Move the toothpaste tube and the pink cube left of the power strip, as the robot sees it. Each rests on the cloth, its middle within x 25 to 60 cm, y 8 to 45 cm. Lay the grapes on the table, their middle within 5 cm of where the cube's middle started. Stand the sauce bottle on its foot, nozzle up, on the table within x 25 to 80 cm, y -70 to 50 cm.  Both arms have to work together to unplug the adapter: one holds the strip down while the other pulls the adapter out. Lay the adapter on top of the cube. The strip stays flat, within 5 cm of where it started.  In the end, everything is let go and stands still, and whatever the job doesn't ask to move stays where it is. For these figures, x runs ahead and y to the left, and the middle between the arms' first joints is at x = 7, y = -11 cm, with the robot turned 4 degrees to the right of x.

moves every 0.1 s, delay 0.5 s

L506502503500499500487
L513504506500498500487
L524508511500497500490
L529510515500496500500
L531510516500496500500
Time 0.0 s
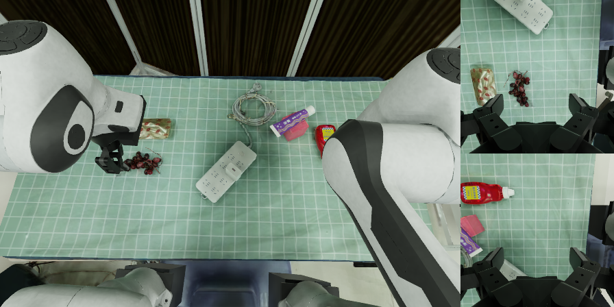C568 R565632298503600500499500400085e559547179 L441632307502600501495501400085e434547188

L531510515500495500500
L531510515500495500500
L531510515500496500500
L530510516499496500500
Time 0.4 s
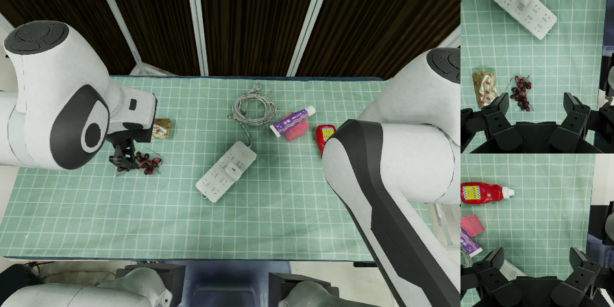C568 R565632298503600500499500400085e559547179 L448634310502600501498501400072e435545192

L530510515499495500500
L530510515500495500500
L531510515500496500500
L531510515500496500500
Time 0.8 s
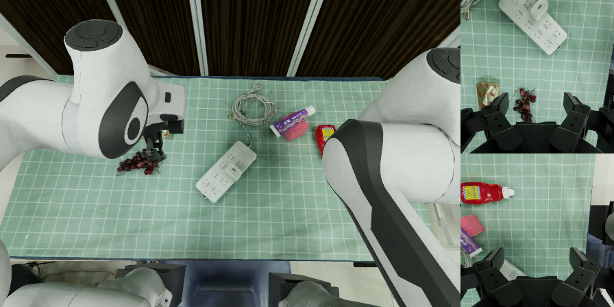C568 R565632298503600500499500400085e559547179 L460638316501600501505501400072e437542202

L531510516500495500500
L530510515500495500500
L530510515500496500500
L530510516500496500500
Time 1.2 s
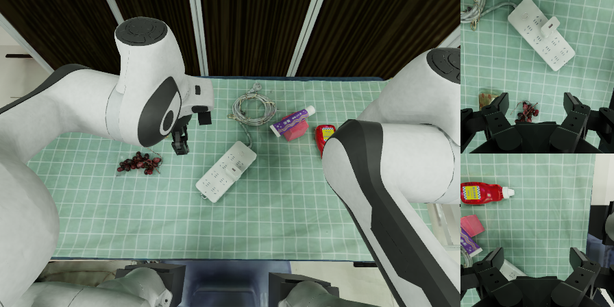C568 R565632298503600500499500400085e559547179 L473642321501600501511501401072e439540213

L530510516500496501500
L530510515499496501500
L531509515500495500500
L530510516500495500500
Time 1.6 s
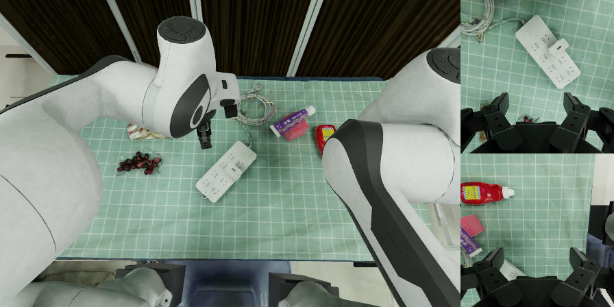C568 R565632298503600500499500400085e559547179 L485646327501600501518500402072e442540224

L529511515500496501500
L530510515500496501500
L531510515500495500500
L530509515500495500500
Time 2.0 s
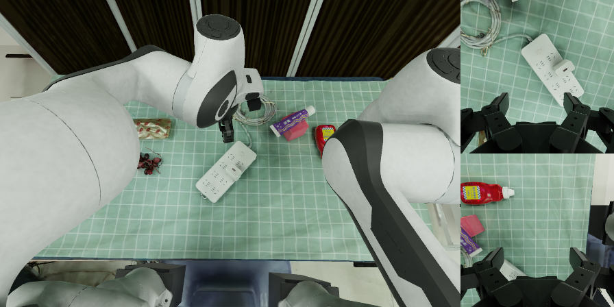C568 R565632298503600500499500400085e559547179 L498650333501600500524500403072e445541236

L530510516500496500500
L530511516499496501500
L530510515499496501500
L530510515500496501500
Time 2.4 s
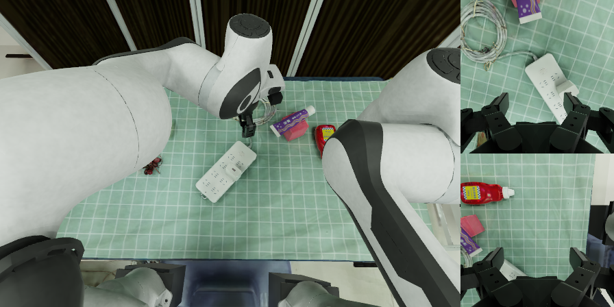C568 R565632298503600500499500400085e559547179 L510655339501600501530500405072e449544248

L530509516500495500500
L529510515500495501500
L529510516500496501500
L530511515500496501500
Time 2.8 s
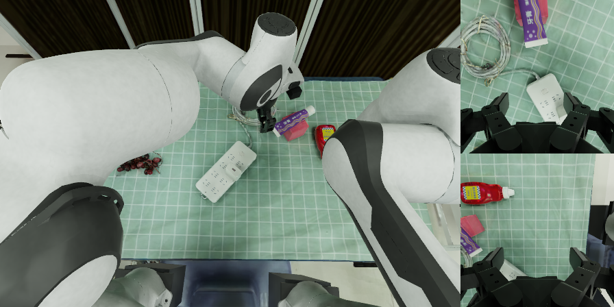C568 R565632298503600500499500400085e559547179 L523659345501600500536500407072e453550259

L530511515499495500500
L529511516499495501500
L526510515500496501500
L518507510
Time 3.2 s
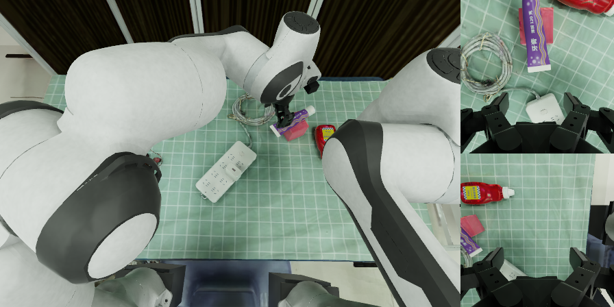C568 R565632298503600500499500400085e559547179 L535663351501600500542500409072e459557268

L513506508500498500500
L511506508
L513507507500498501500
L512507505
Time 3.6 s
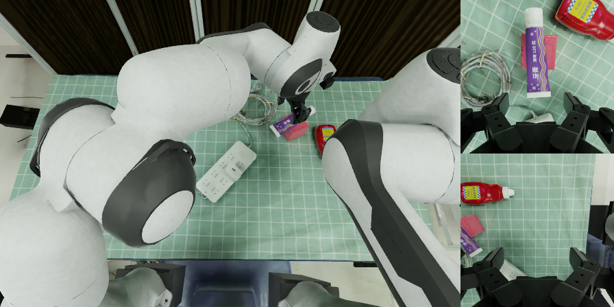C568 R565632298503600500499500400085e559547179 L548667357501600500548499412072e466567275

L508504505500498501500
L503501504
L503504503
L504505502
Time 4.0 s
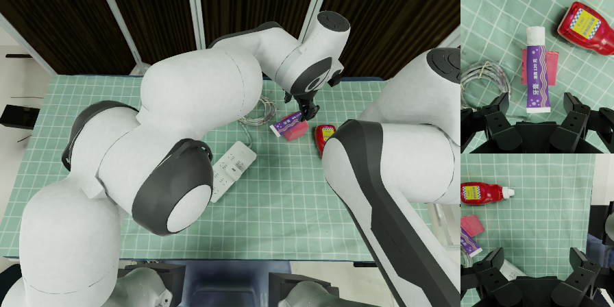C568 R565632298503600500499500400085e559547179 L553669360501600500550500413072e471572278

L506506503
L505506503
L504504503500499500500
L502503501
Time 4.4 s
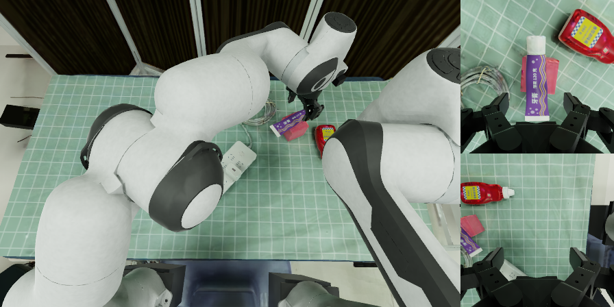C568 R565632298503600500499500400085e559547179 L557671361500600500552500414072e474577280

hold
hold
hold
L500506501
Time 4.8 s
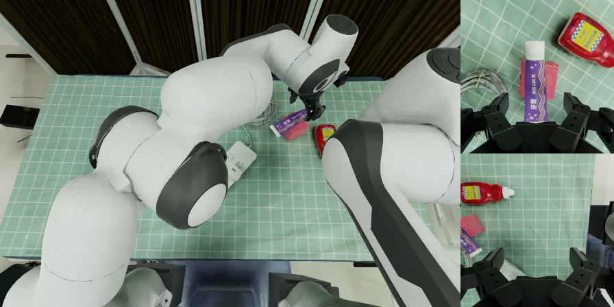C568 R565632298503600500499500400085e559547179 L559673362500600500552500414072e475580281

L500511501
L501519502
L501523502
L500524502
L500523501
L500514501
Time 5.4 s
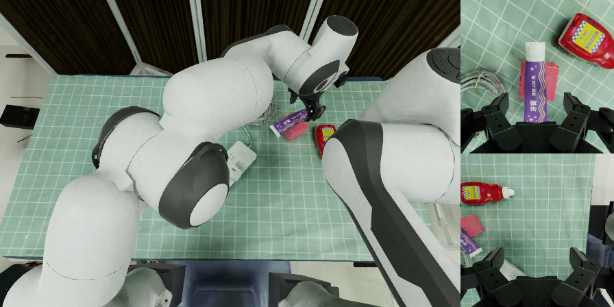C568 R565632298503600500499500400085e559547179 L559675362500600500552500415072e476581281

L501508500
L500503501500500500460
L500502501500500500460
L500502501500500500460
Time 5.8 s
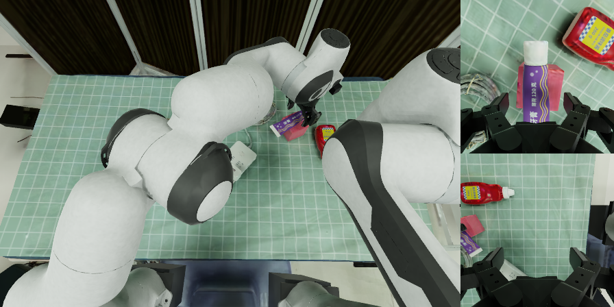C568 R565632298503600500499500400085e559547179 L559684362500600499552500415072e477584283

L501501500500500500460
L501500500500500500460
L500500500500500500461
L500500501500500500469
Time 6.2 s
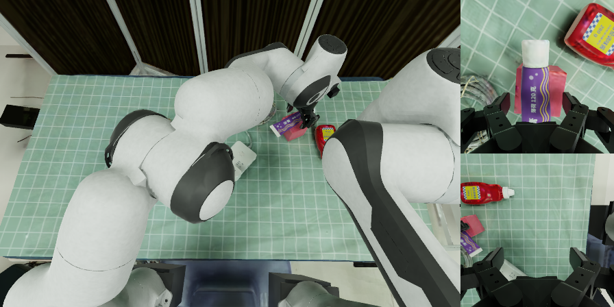C568 R565632298503600500499500400085e559547179 L559687362500600499552500415069e478586283

L500501500500500500469
L500497500500500500469
L500493500
L500479500
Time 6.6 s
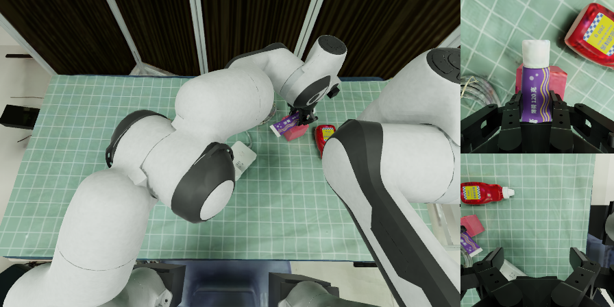C568 R565632298503600500499500400085e559547179 L559688362500600499552500415031e478586284

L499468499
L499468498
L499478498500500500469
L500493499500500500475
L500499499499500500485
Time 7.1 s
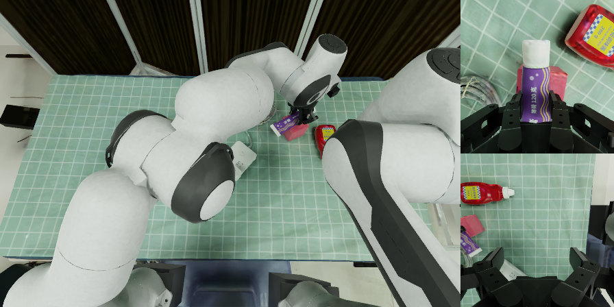C568 R565632298503600500499500400085e559547179 L559686363500600500552500415031e477585283

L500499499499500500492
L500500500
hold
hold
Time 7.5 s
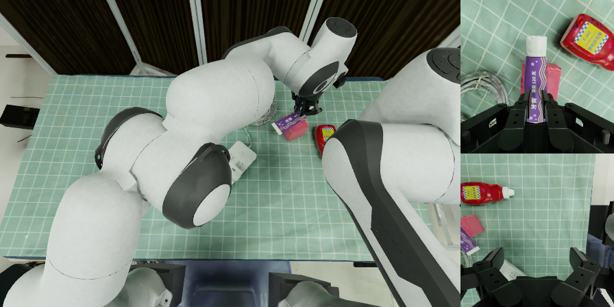C568 R565632298503600500499500400085e559547179 L559676363500600500552500415012e476581281

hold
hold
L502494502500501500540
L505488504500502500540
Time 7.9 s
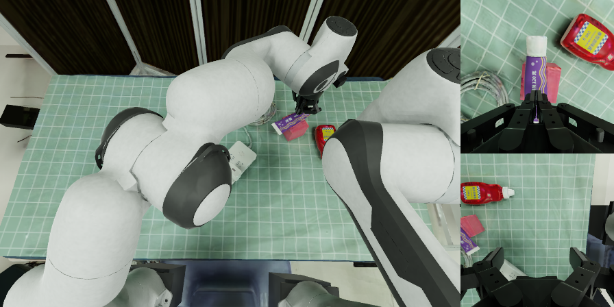C568 R565632298503600500499500400085e559547179 L559675363500600500552500415001e476581281

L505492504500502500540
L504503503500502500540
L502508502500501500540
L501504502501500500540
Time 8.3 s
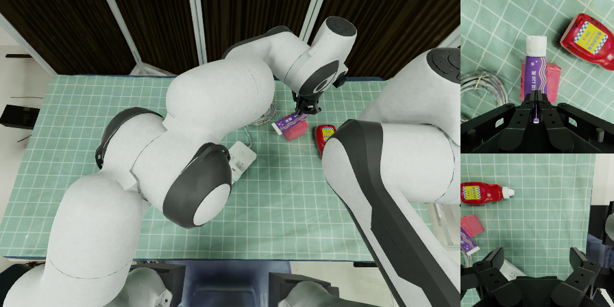C568 R565632298503600500499500400085e559547179 L559675363500600500552500415003e477582282

L500498501501500501530
L500499500501500501521
L500500500500500501511
hold
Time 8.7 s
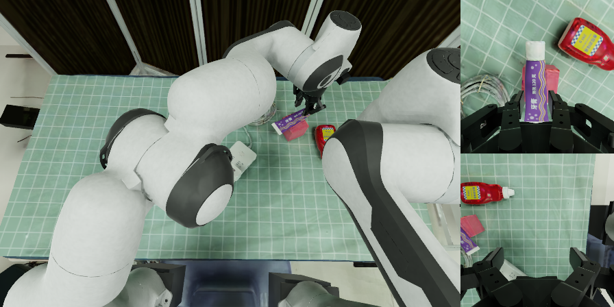C568 R565632298503600500499500400085e559547179 L560674364500600499550499413037e477583282

hold
hold
hold
hold
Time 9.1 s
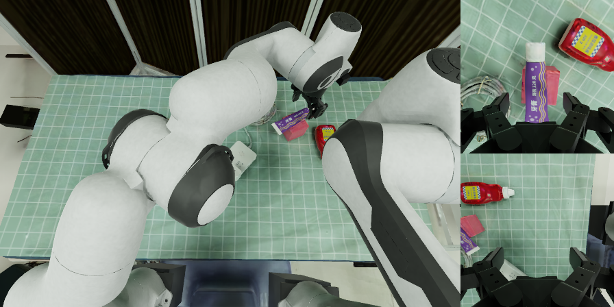C568 R565632298503600500499500400085e559547179 L561674364500600500550500413072e478584282

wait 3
L500506500
L500511500
L501519500500499499500
L501523500
L500524500
L500523500
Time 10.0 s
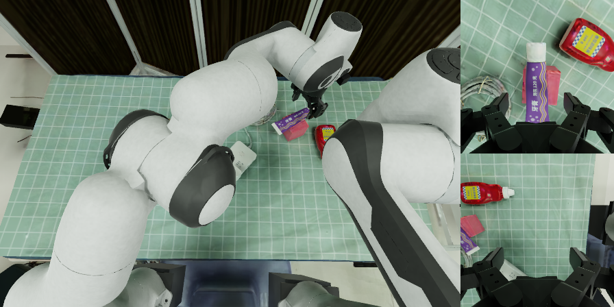C568 R565632298503600500499500400085e559547179 L561674364499600500550500413072e478584282

L501515500
L501508500
L500502501501499500460
L500502501501499500460
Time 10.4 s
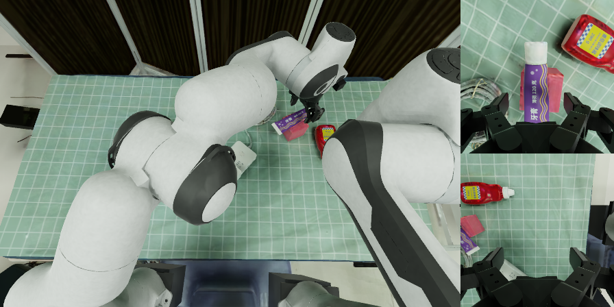C568 R565632298503600500499500400085e559547179 L561682364500600499550500413072e479587283

L500502500501500500460
L500501499500500500460
L500500500500500500460
L500499500500500500461
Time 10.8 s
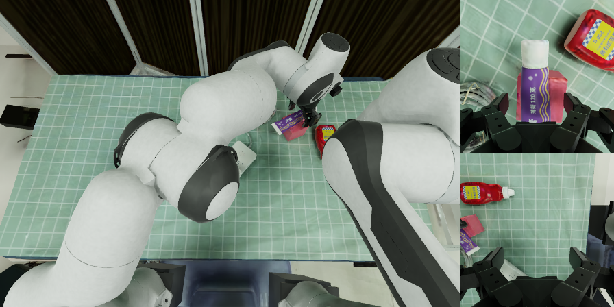C568 R565632298503600500499500400085e559547179 L561688364500600499550499413072e479589284

L500500500500500500469
L500500500500500500470
L500496500500500500470
L500492500500500500470
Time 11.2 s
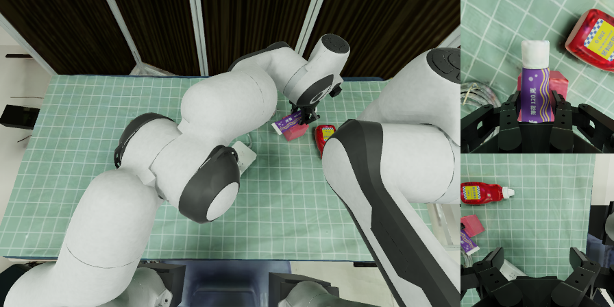C568 R565632298503600500499500400085e559547179 L561688364499600500550500414039e480589284

L500479500
L500468499
L500469499
L500478498
L500493499
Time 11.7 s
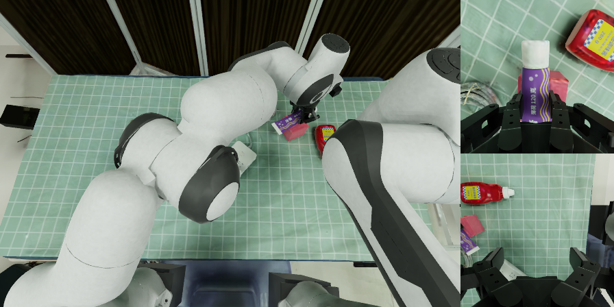C568 R565632298503600500499500400085e559547179 L561688364499600500550500414030e479589284

hold
hold
hold
L494500497
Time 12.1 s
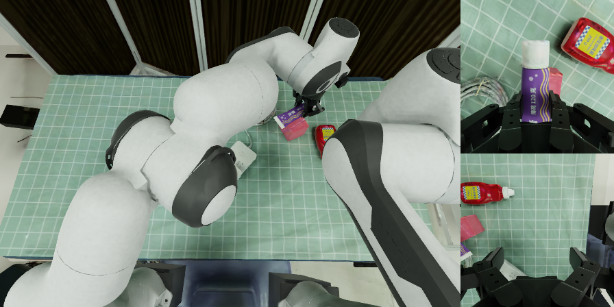C568 R565632298503600500499500400085e559547179 L561676365499600500551501414030e479585282

L487501494500499500490
L476503489500497500490
L471504486500497499490
L469505484500497499490
L469504484
L470504484501497500490
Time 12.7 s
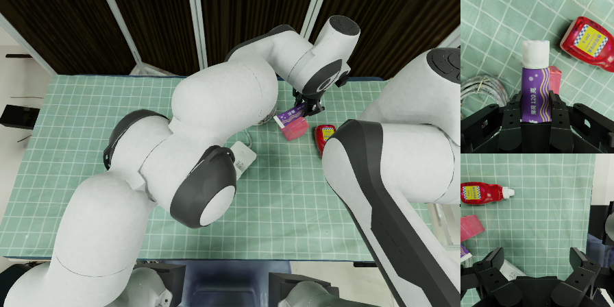C568 R565632298503600500499500400085e559547179 L560676364499600500550500414030e478584282

L470504484501497500490
L470504485501497500490
L469504485500497499490
L469504485500497499490
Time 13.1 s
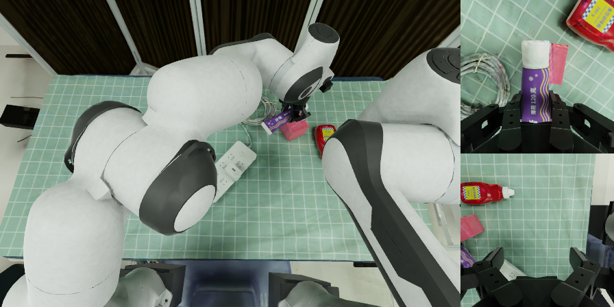C568 R565632298503600500499500400085e559547179 L548677358499600499554500416030e471572278

L469504485500498499490
L471504485501498500490
L470503485501497500490
L470503485501497500490
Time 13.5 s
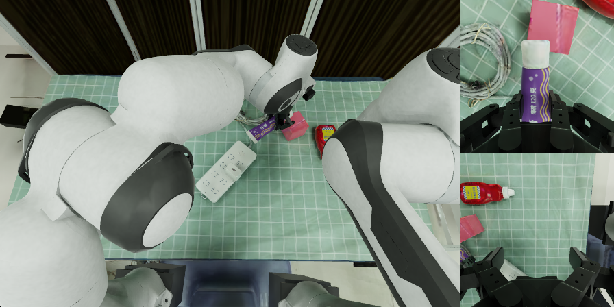C568 R565632298503600500499500400085e559547179 L535679352499600500558500418030e464563273

L469503485501497499490
L470504485500497499490
L470504485
L470504486501498500490
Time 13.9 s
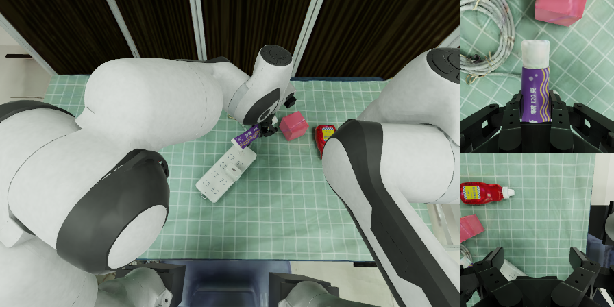C568 R565632298503600500499500400085e559547179 L522680346499600499561500421030e459557267

L470503486501497500490
L470504484501497499490
L470503485500497499490
L469504486
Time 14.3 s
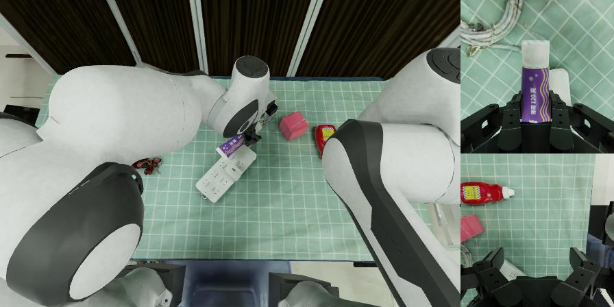C568 R565632298503600500499500400085e559547179 L509682340499600499564500423030e454551261

L470503486500498500490
L471503486501497500490
L470503485501497500490
L469504485501497499490
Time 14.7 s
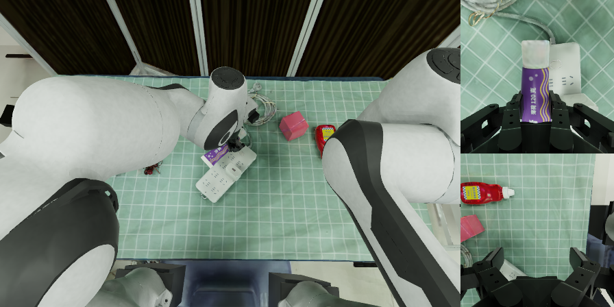C568 R565632298503600500499500400085e559547179 L497684334499600500567500426030e450548256

L469504486
L470503486501498500490
L471503486501497500490
L470503485500497500490
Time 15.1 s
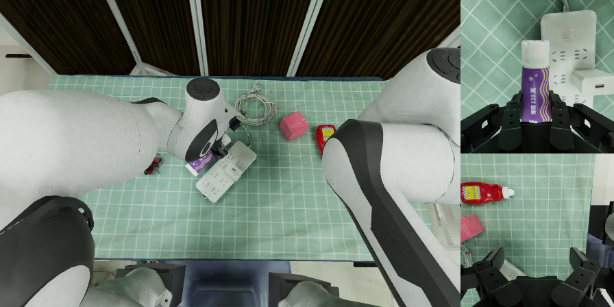C568 R565632298503600500499500400085e559547179 L486685329499600499570500428030e447545251

L469505485500497500490
L470506486
L471506487501498500490
L471508486501497500490
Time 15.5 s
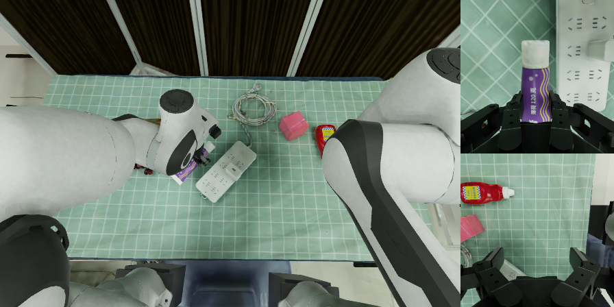C568 R565632298503600500499500400085e559547179 L471687322499600500573500432030e443543245

L470509487501497500490
L474514488
L478515491501499500490
L485513494
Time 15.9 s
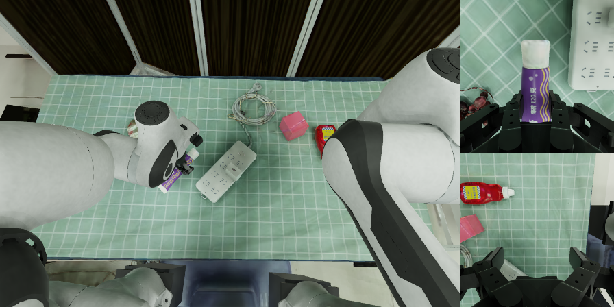C568 R565632298503600500499500400085e559547179 L459689315499600499576500435030e441542241

L492512497
L496512499500499500490
L497513500
L497511501
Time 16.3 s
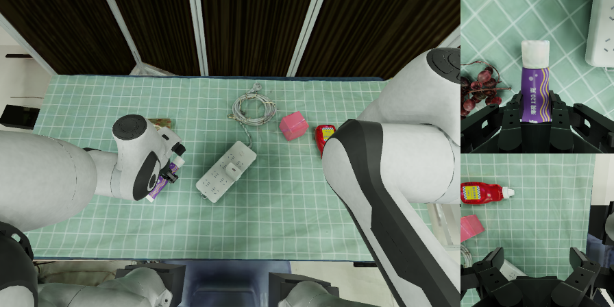C568 R565632298503600500499500400085e559547179 L447694310499600500578500438030e439541241

L498508501
L498507500
L499508500
L499508501
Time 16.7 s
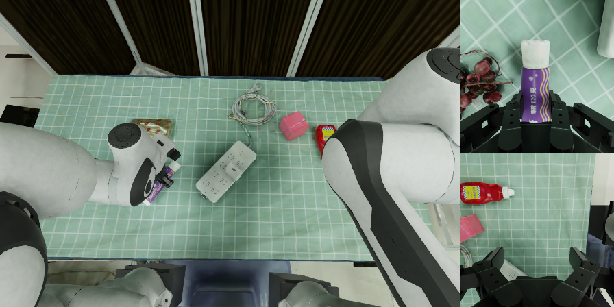C568 R565632298503600500499500400085e559547179 L444698308499600500579500438030e438542245

L500505502
L500503502501500500530
L500502501501500500530
L500502500500500500530
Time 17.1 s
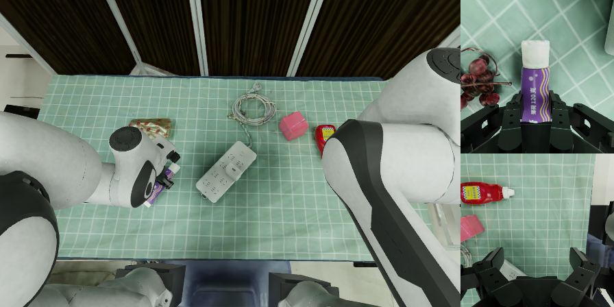C568 R565632298503600500499500400085e559547179 L443702308499600500579500439030e438544251

L500501500500500500522
L500500500500500500512
hold
hold
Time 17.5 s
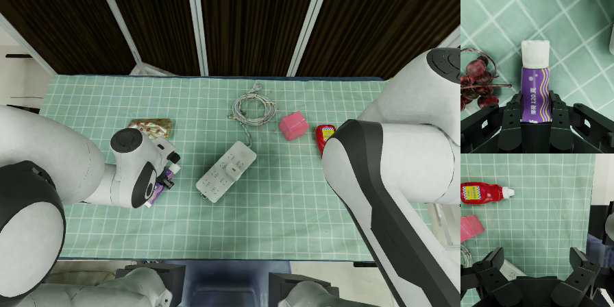C568 R565632298503600500499500400085e559547179 L443704308500600500579500439030e438545253

hold
hold
L500493500
L500486500
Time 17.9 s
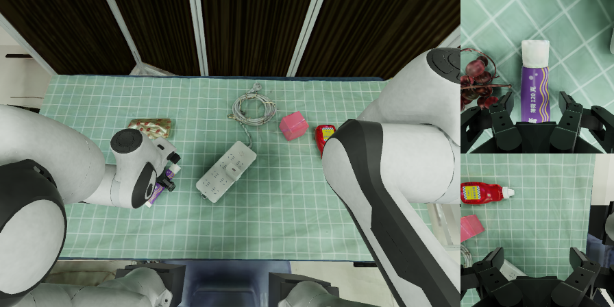C568 R565632298503600500499500400085e559547179 L443704308500600500579500439060e438545253

L503474501
L505468501
L513470504500502500500
L520475507
L528484511499503500525
L529487513499503500525
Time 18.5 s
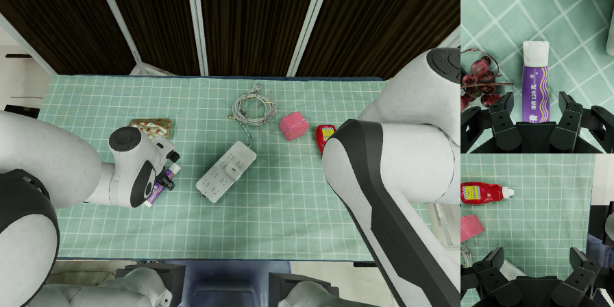C568 R565632298503600500499500400085e559547179 L443701308499600500579501439060e438544249

L530490514500503500523
L530493513500503499513
L531496513499503500500
L531497514499503500500
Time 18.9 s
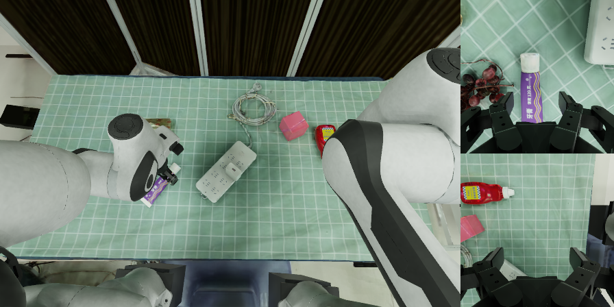C568 R565632298503600500499500400085e559547179 L449689311499600501577501437061e439540236

L531497515500503500500
L531498514500503500500
L530499513500503500500
L531499514499503500500
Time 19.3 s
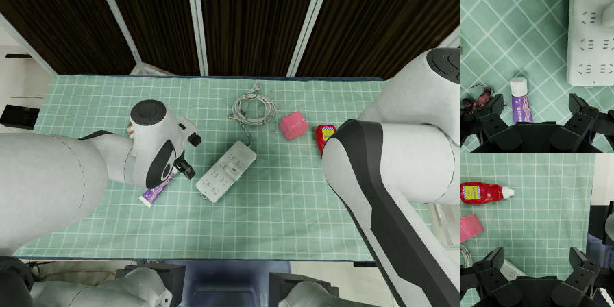C568 R565632298503600500499500400085e559547179 L461685316500600501574501433085e441541237

L531499515499503500500
L531499515500503501500
L531499515500504501500
L531499513500504500500
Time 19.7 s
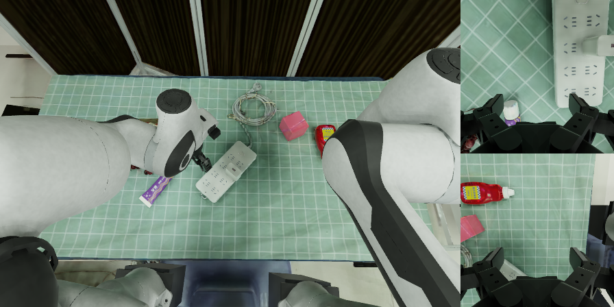C568 R565632298503600500499500400085e559547179 L474684322500600501571500429085e443542243

L530499515500503500500
L530499515500503500500
L531499514499503501500
L531499515499503500500
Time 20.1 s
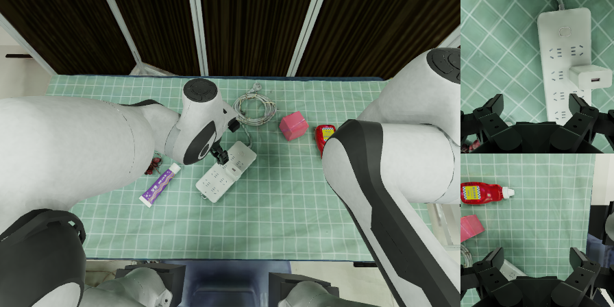C568 R565632298503600500499500400085e559547179 L487683328500600500567500426085e447544249

L531499515500503501500
L531499514500503500500
L531499514500503501500
L531498515500503500500
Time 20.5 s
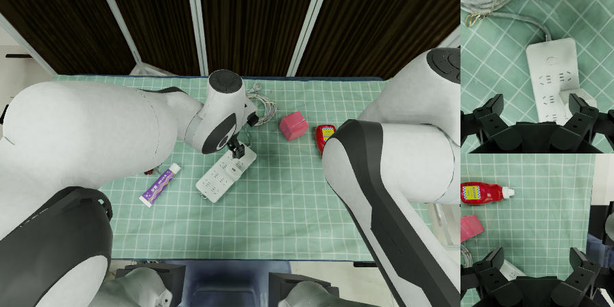C568 R565632298503600500499500400085e559547179 L500683333500600500563500422085e450548255

L531499515500504500500
L531499514499504500500
L530499515499503501500
L531498516500503501500
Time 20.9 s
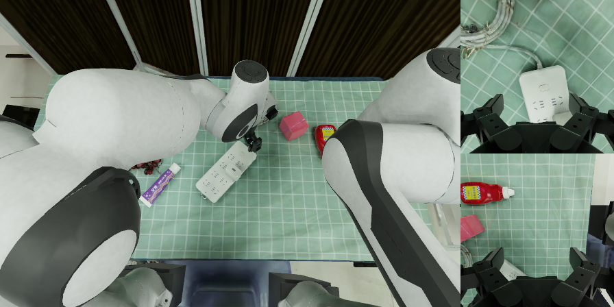C568 R565632298503600500499500400085e559547179 L511682338500600500560500420085e454551261

L532499515500503501500
L531499514500503500500
L531500515500503500500
L530500515500504500500
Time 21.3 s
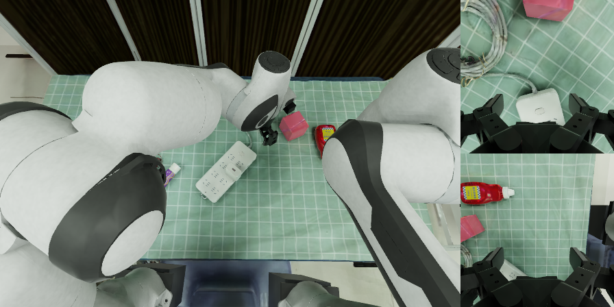C568 R565632298503600500499500400085e559547179 L525681345500600500555500416085e460557268

L531500514500504501500
L529500514500503501500
L519500510
L515501508500502500500
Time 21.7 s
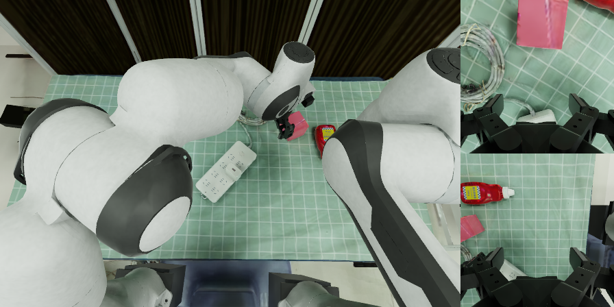C568 R565632298503600500499500400085e559547179 L538681351500600500551500414085e466564273

L513501507
L515501507
L512502505500501501500
L509501505
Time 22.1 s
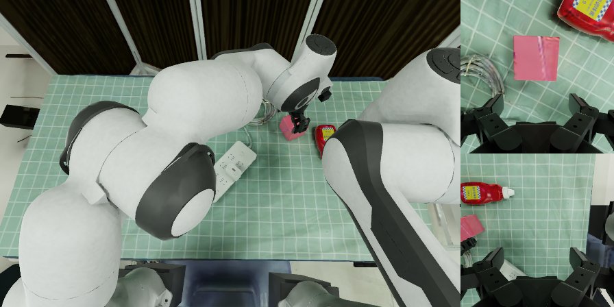C568 R565632298503600500499500400085e559547179 L550681356500600500547500412085e472572277

L505501503
L505502503500501500500
L505503502
L507504503
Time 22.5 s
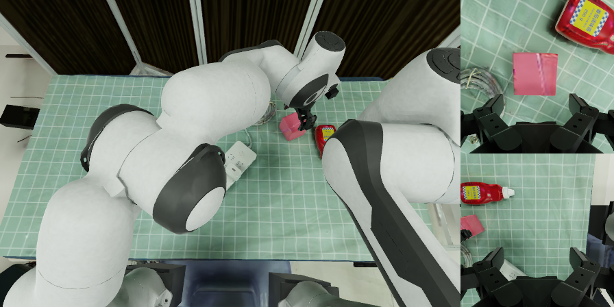C568 R565632298503600500499500400085e559547179 L555681359500600500545500411085e475577279

L507504503500501501500
L505503503
L503501502
hold
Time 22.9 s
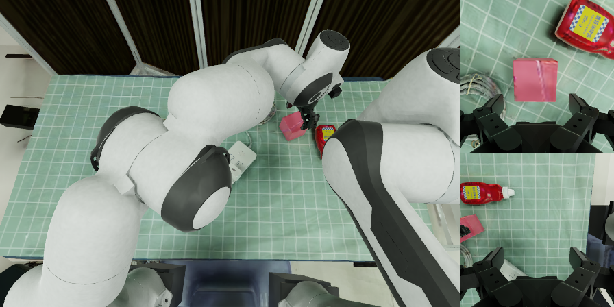C568 R565632298503600500499500400085e559547179 L558681360500600500544500410085e476580280

hold
hold
hold
L500506501
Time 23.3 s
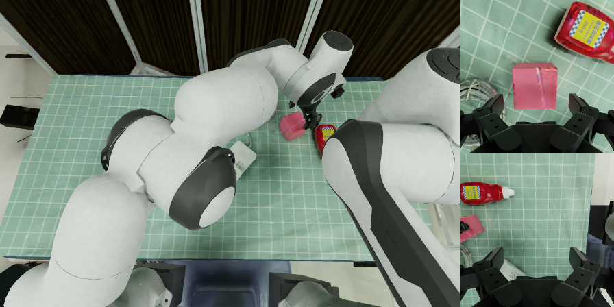C568 R565632298503600500499500400085e559547179 L560683361499600500543500410085e478583281

L500513501
L500523502
L501528502
L501530502
L501528501
L501518501
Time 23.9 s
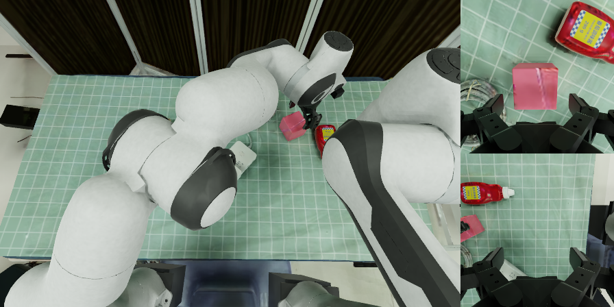C568 R565632298503600500499500400085e559547179 L560683361499600500543501410085e478583281

L501510501
L501502501500500500460
L501502501500500500460
L500502500500500500460
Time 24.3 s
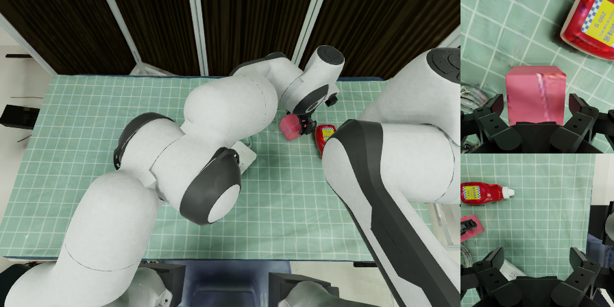C568 R565632298503600500499500400085e559547179 L559696361499600500543500410085e480589283

L500501500500500499460
L500501500500500500460
L500501500500500500460
L500497500500500500460
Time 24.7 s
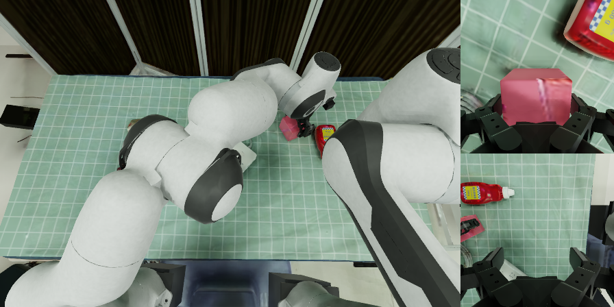C568 R565632298503600500499500400085e559547179 L560700361499600500543500410077e481591284

L500493500
L500480499
L500468499
L500468498
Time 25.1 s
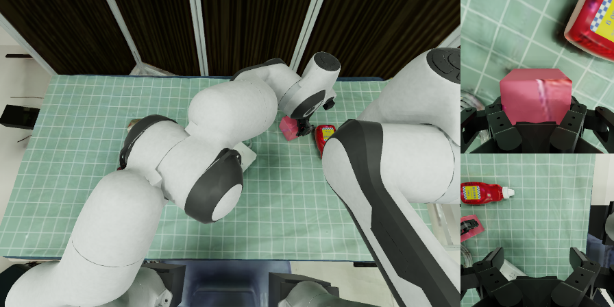C568 R565632298503600500499500400085e559547179 L560700362499600500543500410066e481591284

L499478498
L499493499
hold
hold
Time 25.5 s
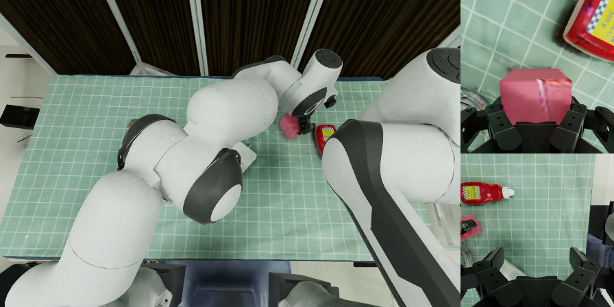C568 R565632298503600500499500400085e559547179 L560695362499600500543501410066e480590283

hold
hold
hold
hold
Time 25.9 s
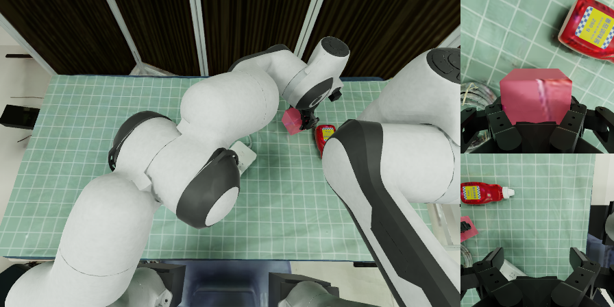C568 R565632298503600500499500400085e559547179 L560688362499600500543501410066e479585282

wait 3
L493500497
L487500495500501500490
L476500491500502499490
L470500489500503499490
L466500487
L467499487501502500490
L469500487501503499490
L468500487
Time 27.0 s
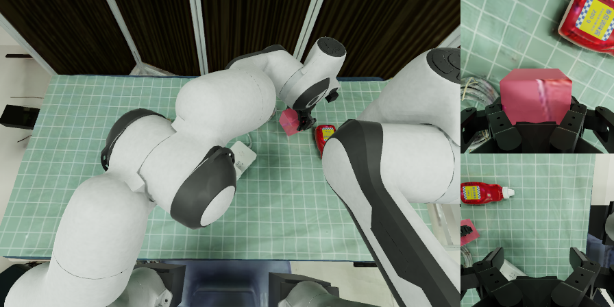C568 R565632298503600500499500400085e559547179 L556687360499600500542500409066e477582281

L467500488500502499490
L468500487500503500490
L470500487
L469500487500502499490
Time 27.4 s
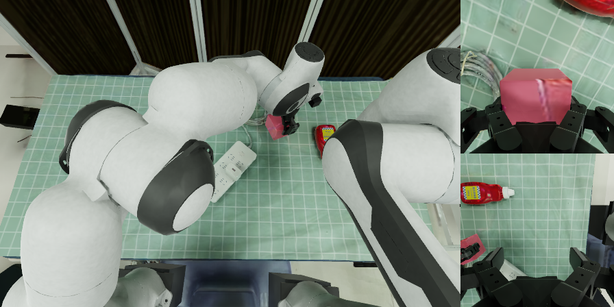C568 R565632298503600500499500400085e559547179 L542687355499600500539500408066e470571278

L467499488501503499490
L467499488501503500490
L469499487500503500490
L470500488
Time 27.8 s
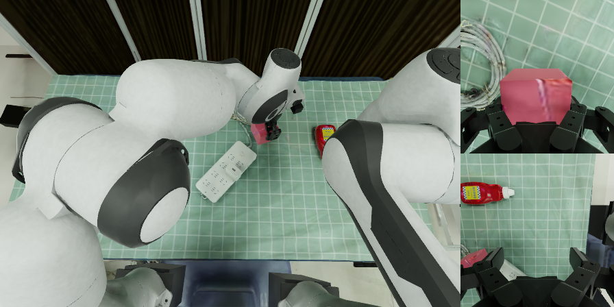C568 R565632298503600500499500400085e559547179 L529687350499600500536500407066e463563273

L468499489501502499490
L467500488501503499490
L468499487
L469499488500502499490
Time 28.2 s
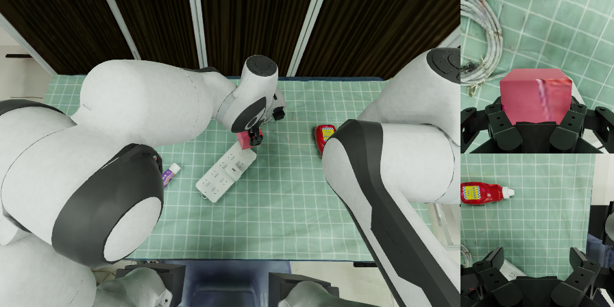C568 R565632298503600500499500400085e559547179 L515687345499600500532500405066e457557268

L469499488501503500490
L469500487501503500490
L469500488
L468499489500502499490
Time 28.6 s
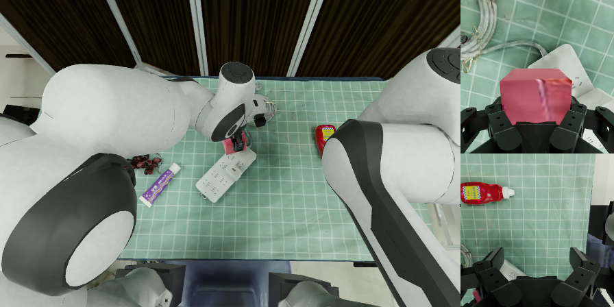C568 R565632298503600500499500400085e559547179 L503686341499600500529500404066e452552263

L467499489500503499490
L468499488
L469499488501502500490
L469499488501503500490
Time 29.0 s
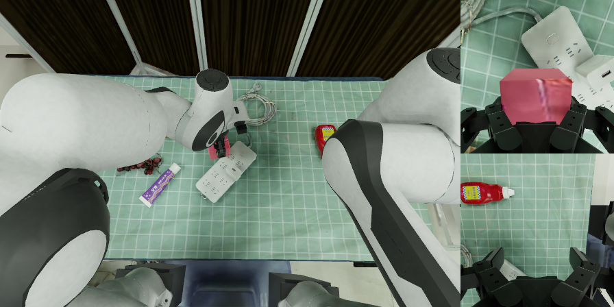C568 R565632298503600500499500400085e559547179 L489686335499600500525500403066e447548257

L468499489501503500490
L468500489500502500490
L468499489500502500490
L469499489500503499490
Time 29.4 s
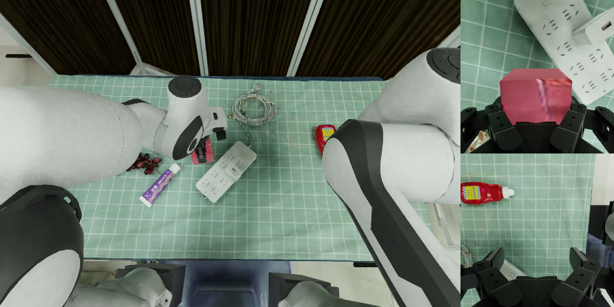C568 R565632298503600500499500400085e559547179 L475686330500600499522500402066e444545251

L468499489501503499490
L468500488
L468499488501502500490
L468498489501503500490
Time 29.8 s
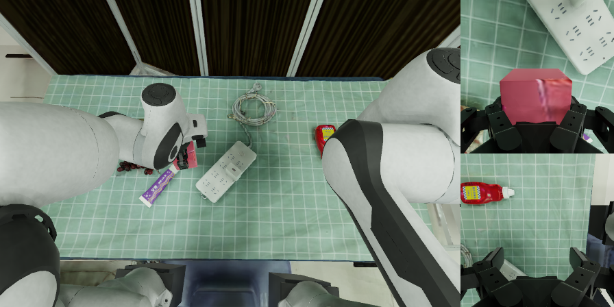C568 R565632298503600500499500400085e559547179 L462686325499600499518500402066e441543245

L468499489501503500490
L468500489
L468500489500502500490
L467498489500503500490
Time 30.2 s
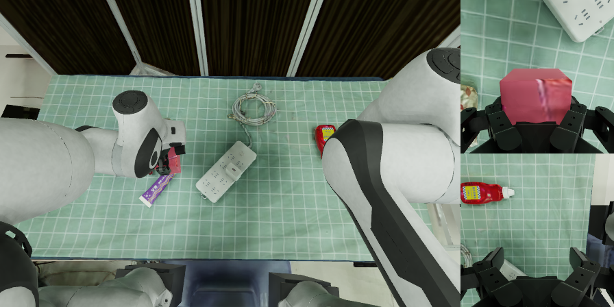C568 R565632298503600500499500400085e559547179 L448686320500600500515500401066e439541240

L467498488500503500490
L467499488500503500490
L468500488
L467500489501502500490
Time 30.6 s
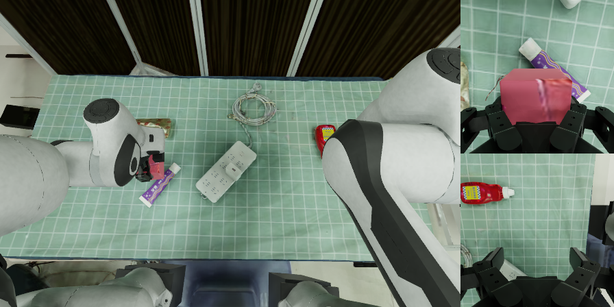C568 R565632298503600500499500400085e559547179 L435685315500600500512500401066e436540235

L467501489501503500490
L467502489501503500490
L468504489500503501490
L468506489
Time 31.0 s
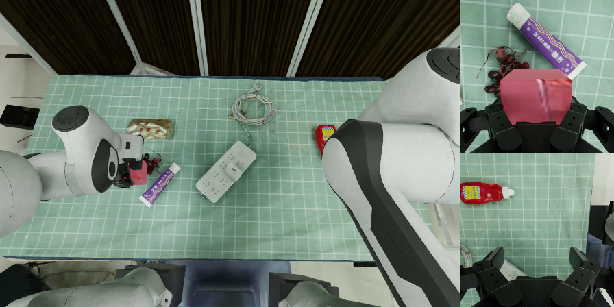C568 R565632298503600500499500400085e559547179 L423685311500600500508500400066e434540231

L471511490500502500490
L475512492500503500490
L482510496
L490511499
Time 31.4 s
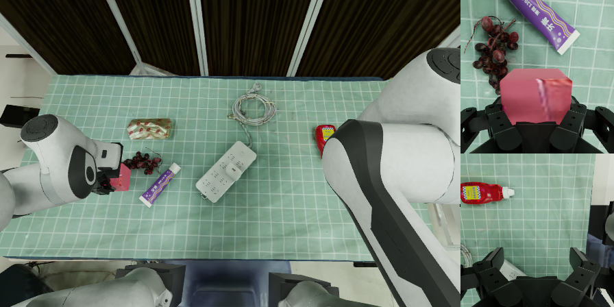C568 R565632298503600500499500400085e559547179 L408686305500600500504500400066e431540230

L494513500
L496514500
L496511501
L497507501
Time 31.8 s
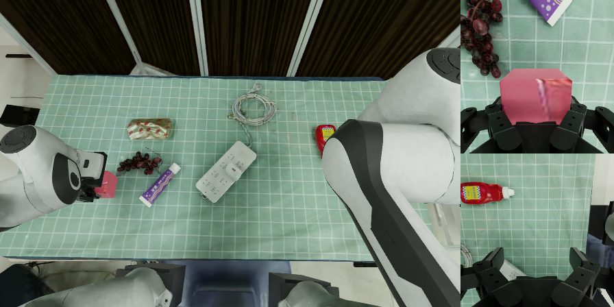C568 R565632298503600500499500400085e559547179 L397689301500600499501499400066e428540233

L497507500
L498508501
L499508502
L499506502
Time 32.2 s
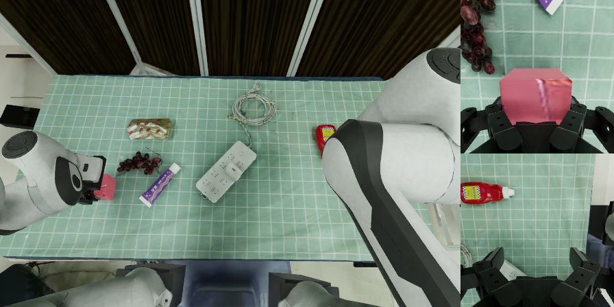C568 R565632298503600500499500400085e559547179 L394694300500600499501499400066e427542239

L500503502501500500519
L499502501501500500519
L500501501501501500519
L499501500500500500513
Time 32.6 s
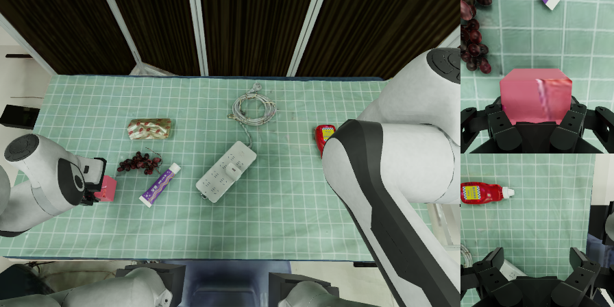C568 R565632298503600500499500400085e559547179 L394697300500600499501499400066e426542243

hold
hold
hold
hold
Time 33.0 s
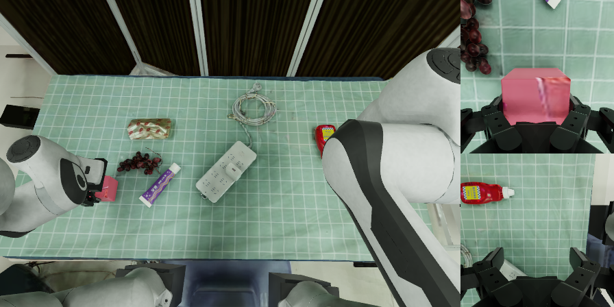C568 R565632298503600500499500400085e559547179 L394698300500600500501500400072e425543245

R502505503500504500500 L500494500
R505509507501508501500 L500488500
R509518513501514501500 L500476500
R511523516502518502500 L500469499
R512524518502519502500 L504469502
R511523517502519502500 L507473506500498500500
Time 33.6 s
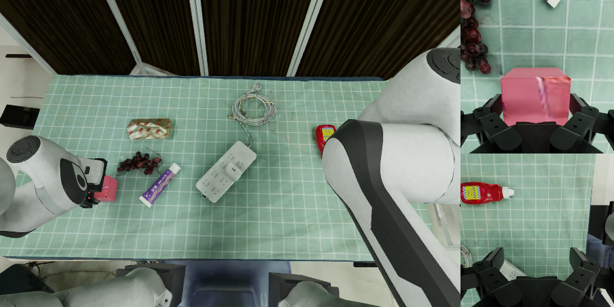C568 R565632298503600500498500400085e558547180 L393698300500600500500500400085e425543244

R511522517501519501500 L514485516500495500500
R511523517501519501500 L517492523500493500500
R511523518502519501500 L519501525499493500500
R512522517502519502500 L518505525499493500500
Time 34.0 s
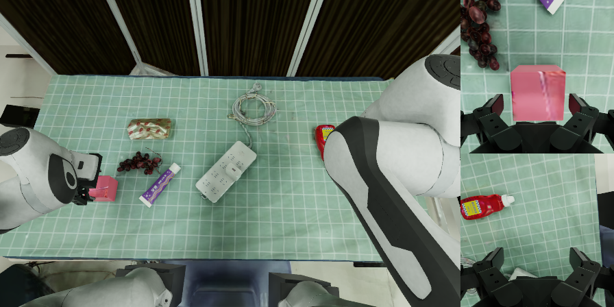C568 R569639303501600502476502403085e557544186 L393689301500600500500500400085e428541234

R511522517502519502500 L517507524500493500500
R511523517501519502500 L517507525501494500500
R511523518502519501500 L516510523500494500500
R511522518502519501500 L516512524500493500500
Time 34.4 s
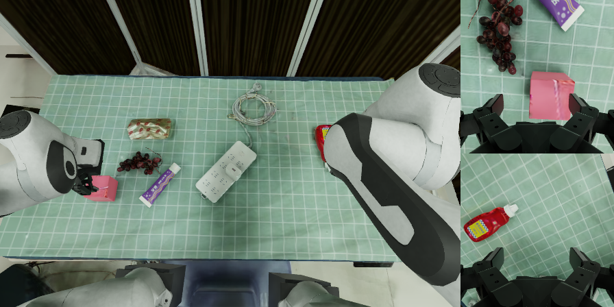C568 R574648310499600504449503414085e557541197 L399683308500600500508500400085e430540230

R512522518502519501500 L512512518500495500500
R511523518501519502500 L508511511501497500500
R511524518501519502500 L501505503
R511525518502519502500
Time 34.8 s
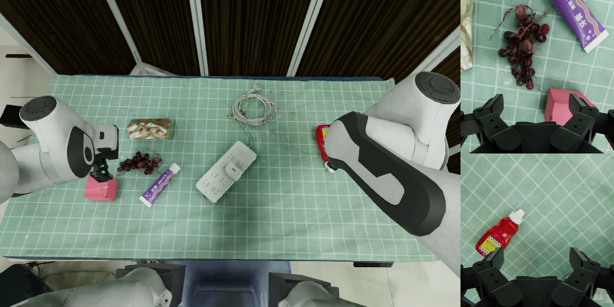C568 R579658316498600507426503432085e558540209 L406686318500600500517500401085e430541239

R512526518502519501500
R511525517502517501500
R507516512501510501500
R505512509501507501500
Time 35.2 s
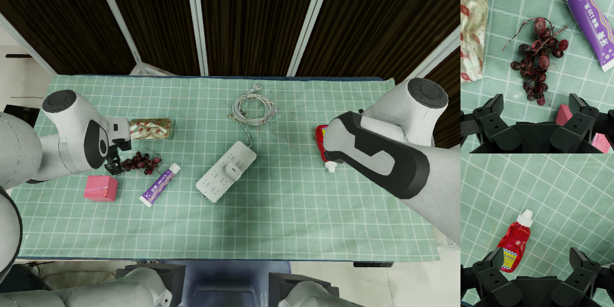C568 R583667323498600509410502456085e561540222 L410690324500600500523500403085e430543248

R504511507501508501500
R505515508501508500500
R504514507500506500500
R504509506500505500500
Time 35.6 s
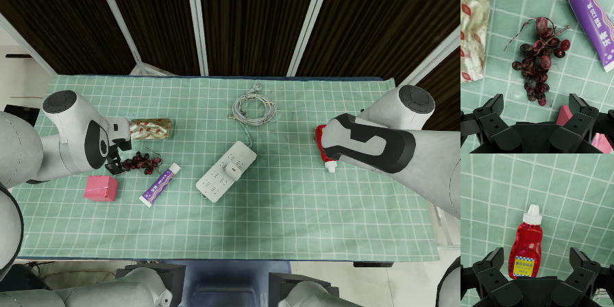C568 R588677330499599512402501481085e566542235 L410690324500600500523500403085e430544248

R502506504500503500500
R502507503500502500500
R501508503
R501508503500502500500
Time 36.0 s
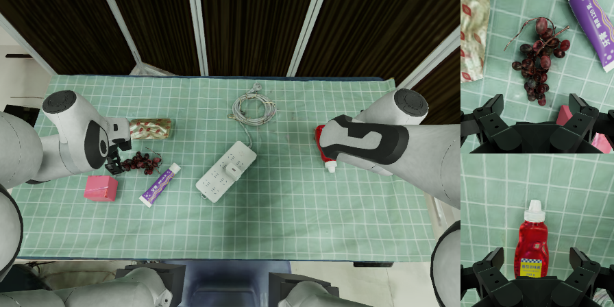C568 R590682332499599513400500491085e568544241 L410690324500600500523500403085e430543248

R501507503
R501504502
R501501502
hold
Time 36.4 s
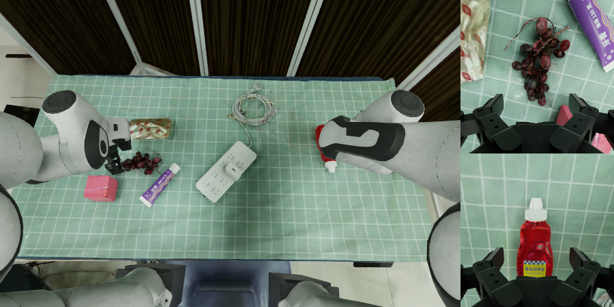C568 R591685334499599513400500496085e569545244 L410690324500600500523500403085e430543248

hold
hold
R500507500 L499506500
R501513501 L498511500
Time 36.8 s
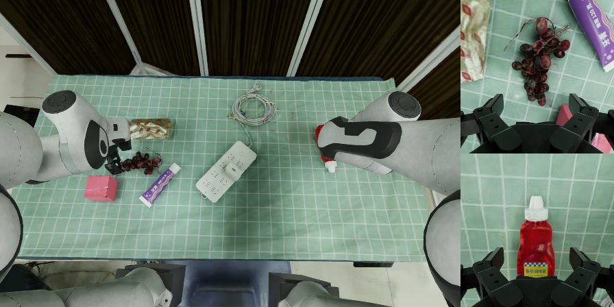C568 R591687334499599513400500497085e570546246 L410690324500600500523500403085e430543248

R501523503 L498521500
R501528504501501500500 L497526501500499500500
R500530505 L498527502
R500528505 L499525503
R500518505 L500517503
R500510503 L500510502
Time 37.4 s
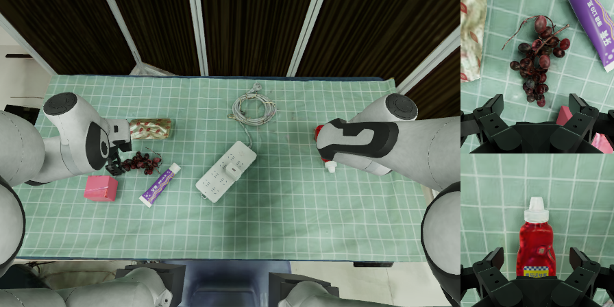C568 R591691335500599513400500497085e571548249 L410693324500600500523500403085e430544250

R500503501500500500460 L500504502500500500460
R500502501500500500460 L500503501500500500460
R500501501500500500460 L500503501500500500460
R500500501500500500460 L500501502501500500460
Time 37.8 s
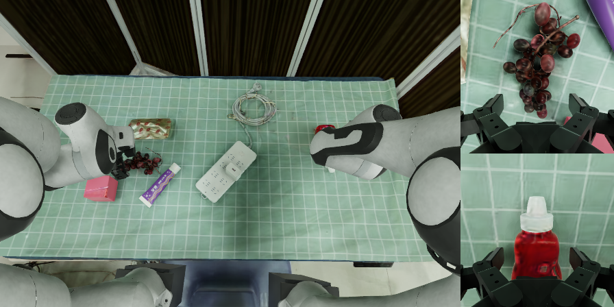C568 R591701336500599514400500498085e573553258 L409702323500600500524500403085e428548259

R500500500500500500460 L500501502501500500460
R500500500500500500460 L500501501500500500460
R500500500500500500460 L500501500500500500460
R500500500500500500460 L500502500500500500461
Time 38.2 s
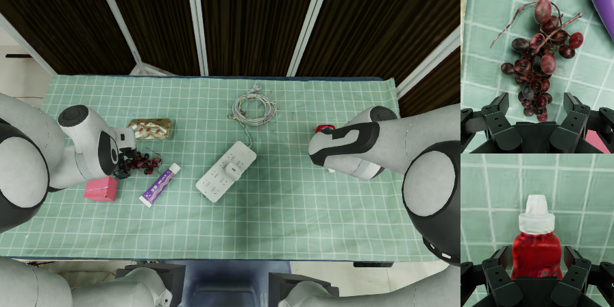C568 R591704336500599513400500498066e574555261 L409705323500600500524500403067e428550262

R500496500 L500498500500500500461
R500493500 L500494500500500500461
R500479500 L500481500
R500467500 L500469499
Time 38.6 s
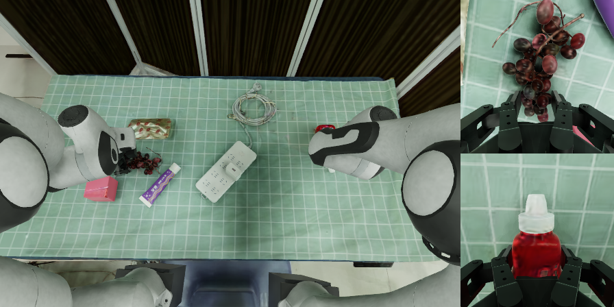C568 R591704337500599513400500498056e574555261 L409704324500600500524500403040e428550262

R500467499 L500469499
R500476499 L501477498
R500491499 L500493499
R500497500
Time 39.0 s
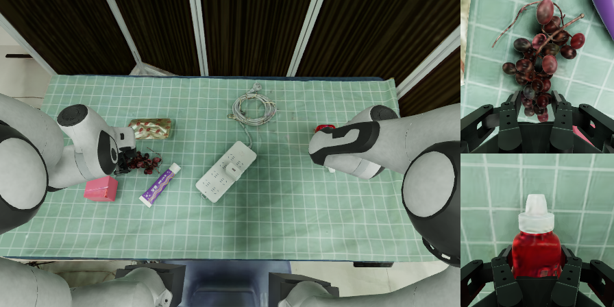C568 R591703337500599513400500498056e573554259 L409703324500600500524500403040e428549260

hold
hold
R500498500
R500498500
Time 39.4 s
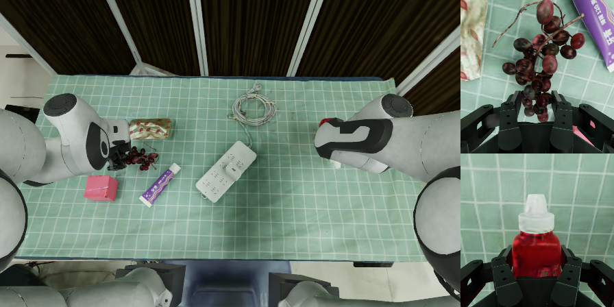C568 R591692337500599513400500498056e571549252 L410693324500600500524500403040e430544250

R500498500
hold
hold
hold
hold
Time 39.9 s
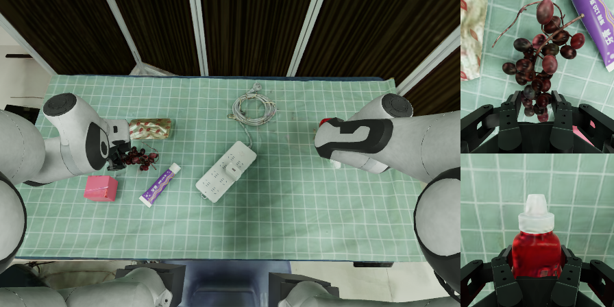C568 R591692337500599513400500498056e571549252 L410692324500600500524500403040e430544250

R500497496497501502490 L507499502
R500495492494503503490 L515499504
R500490486488506506490 L527499506
R499487483485507507490 L532500507
R499486481483507508490 L534500508
R499487483484507508490 L534499508
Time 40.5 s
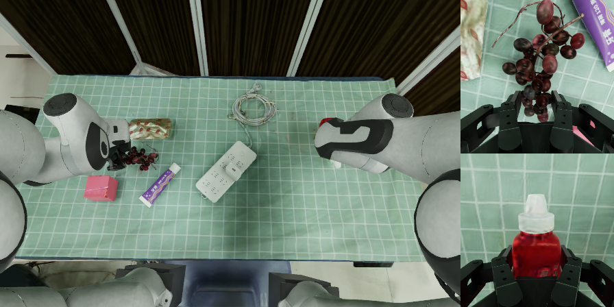C568 R591692336500599513400500498056e571549251 L410693324500600500524500403040e430544250

R499489482484507508490 L533499508
R498490483484507508490 L533499507
R499491483484507508490 L533500508
R498492483483507508490 L534500508
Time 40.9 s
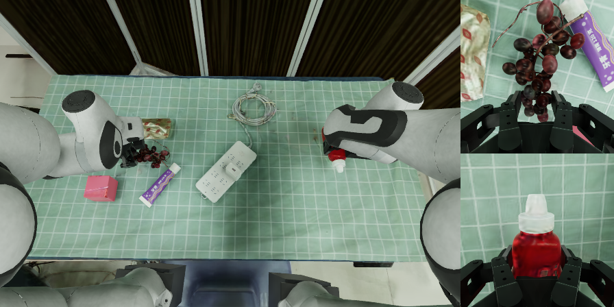C568 R591688329492600496401493508056e571548249 L421692327500600501524501403040e432544251

R499493483484507508490 L534500508
R498493484484507508490 L533500508
R498493484484508508490 L533500508
R498494483483508509490 L533499508
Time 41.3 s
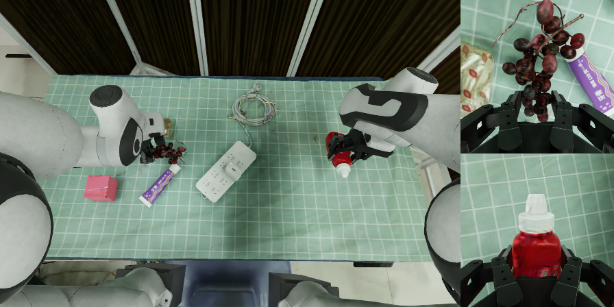C568 R590683321480595474403486521056e572548249 L435692330500600501524501403040e436545252

R498495484484507509490 L534499507
R498496483484507508490 L533499507
R498496484484508508490 L533500508
R497496483484508509490 L533500509
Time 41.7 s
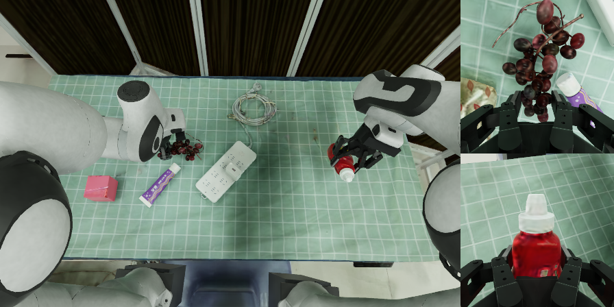C568 R590680313467583456408483535056e575551254 L449692334500600501524501403040e439546255

R499497484484508509490 L533500508
R498498484484507508490 L533499508
R497497484484507509490 L533499508
R498498484484508509490 L533499508
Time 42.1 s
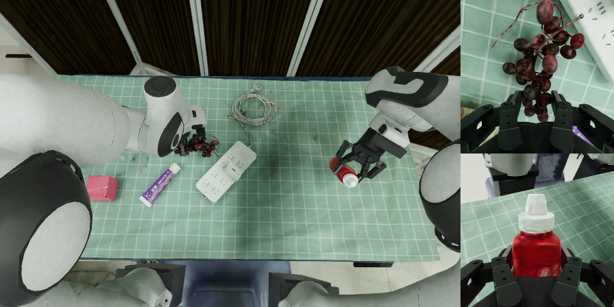C568 R589678306455569443414484548056e579556260 L462692336500600501524501403040e443547257

R499500484484508509490 L533500508
R499500484485508508490 L533499508
R497505486486507508490 L534499509
R498508487487507508490 L534499508
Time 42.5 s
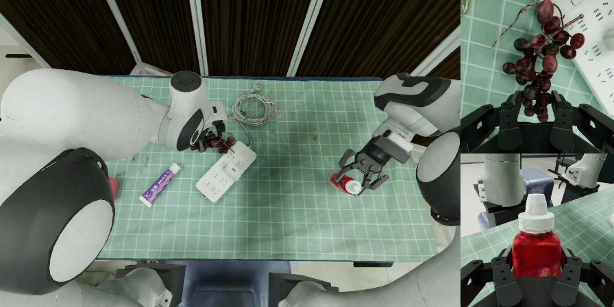C568 R588677296441546434422489562056e586563266 L477692340500600501524501403040e447550261

R499510494492504505490 L534500508
R500509500497502502490 L533499508
R499501505 L533499509
R498500503 L533499509
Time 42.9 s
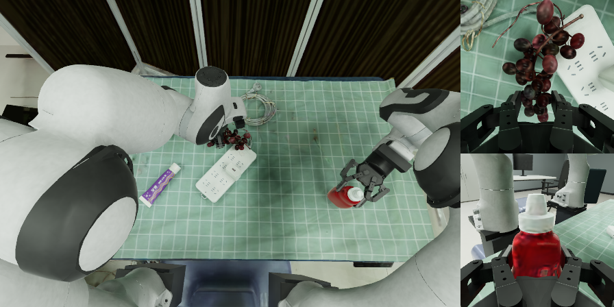C568 R588677289430524433431497572056e591571271 L492692344500600501524501403040e452553265

R498501500500501502529 L533500508
R499501500500501502529 L533499508
R499501501500500502529 L533499508
R499501501501500501521 L534499509
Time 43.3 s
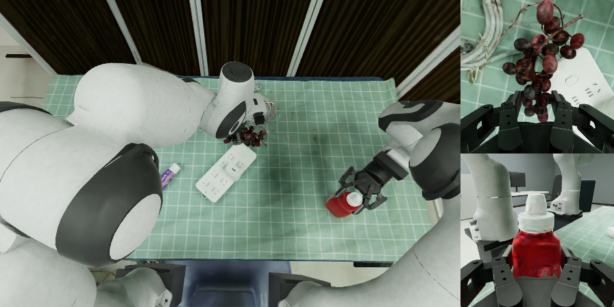C568 R588681286426514435434501575056e595577274 L506692347500600501524501403040e457557268

R503499505501500501511 L534501509499501500490
R508497509 L534502509
R517493516 L533503509
R523491520 L533504508
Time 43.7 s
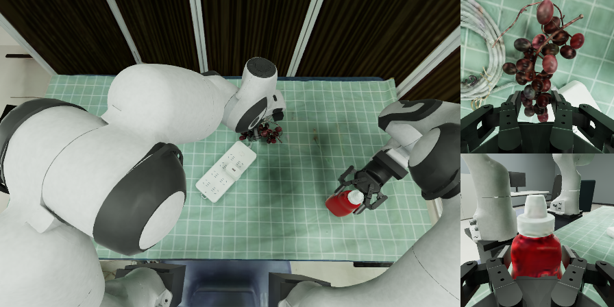C568 R588681286426514435434501575069e595578274 L520692351500600501524501403039e463562272

R523486520503499503500 L532509508
R520482517506498506500 L531513508
R512477511510496508500 L521521507
R508477507513496509500 L513526505
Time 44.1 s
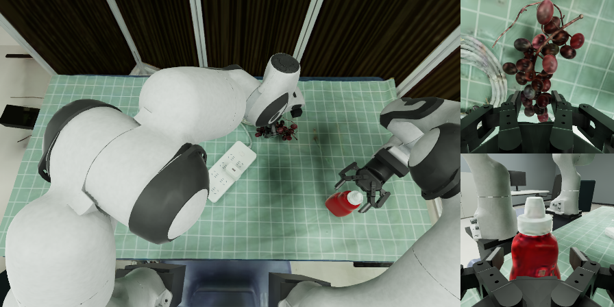C568 R590680288426515435434500575085e596578274 L534693354500600500523500403039e470569276

R503486502509497506500 L504516502
R502486500509497506500 L502507502
R501486500511497509500 L500501501
R501487500508497506500 L499505499
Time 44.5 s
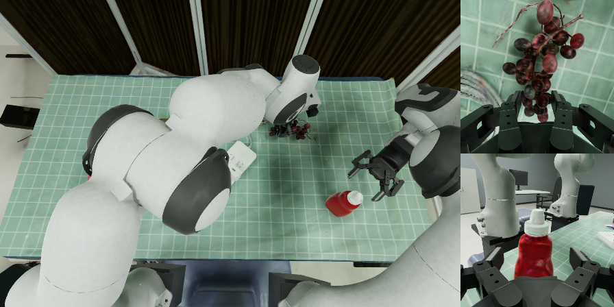C568 R599673296426515434433492574085e598581275 L547698357500600500523500403039e476578279

R501487501507498504500 L500503500500500500533
R500491500507498506500 L500503500500500500533
R500491500507498505500 L500503500500500500533
R501491500505498504500 L501501500500500500525
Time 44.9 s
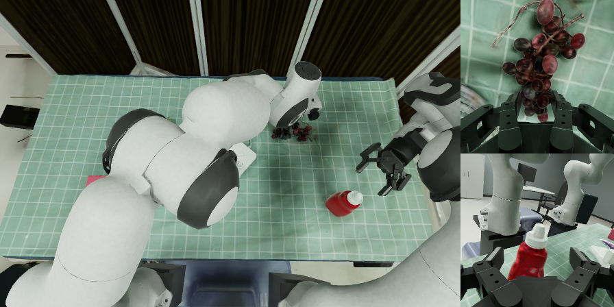C568 R600667297428518433431473567085e598578272 L549704358500600500523500403039e479584281

R500494500504498503500 L501498500500500500516
R499495500504499504500 L500499500500500500506
R500494500505499504500
R501492500505499503500
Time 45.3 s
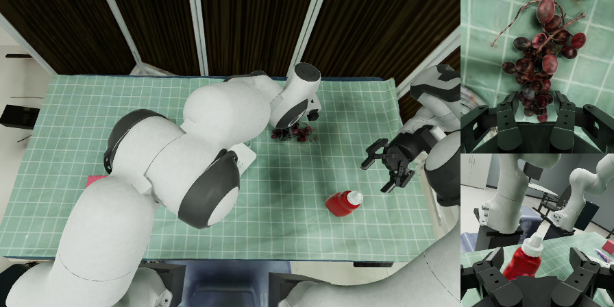C568 R601661298429520433431462562085e598575270 L549705358499600500523500403052e479584282

R500494500503499502500
hold
R499502499
R500502499
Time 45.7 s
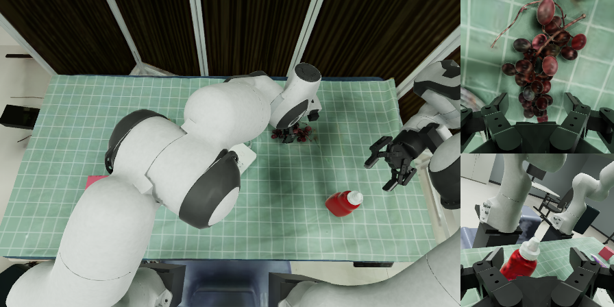C568 R601659298429521433432455557085e597573269 L549705358499600500523500403072e479585282

hold
hold
hold
hold
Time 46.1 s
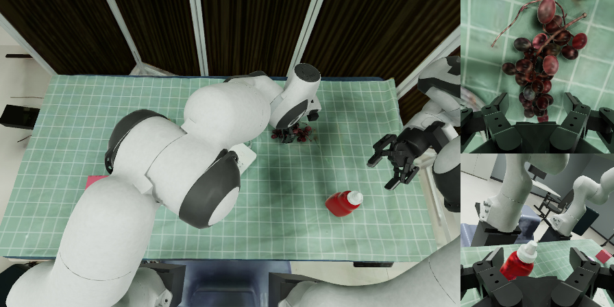C568 R601656298430522433432452555085e597571268 L549706358499600500523500403072e479585282

hold
hold
hold
R496500502503498503500 L500493500
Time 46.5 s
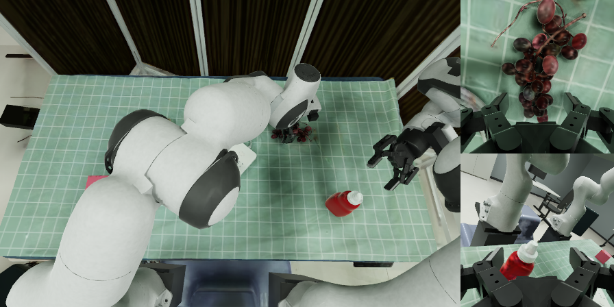C568 R601657298429522433432451555085e598572268 L549706358500600500523500403072e479584282

R491500504507497505500 L500486499
R485501506510495508500 L499473499
R480500507513494510500 L498467498
R478500507514494511500 L494466495499498500500
R478501508514494510500 L491469491499497500500
R479501507514494511500 L485475486500495500500
R479501507514493511500 L482477483500494500500
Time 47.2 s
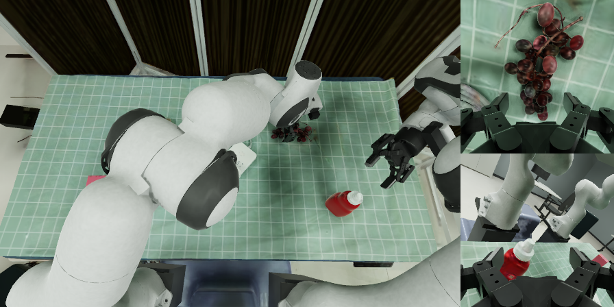C568 R599657299430523432434443549085e597571268 L549702358500600501523501403072e478582281

R479502507514493511500 L478483480500494500460
R479502507514494511500 L476487480501493499460
R478502507514494511500 L475492478501492499460
R479502507513494511500 L475494477501492499460
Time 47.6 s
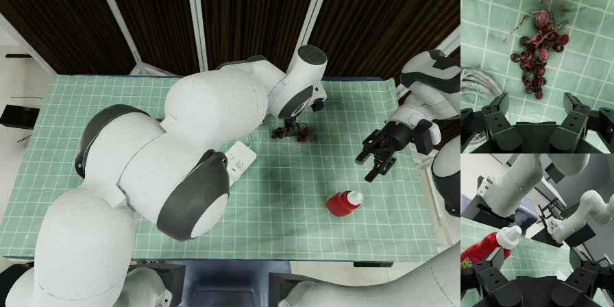C568 R591657303433526430441425529085e595569267 L546688356500600500526500404072e474573276

R478502508513493510500 L475496477500492499460
R478504508514493511500 L475497478501492499461
R478504507514493511500 L474499478501491500472
R478504507513493511500 L474499477501491500481
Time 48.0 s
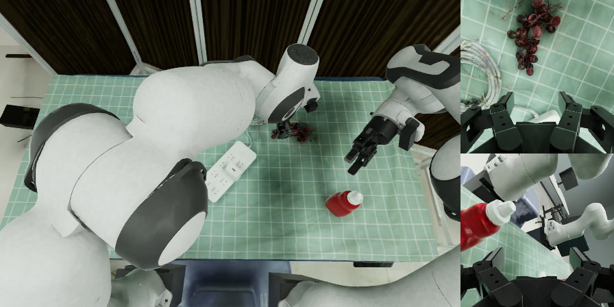C568 R582658306436529429453412506085e592568267 L538681348500600500536500407054e468562269

R478504508513493511500 L475500477500492499491
R478505508513493511500 L475500478501492499500
R478506507513493512500 L474500478501492499500
R478506507513493512500 L475500478501492499500
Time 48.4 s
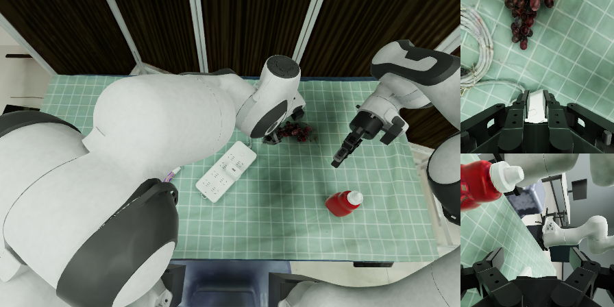C568 R574659309438533428467407485085e590567267 L528679340501600501545500411019e463554262

R478507508513493511500 L475502478500492499499
R477507508513493511500 L475503478501492499499
R477508508513493512500 L475506478501492499499
R478508508512493512500 L475507478501492499499
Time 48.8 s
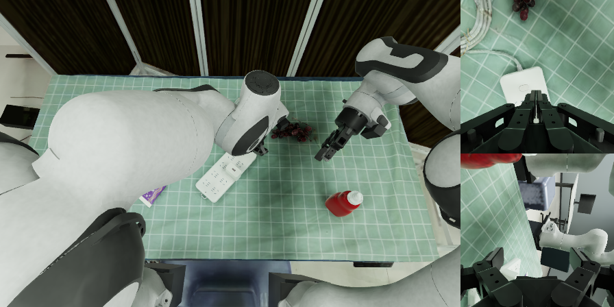C568 R565661313441537429486408464085e588566268 L518679330502600502556500417001e457548254

R478509508512492511500 L477512480500492500499
R477509508513492511500 L479515482501493500499
R477510509513492511500 L486523487501495499499
R477510508512492511500 L490529492501497499499
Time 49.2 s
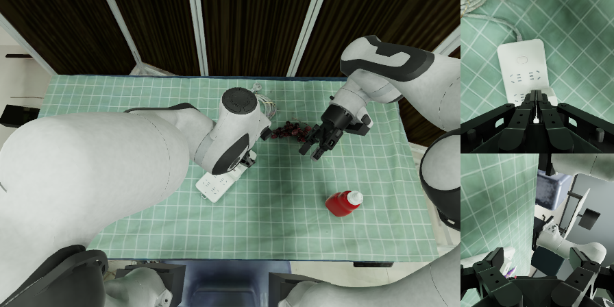C568 R556664316442541430507416446085e587566268 L507680321502600503565500424001e452544246

R477511508512492512500 L496527499
R477511509512491511500 L501521502
R477512509512491511500 L502510503
R476513508512491511500 L501507502
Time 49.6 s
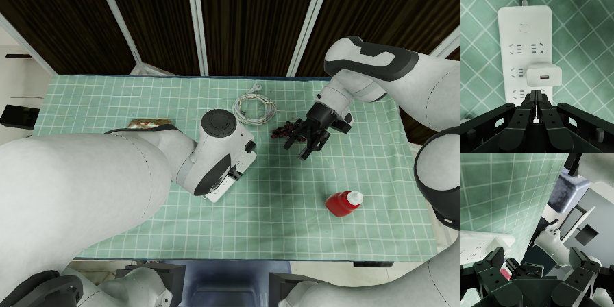C568 R546668320443545431531434432085e586567270 L496686311503600504574501432001e449543242

R476514506512492511500 L500505502
R476514505512492511500 L500505502
R474515504512492511500 L501504502
R473516502512492511500 L501503502
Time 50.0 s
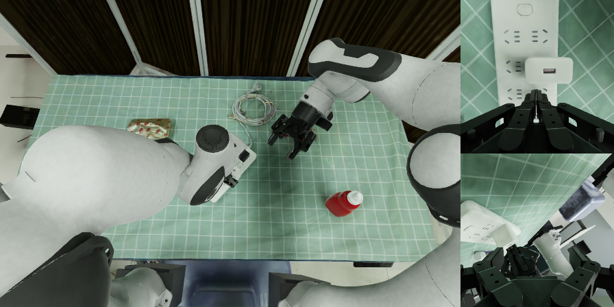C568 R537671323444547432548451427085e585569272 L494695309503600504575500434001e452545248

R483511500507495506500 L501502502
R487509497505497503500 L501501502
R489508497505497504500 L501501502
R485511495504497504500
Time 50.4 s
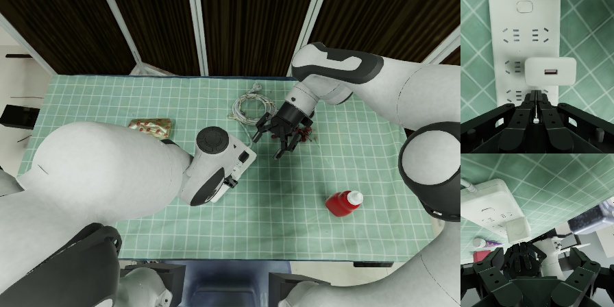C568 R527676326444550434564475427085e584572275 L494697309503600504575500434001e453546249

R487510495503497503500
R494506499502499502500
R496503497 L500501500
R496504495500500501500
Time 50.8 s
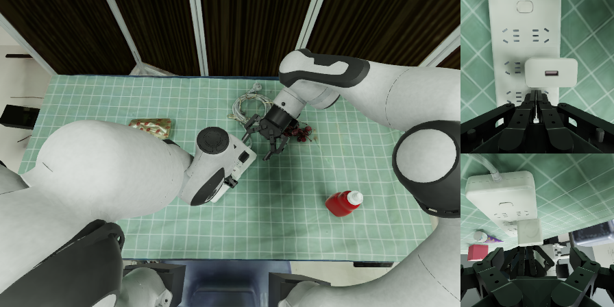C568 R518682327444552436572493431085e583574278 L495698310503600504575500434001e454546250

R494505494
R494505495501500500500
R495504497 L500501500
R497502497
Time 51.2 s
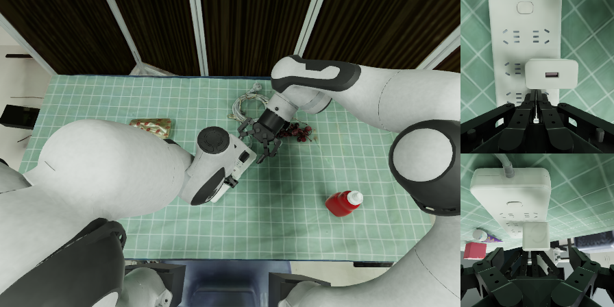C568 R514685326444553436575499434085e582575279 L495698310503600504575500434001e454546251

L500502500
hold
L500502500
L500503500
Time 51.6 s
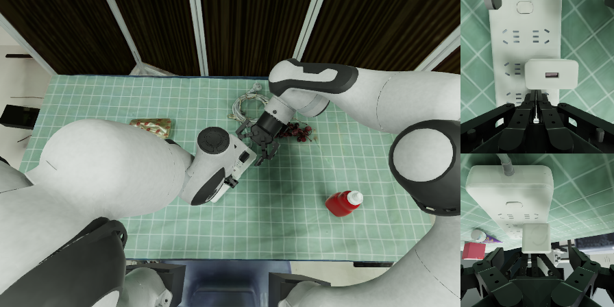C568 R512686324444553436575500434085e582575279 L495698310503600504575500434001e454546251

L500504500
L500504500
L500504500
L500504500
L500504500
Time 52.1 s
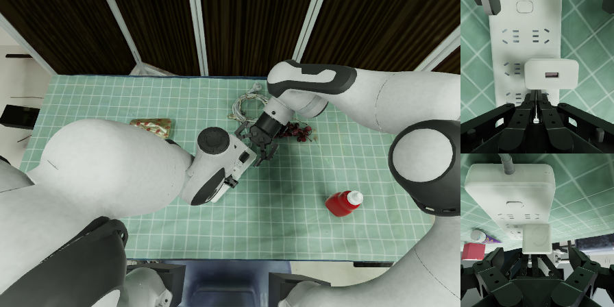C568 R512686324444553436575500434085e582575279 L495698310503600504575500434001e454546251

L500504500
L500504500
L500504500
L500504500
L500504500
L500504500
L500504500
L500504500
L500504500
R497503497 L500504500
R494506494500499501500 L500504500
R489511488 L500504500
R486513485 L500504500
R485514484 L500504500
R486512486 L500504500
R492507493 L500504500
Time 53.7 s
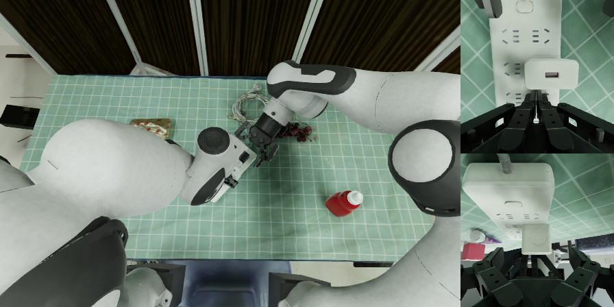C568 R512687323444553436575500434085e581575278 L495698310503600504575500434001e454546251

R495504496 L500504500
R497502498 L500504500
R497502497500500500460 L500504500
R497502498500500500460 L500504500
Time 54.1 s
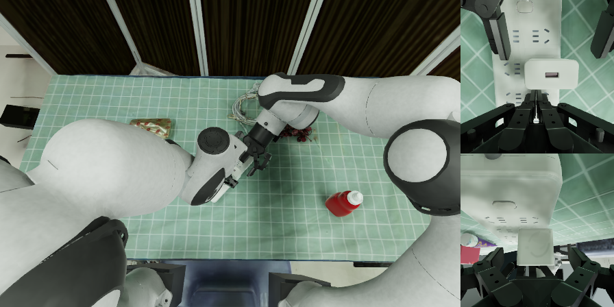C568 R506692316444553436576500435085e580575279 L495698310503600504575500434001e454546251

R498501500500500500460 L500504500
R499500501500500500460 L500504500
R499500501500500500460 L500504500
R499500501500500500460 L500504500
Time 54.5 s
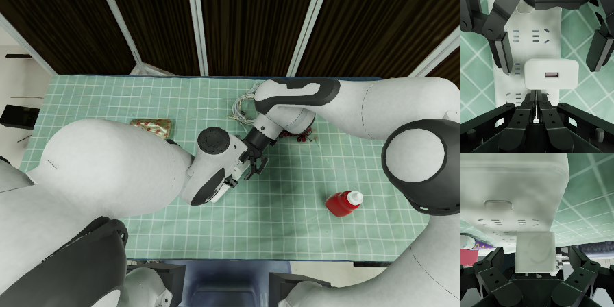C568 R504694314444553436576500434083e579575279 L495698310503600504575500434001e454546251

R500501500499500500460 L500504500
R500501500499500500460 L500504500
R500498500500500500460 L500504500
R500495499 L500504500
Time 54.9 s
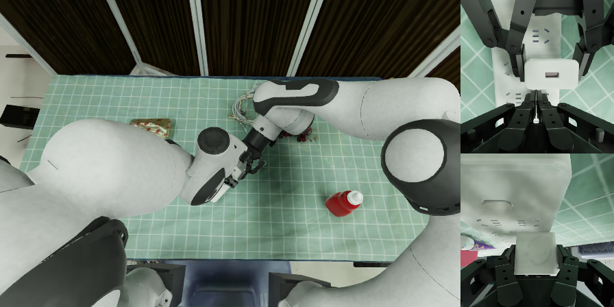C568 R504694314444553436576500434049e579575279 L495698310503600504575500434001e454546251

R500489499 L500504500
R500483500 L500504500
R500479500 L500504500
R499478499 L499504499
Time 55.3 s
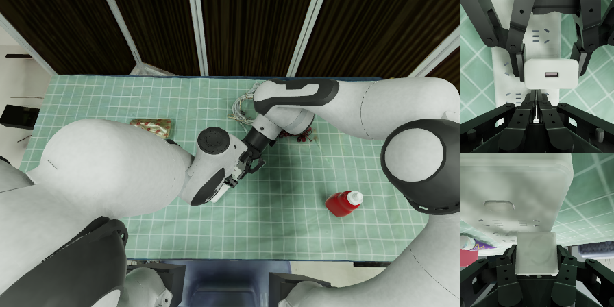C568 R504694314444553436576500434047e579576279 L495698310503600504575500434001e454546251

R500492499 L499504500
R499498498 L499504500
R500499500 L499504499
L499504499
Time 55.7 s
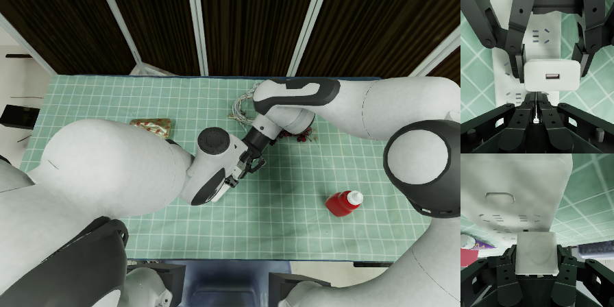C568 R504691314445554436576500435047e579574278 L495698310503600505575501434001e454547251

L499504500
L499504500
L499504499
L499504499
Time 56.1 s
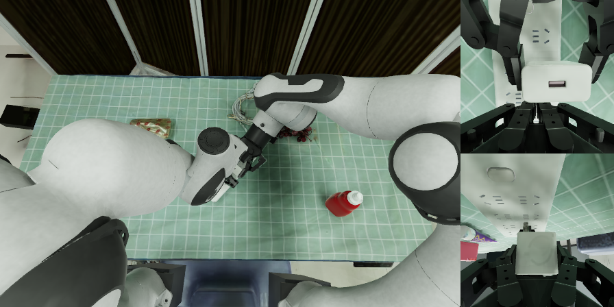C568 R504688314445553436576500435047e579572277 L495698310503600505575501434001e454547251

L499504499
L499504499
L499504500
L499504500
L499504499
L498497498
L497490498
L493477497
L489468497499500501499
L482469498
L477474501
L474479504
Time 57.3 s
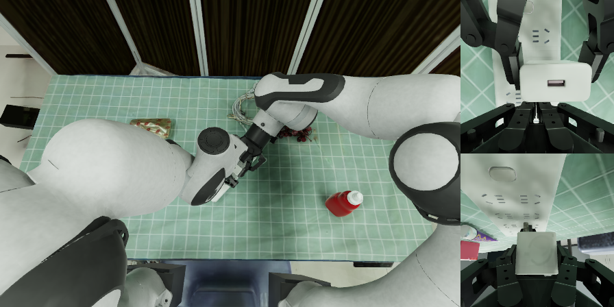C568 R504687314444553436575500434047e579571276 L495698310503600505575501434001e453546250

L473479503498500500499
L473480502
L471481502
L469485501500500501540
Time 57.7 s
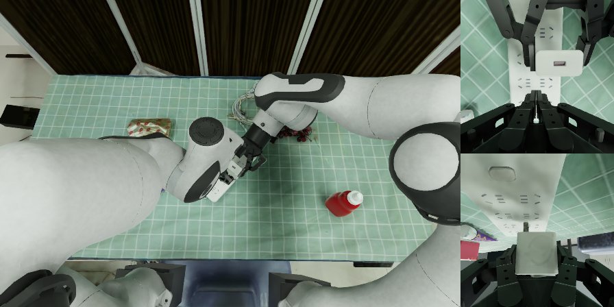C568 R504687314444553436575500434047e579571276 L490686310502600504575501434001e446542239

L467487500500500501540
R494498499502498500490 L467489500499500501540
R487496498505497500490 L466491500499501500540
R475492497508495499490 L466493499499501500540
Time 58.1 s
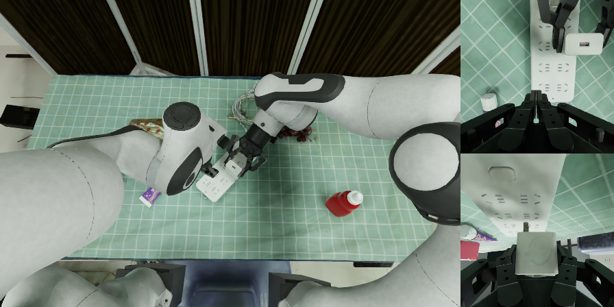C568 R504687314444553436575500434047e579571276 L479678312502600503575500434001e440540231

R469490495511493499490 L467494498500500500540
R468488495511493499490 L467495498500500500540
R470489495511493499490 L466496498500501500534
R471490496511493500490 L465497498499501500524
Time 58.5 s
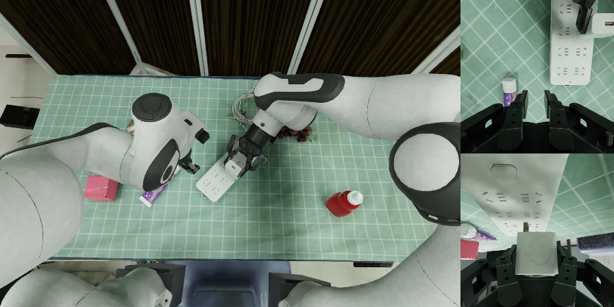C568 R503687314445554436576502436047e578571276 L465673313501600502576501434028e434539223

R469491496512493500490 L466497498499500500515
R468493496513492499490 L467496498500500500505
R468493496513492499490 L467496498
R468495496513492499490 L466497497
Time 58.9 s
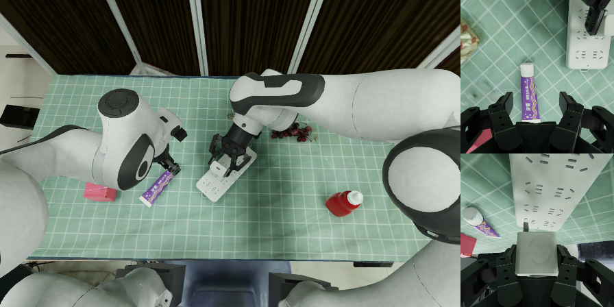C568 R492683312451563439582509443047e572566273 L453671313501600502576501435061e431540218

R469496496513492499490 L466497497
R468497496514491499490 L466497498
R467498496515491500490 L466496499
R467500497515491500490 L467496499
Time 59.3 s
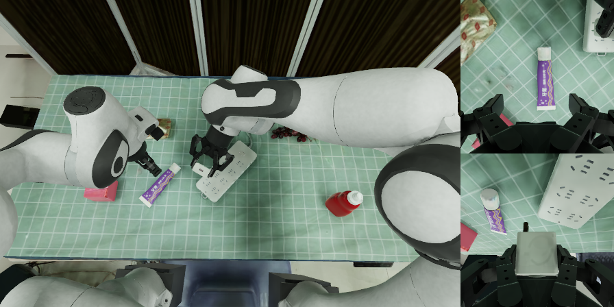C568 R479679310457573446587518455047e565561269 L439670313501600502576500434085e429540215

R468501496515491499490 L467497498499501501500
R467502497515491499490 L467497498
R466502498516491499490 L466498499
R466502498516491499490 L466497499
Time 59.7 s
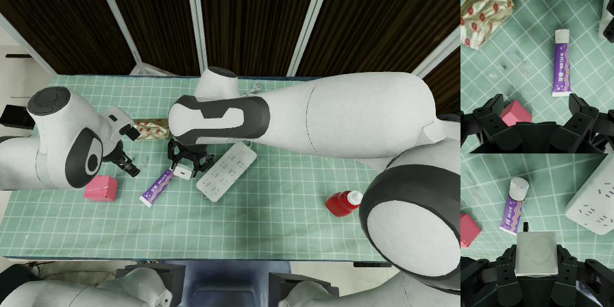C568 R463676308465584458593526473047e556557265 L423668312501600502576501435085e428540213

R467502498516491499490 L466497499
R467501498516491499490 L467497499
R467502499516491500490 L467498499
R466502499516491500490 L467498499
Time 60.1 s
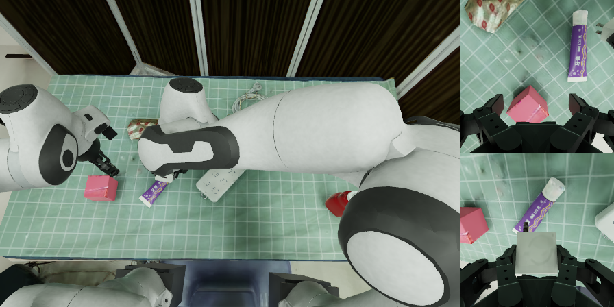C568 R450676306470591473595530493047e549556263 L409667311500600502575501434085e427540213

R465502498515491499490 L467497499
R464503498515491499490 L467497499
R464503499516491500490 L467497499
R465503499516491500490 L467498500499500500500
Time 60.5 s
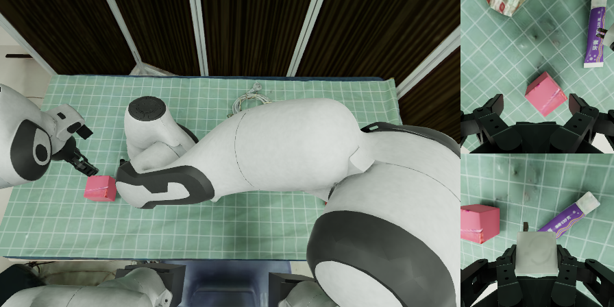C568 R438677304473595488595529512047e541557260 L396666311500600502575501434085e426540215

R465503498516491500490 L468497500
R463502498516491500490 L468497500
R464503498516491500490 L468497499
R465507498516491500490 L467498499
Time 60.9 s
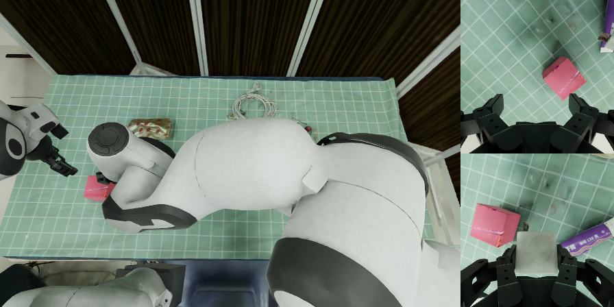C568 R422677303473596508591522534047e530559257 L380665311500600502575501434085e425540219

R467508499515492500490 L470498500
R479507500509495501490 L482499500
R487510501505497501490 L486498500
R492511503504498501490 L487499500
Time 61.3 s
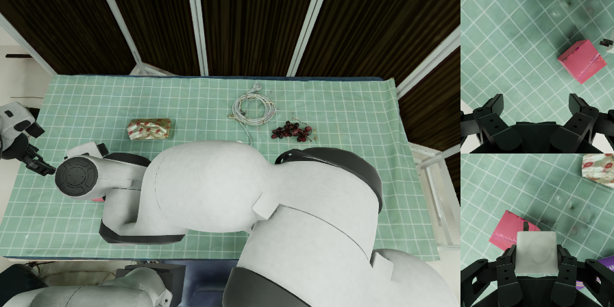C568 R410677301471593524586514549047e520562253 L368664311499600501575501434085e424540224

R490514500504498500490 L483499500
R489512497503498500490 L488499500
R493505500 L494499500
R497504502 L494499499
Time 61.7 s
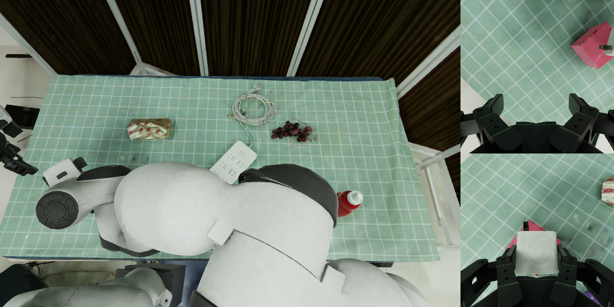C568 R398680299468587537580503560047e510567249 L356663310499600501575501434085e422541231

R498505500 L494500499
R497505499 L493500501
R497504500 L494500501
R497504500 L495499500
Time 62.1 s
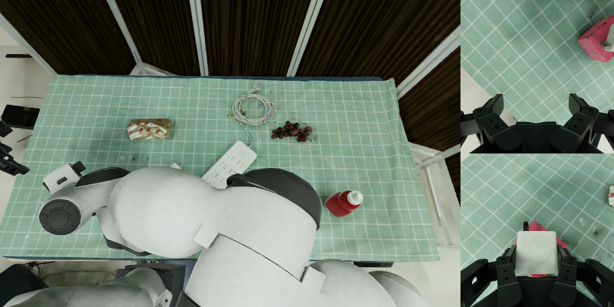C568 R395684299467585540578500563047e507570249 L350662310499600501575501434085e422541234

R498503500 L498500499
R498503499
R497502499501499500525
R498502499501499500525
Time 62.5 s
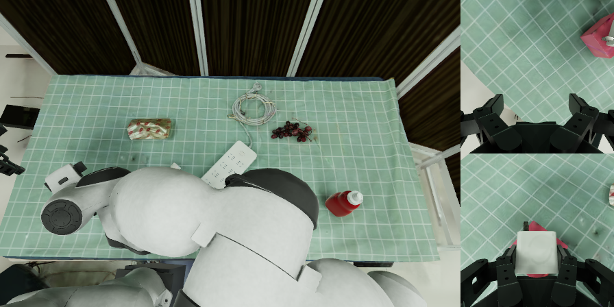C568 R395685300467585541578500563047e506571249 L347662310499600501575501434085e421542236

R498502500501500501525
R498502500500500501517
R498502499500500500507
hold
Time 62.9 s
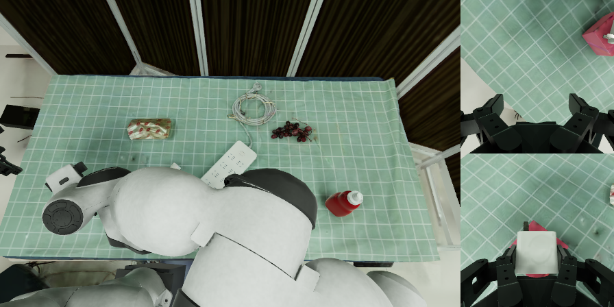C568 R395686300467585541578500563047e506571249 L346662310499600501575501434085e421542237

hold
hold
hold
hold
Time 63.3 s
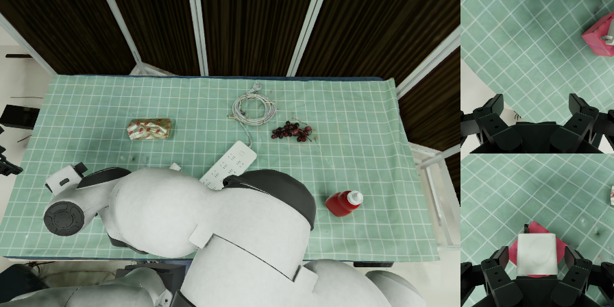C568 R395686300466585541578500563072e505572249 L346662310500600501575501434085e421542237

R502494498
R504488496
R507474493500500500513
R509465491500500500513
R508458492500500500510
R508458493
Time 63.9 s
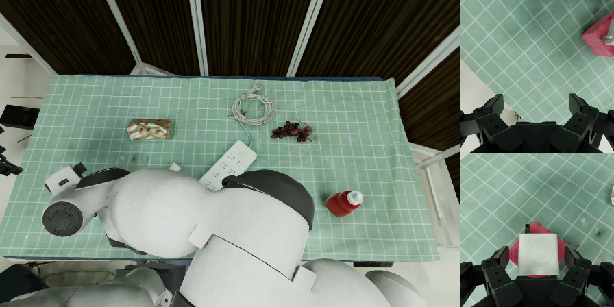C568 R394686300467585541578500563071e505572249 L346662310500600501575501434085e421542237

R506467495
R505476496
R503491497
R502498499
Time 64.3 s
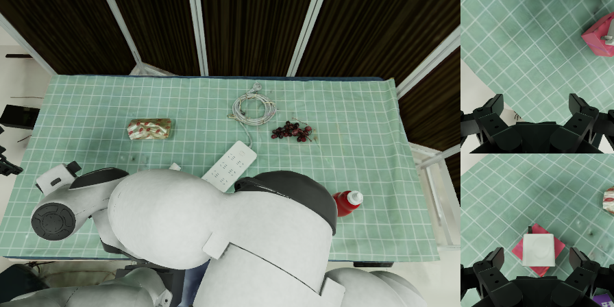C568 R396677297466585541578500563084e509566246 L346662310500600501575501434085e421542237

hold
hold
hold
hold
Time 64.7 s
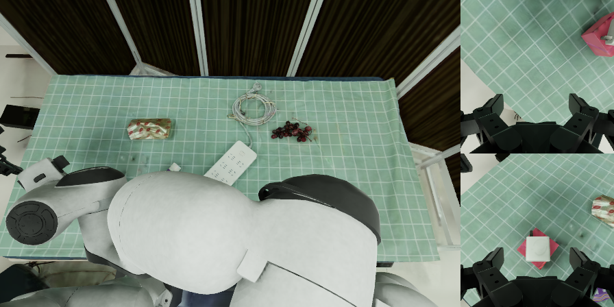C568 R398663295466585541578500563085e517558243 L346662310500600501575501434085e421542237

hold
hold
hold
hold
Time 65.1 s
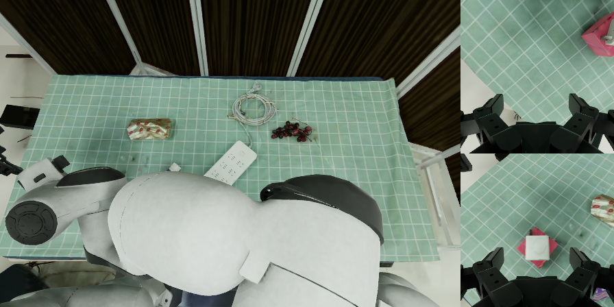C568 R398663295467585541578500563085e517558243 L346662310500600501575501434085e421542237

hold
hold
hold
hold
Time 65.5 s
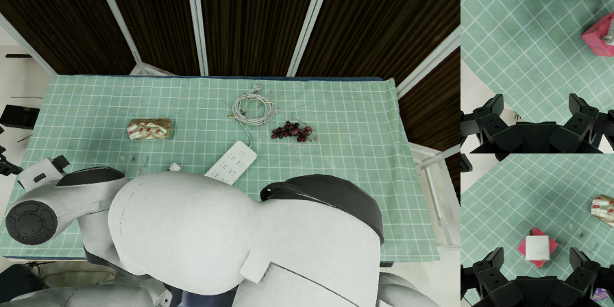C568 R398662295466585541578500563085e517558243 L346662310500600501575501434085e421542237

hold
hold
hold
hold
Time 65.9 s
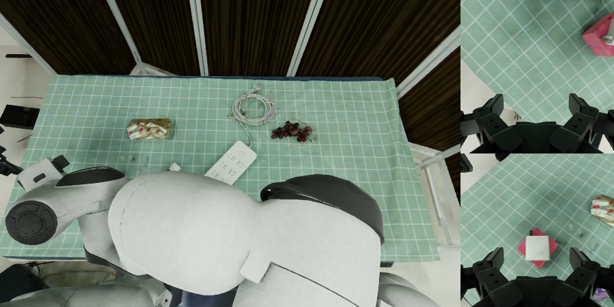C568 R398662295466585541578500563085e517558243 L346662310500600501575501434085e421542237

done
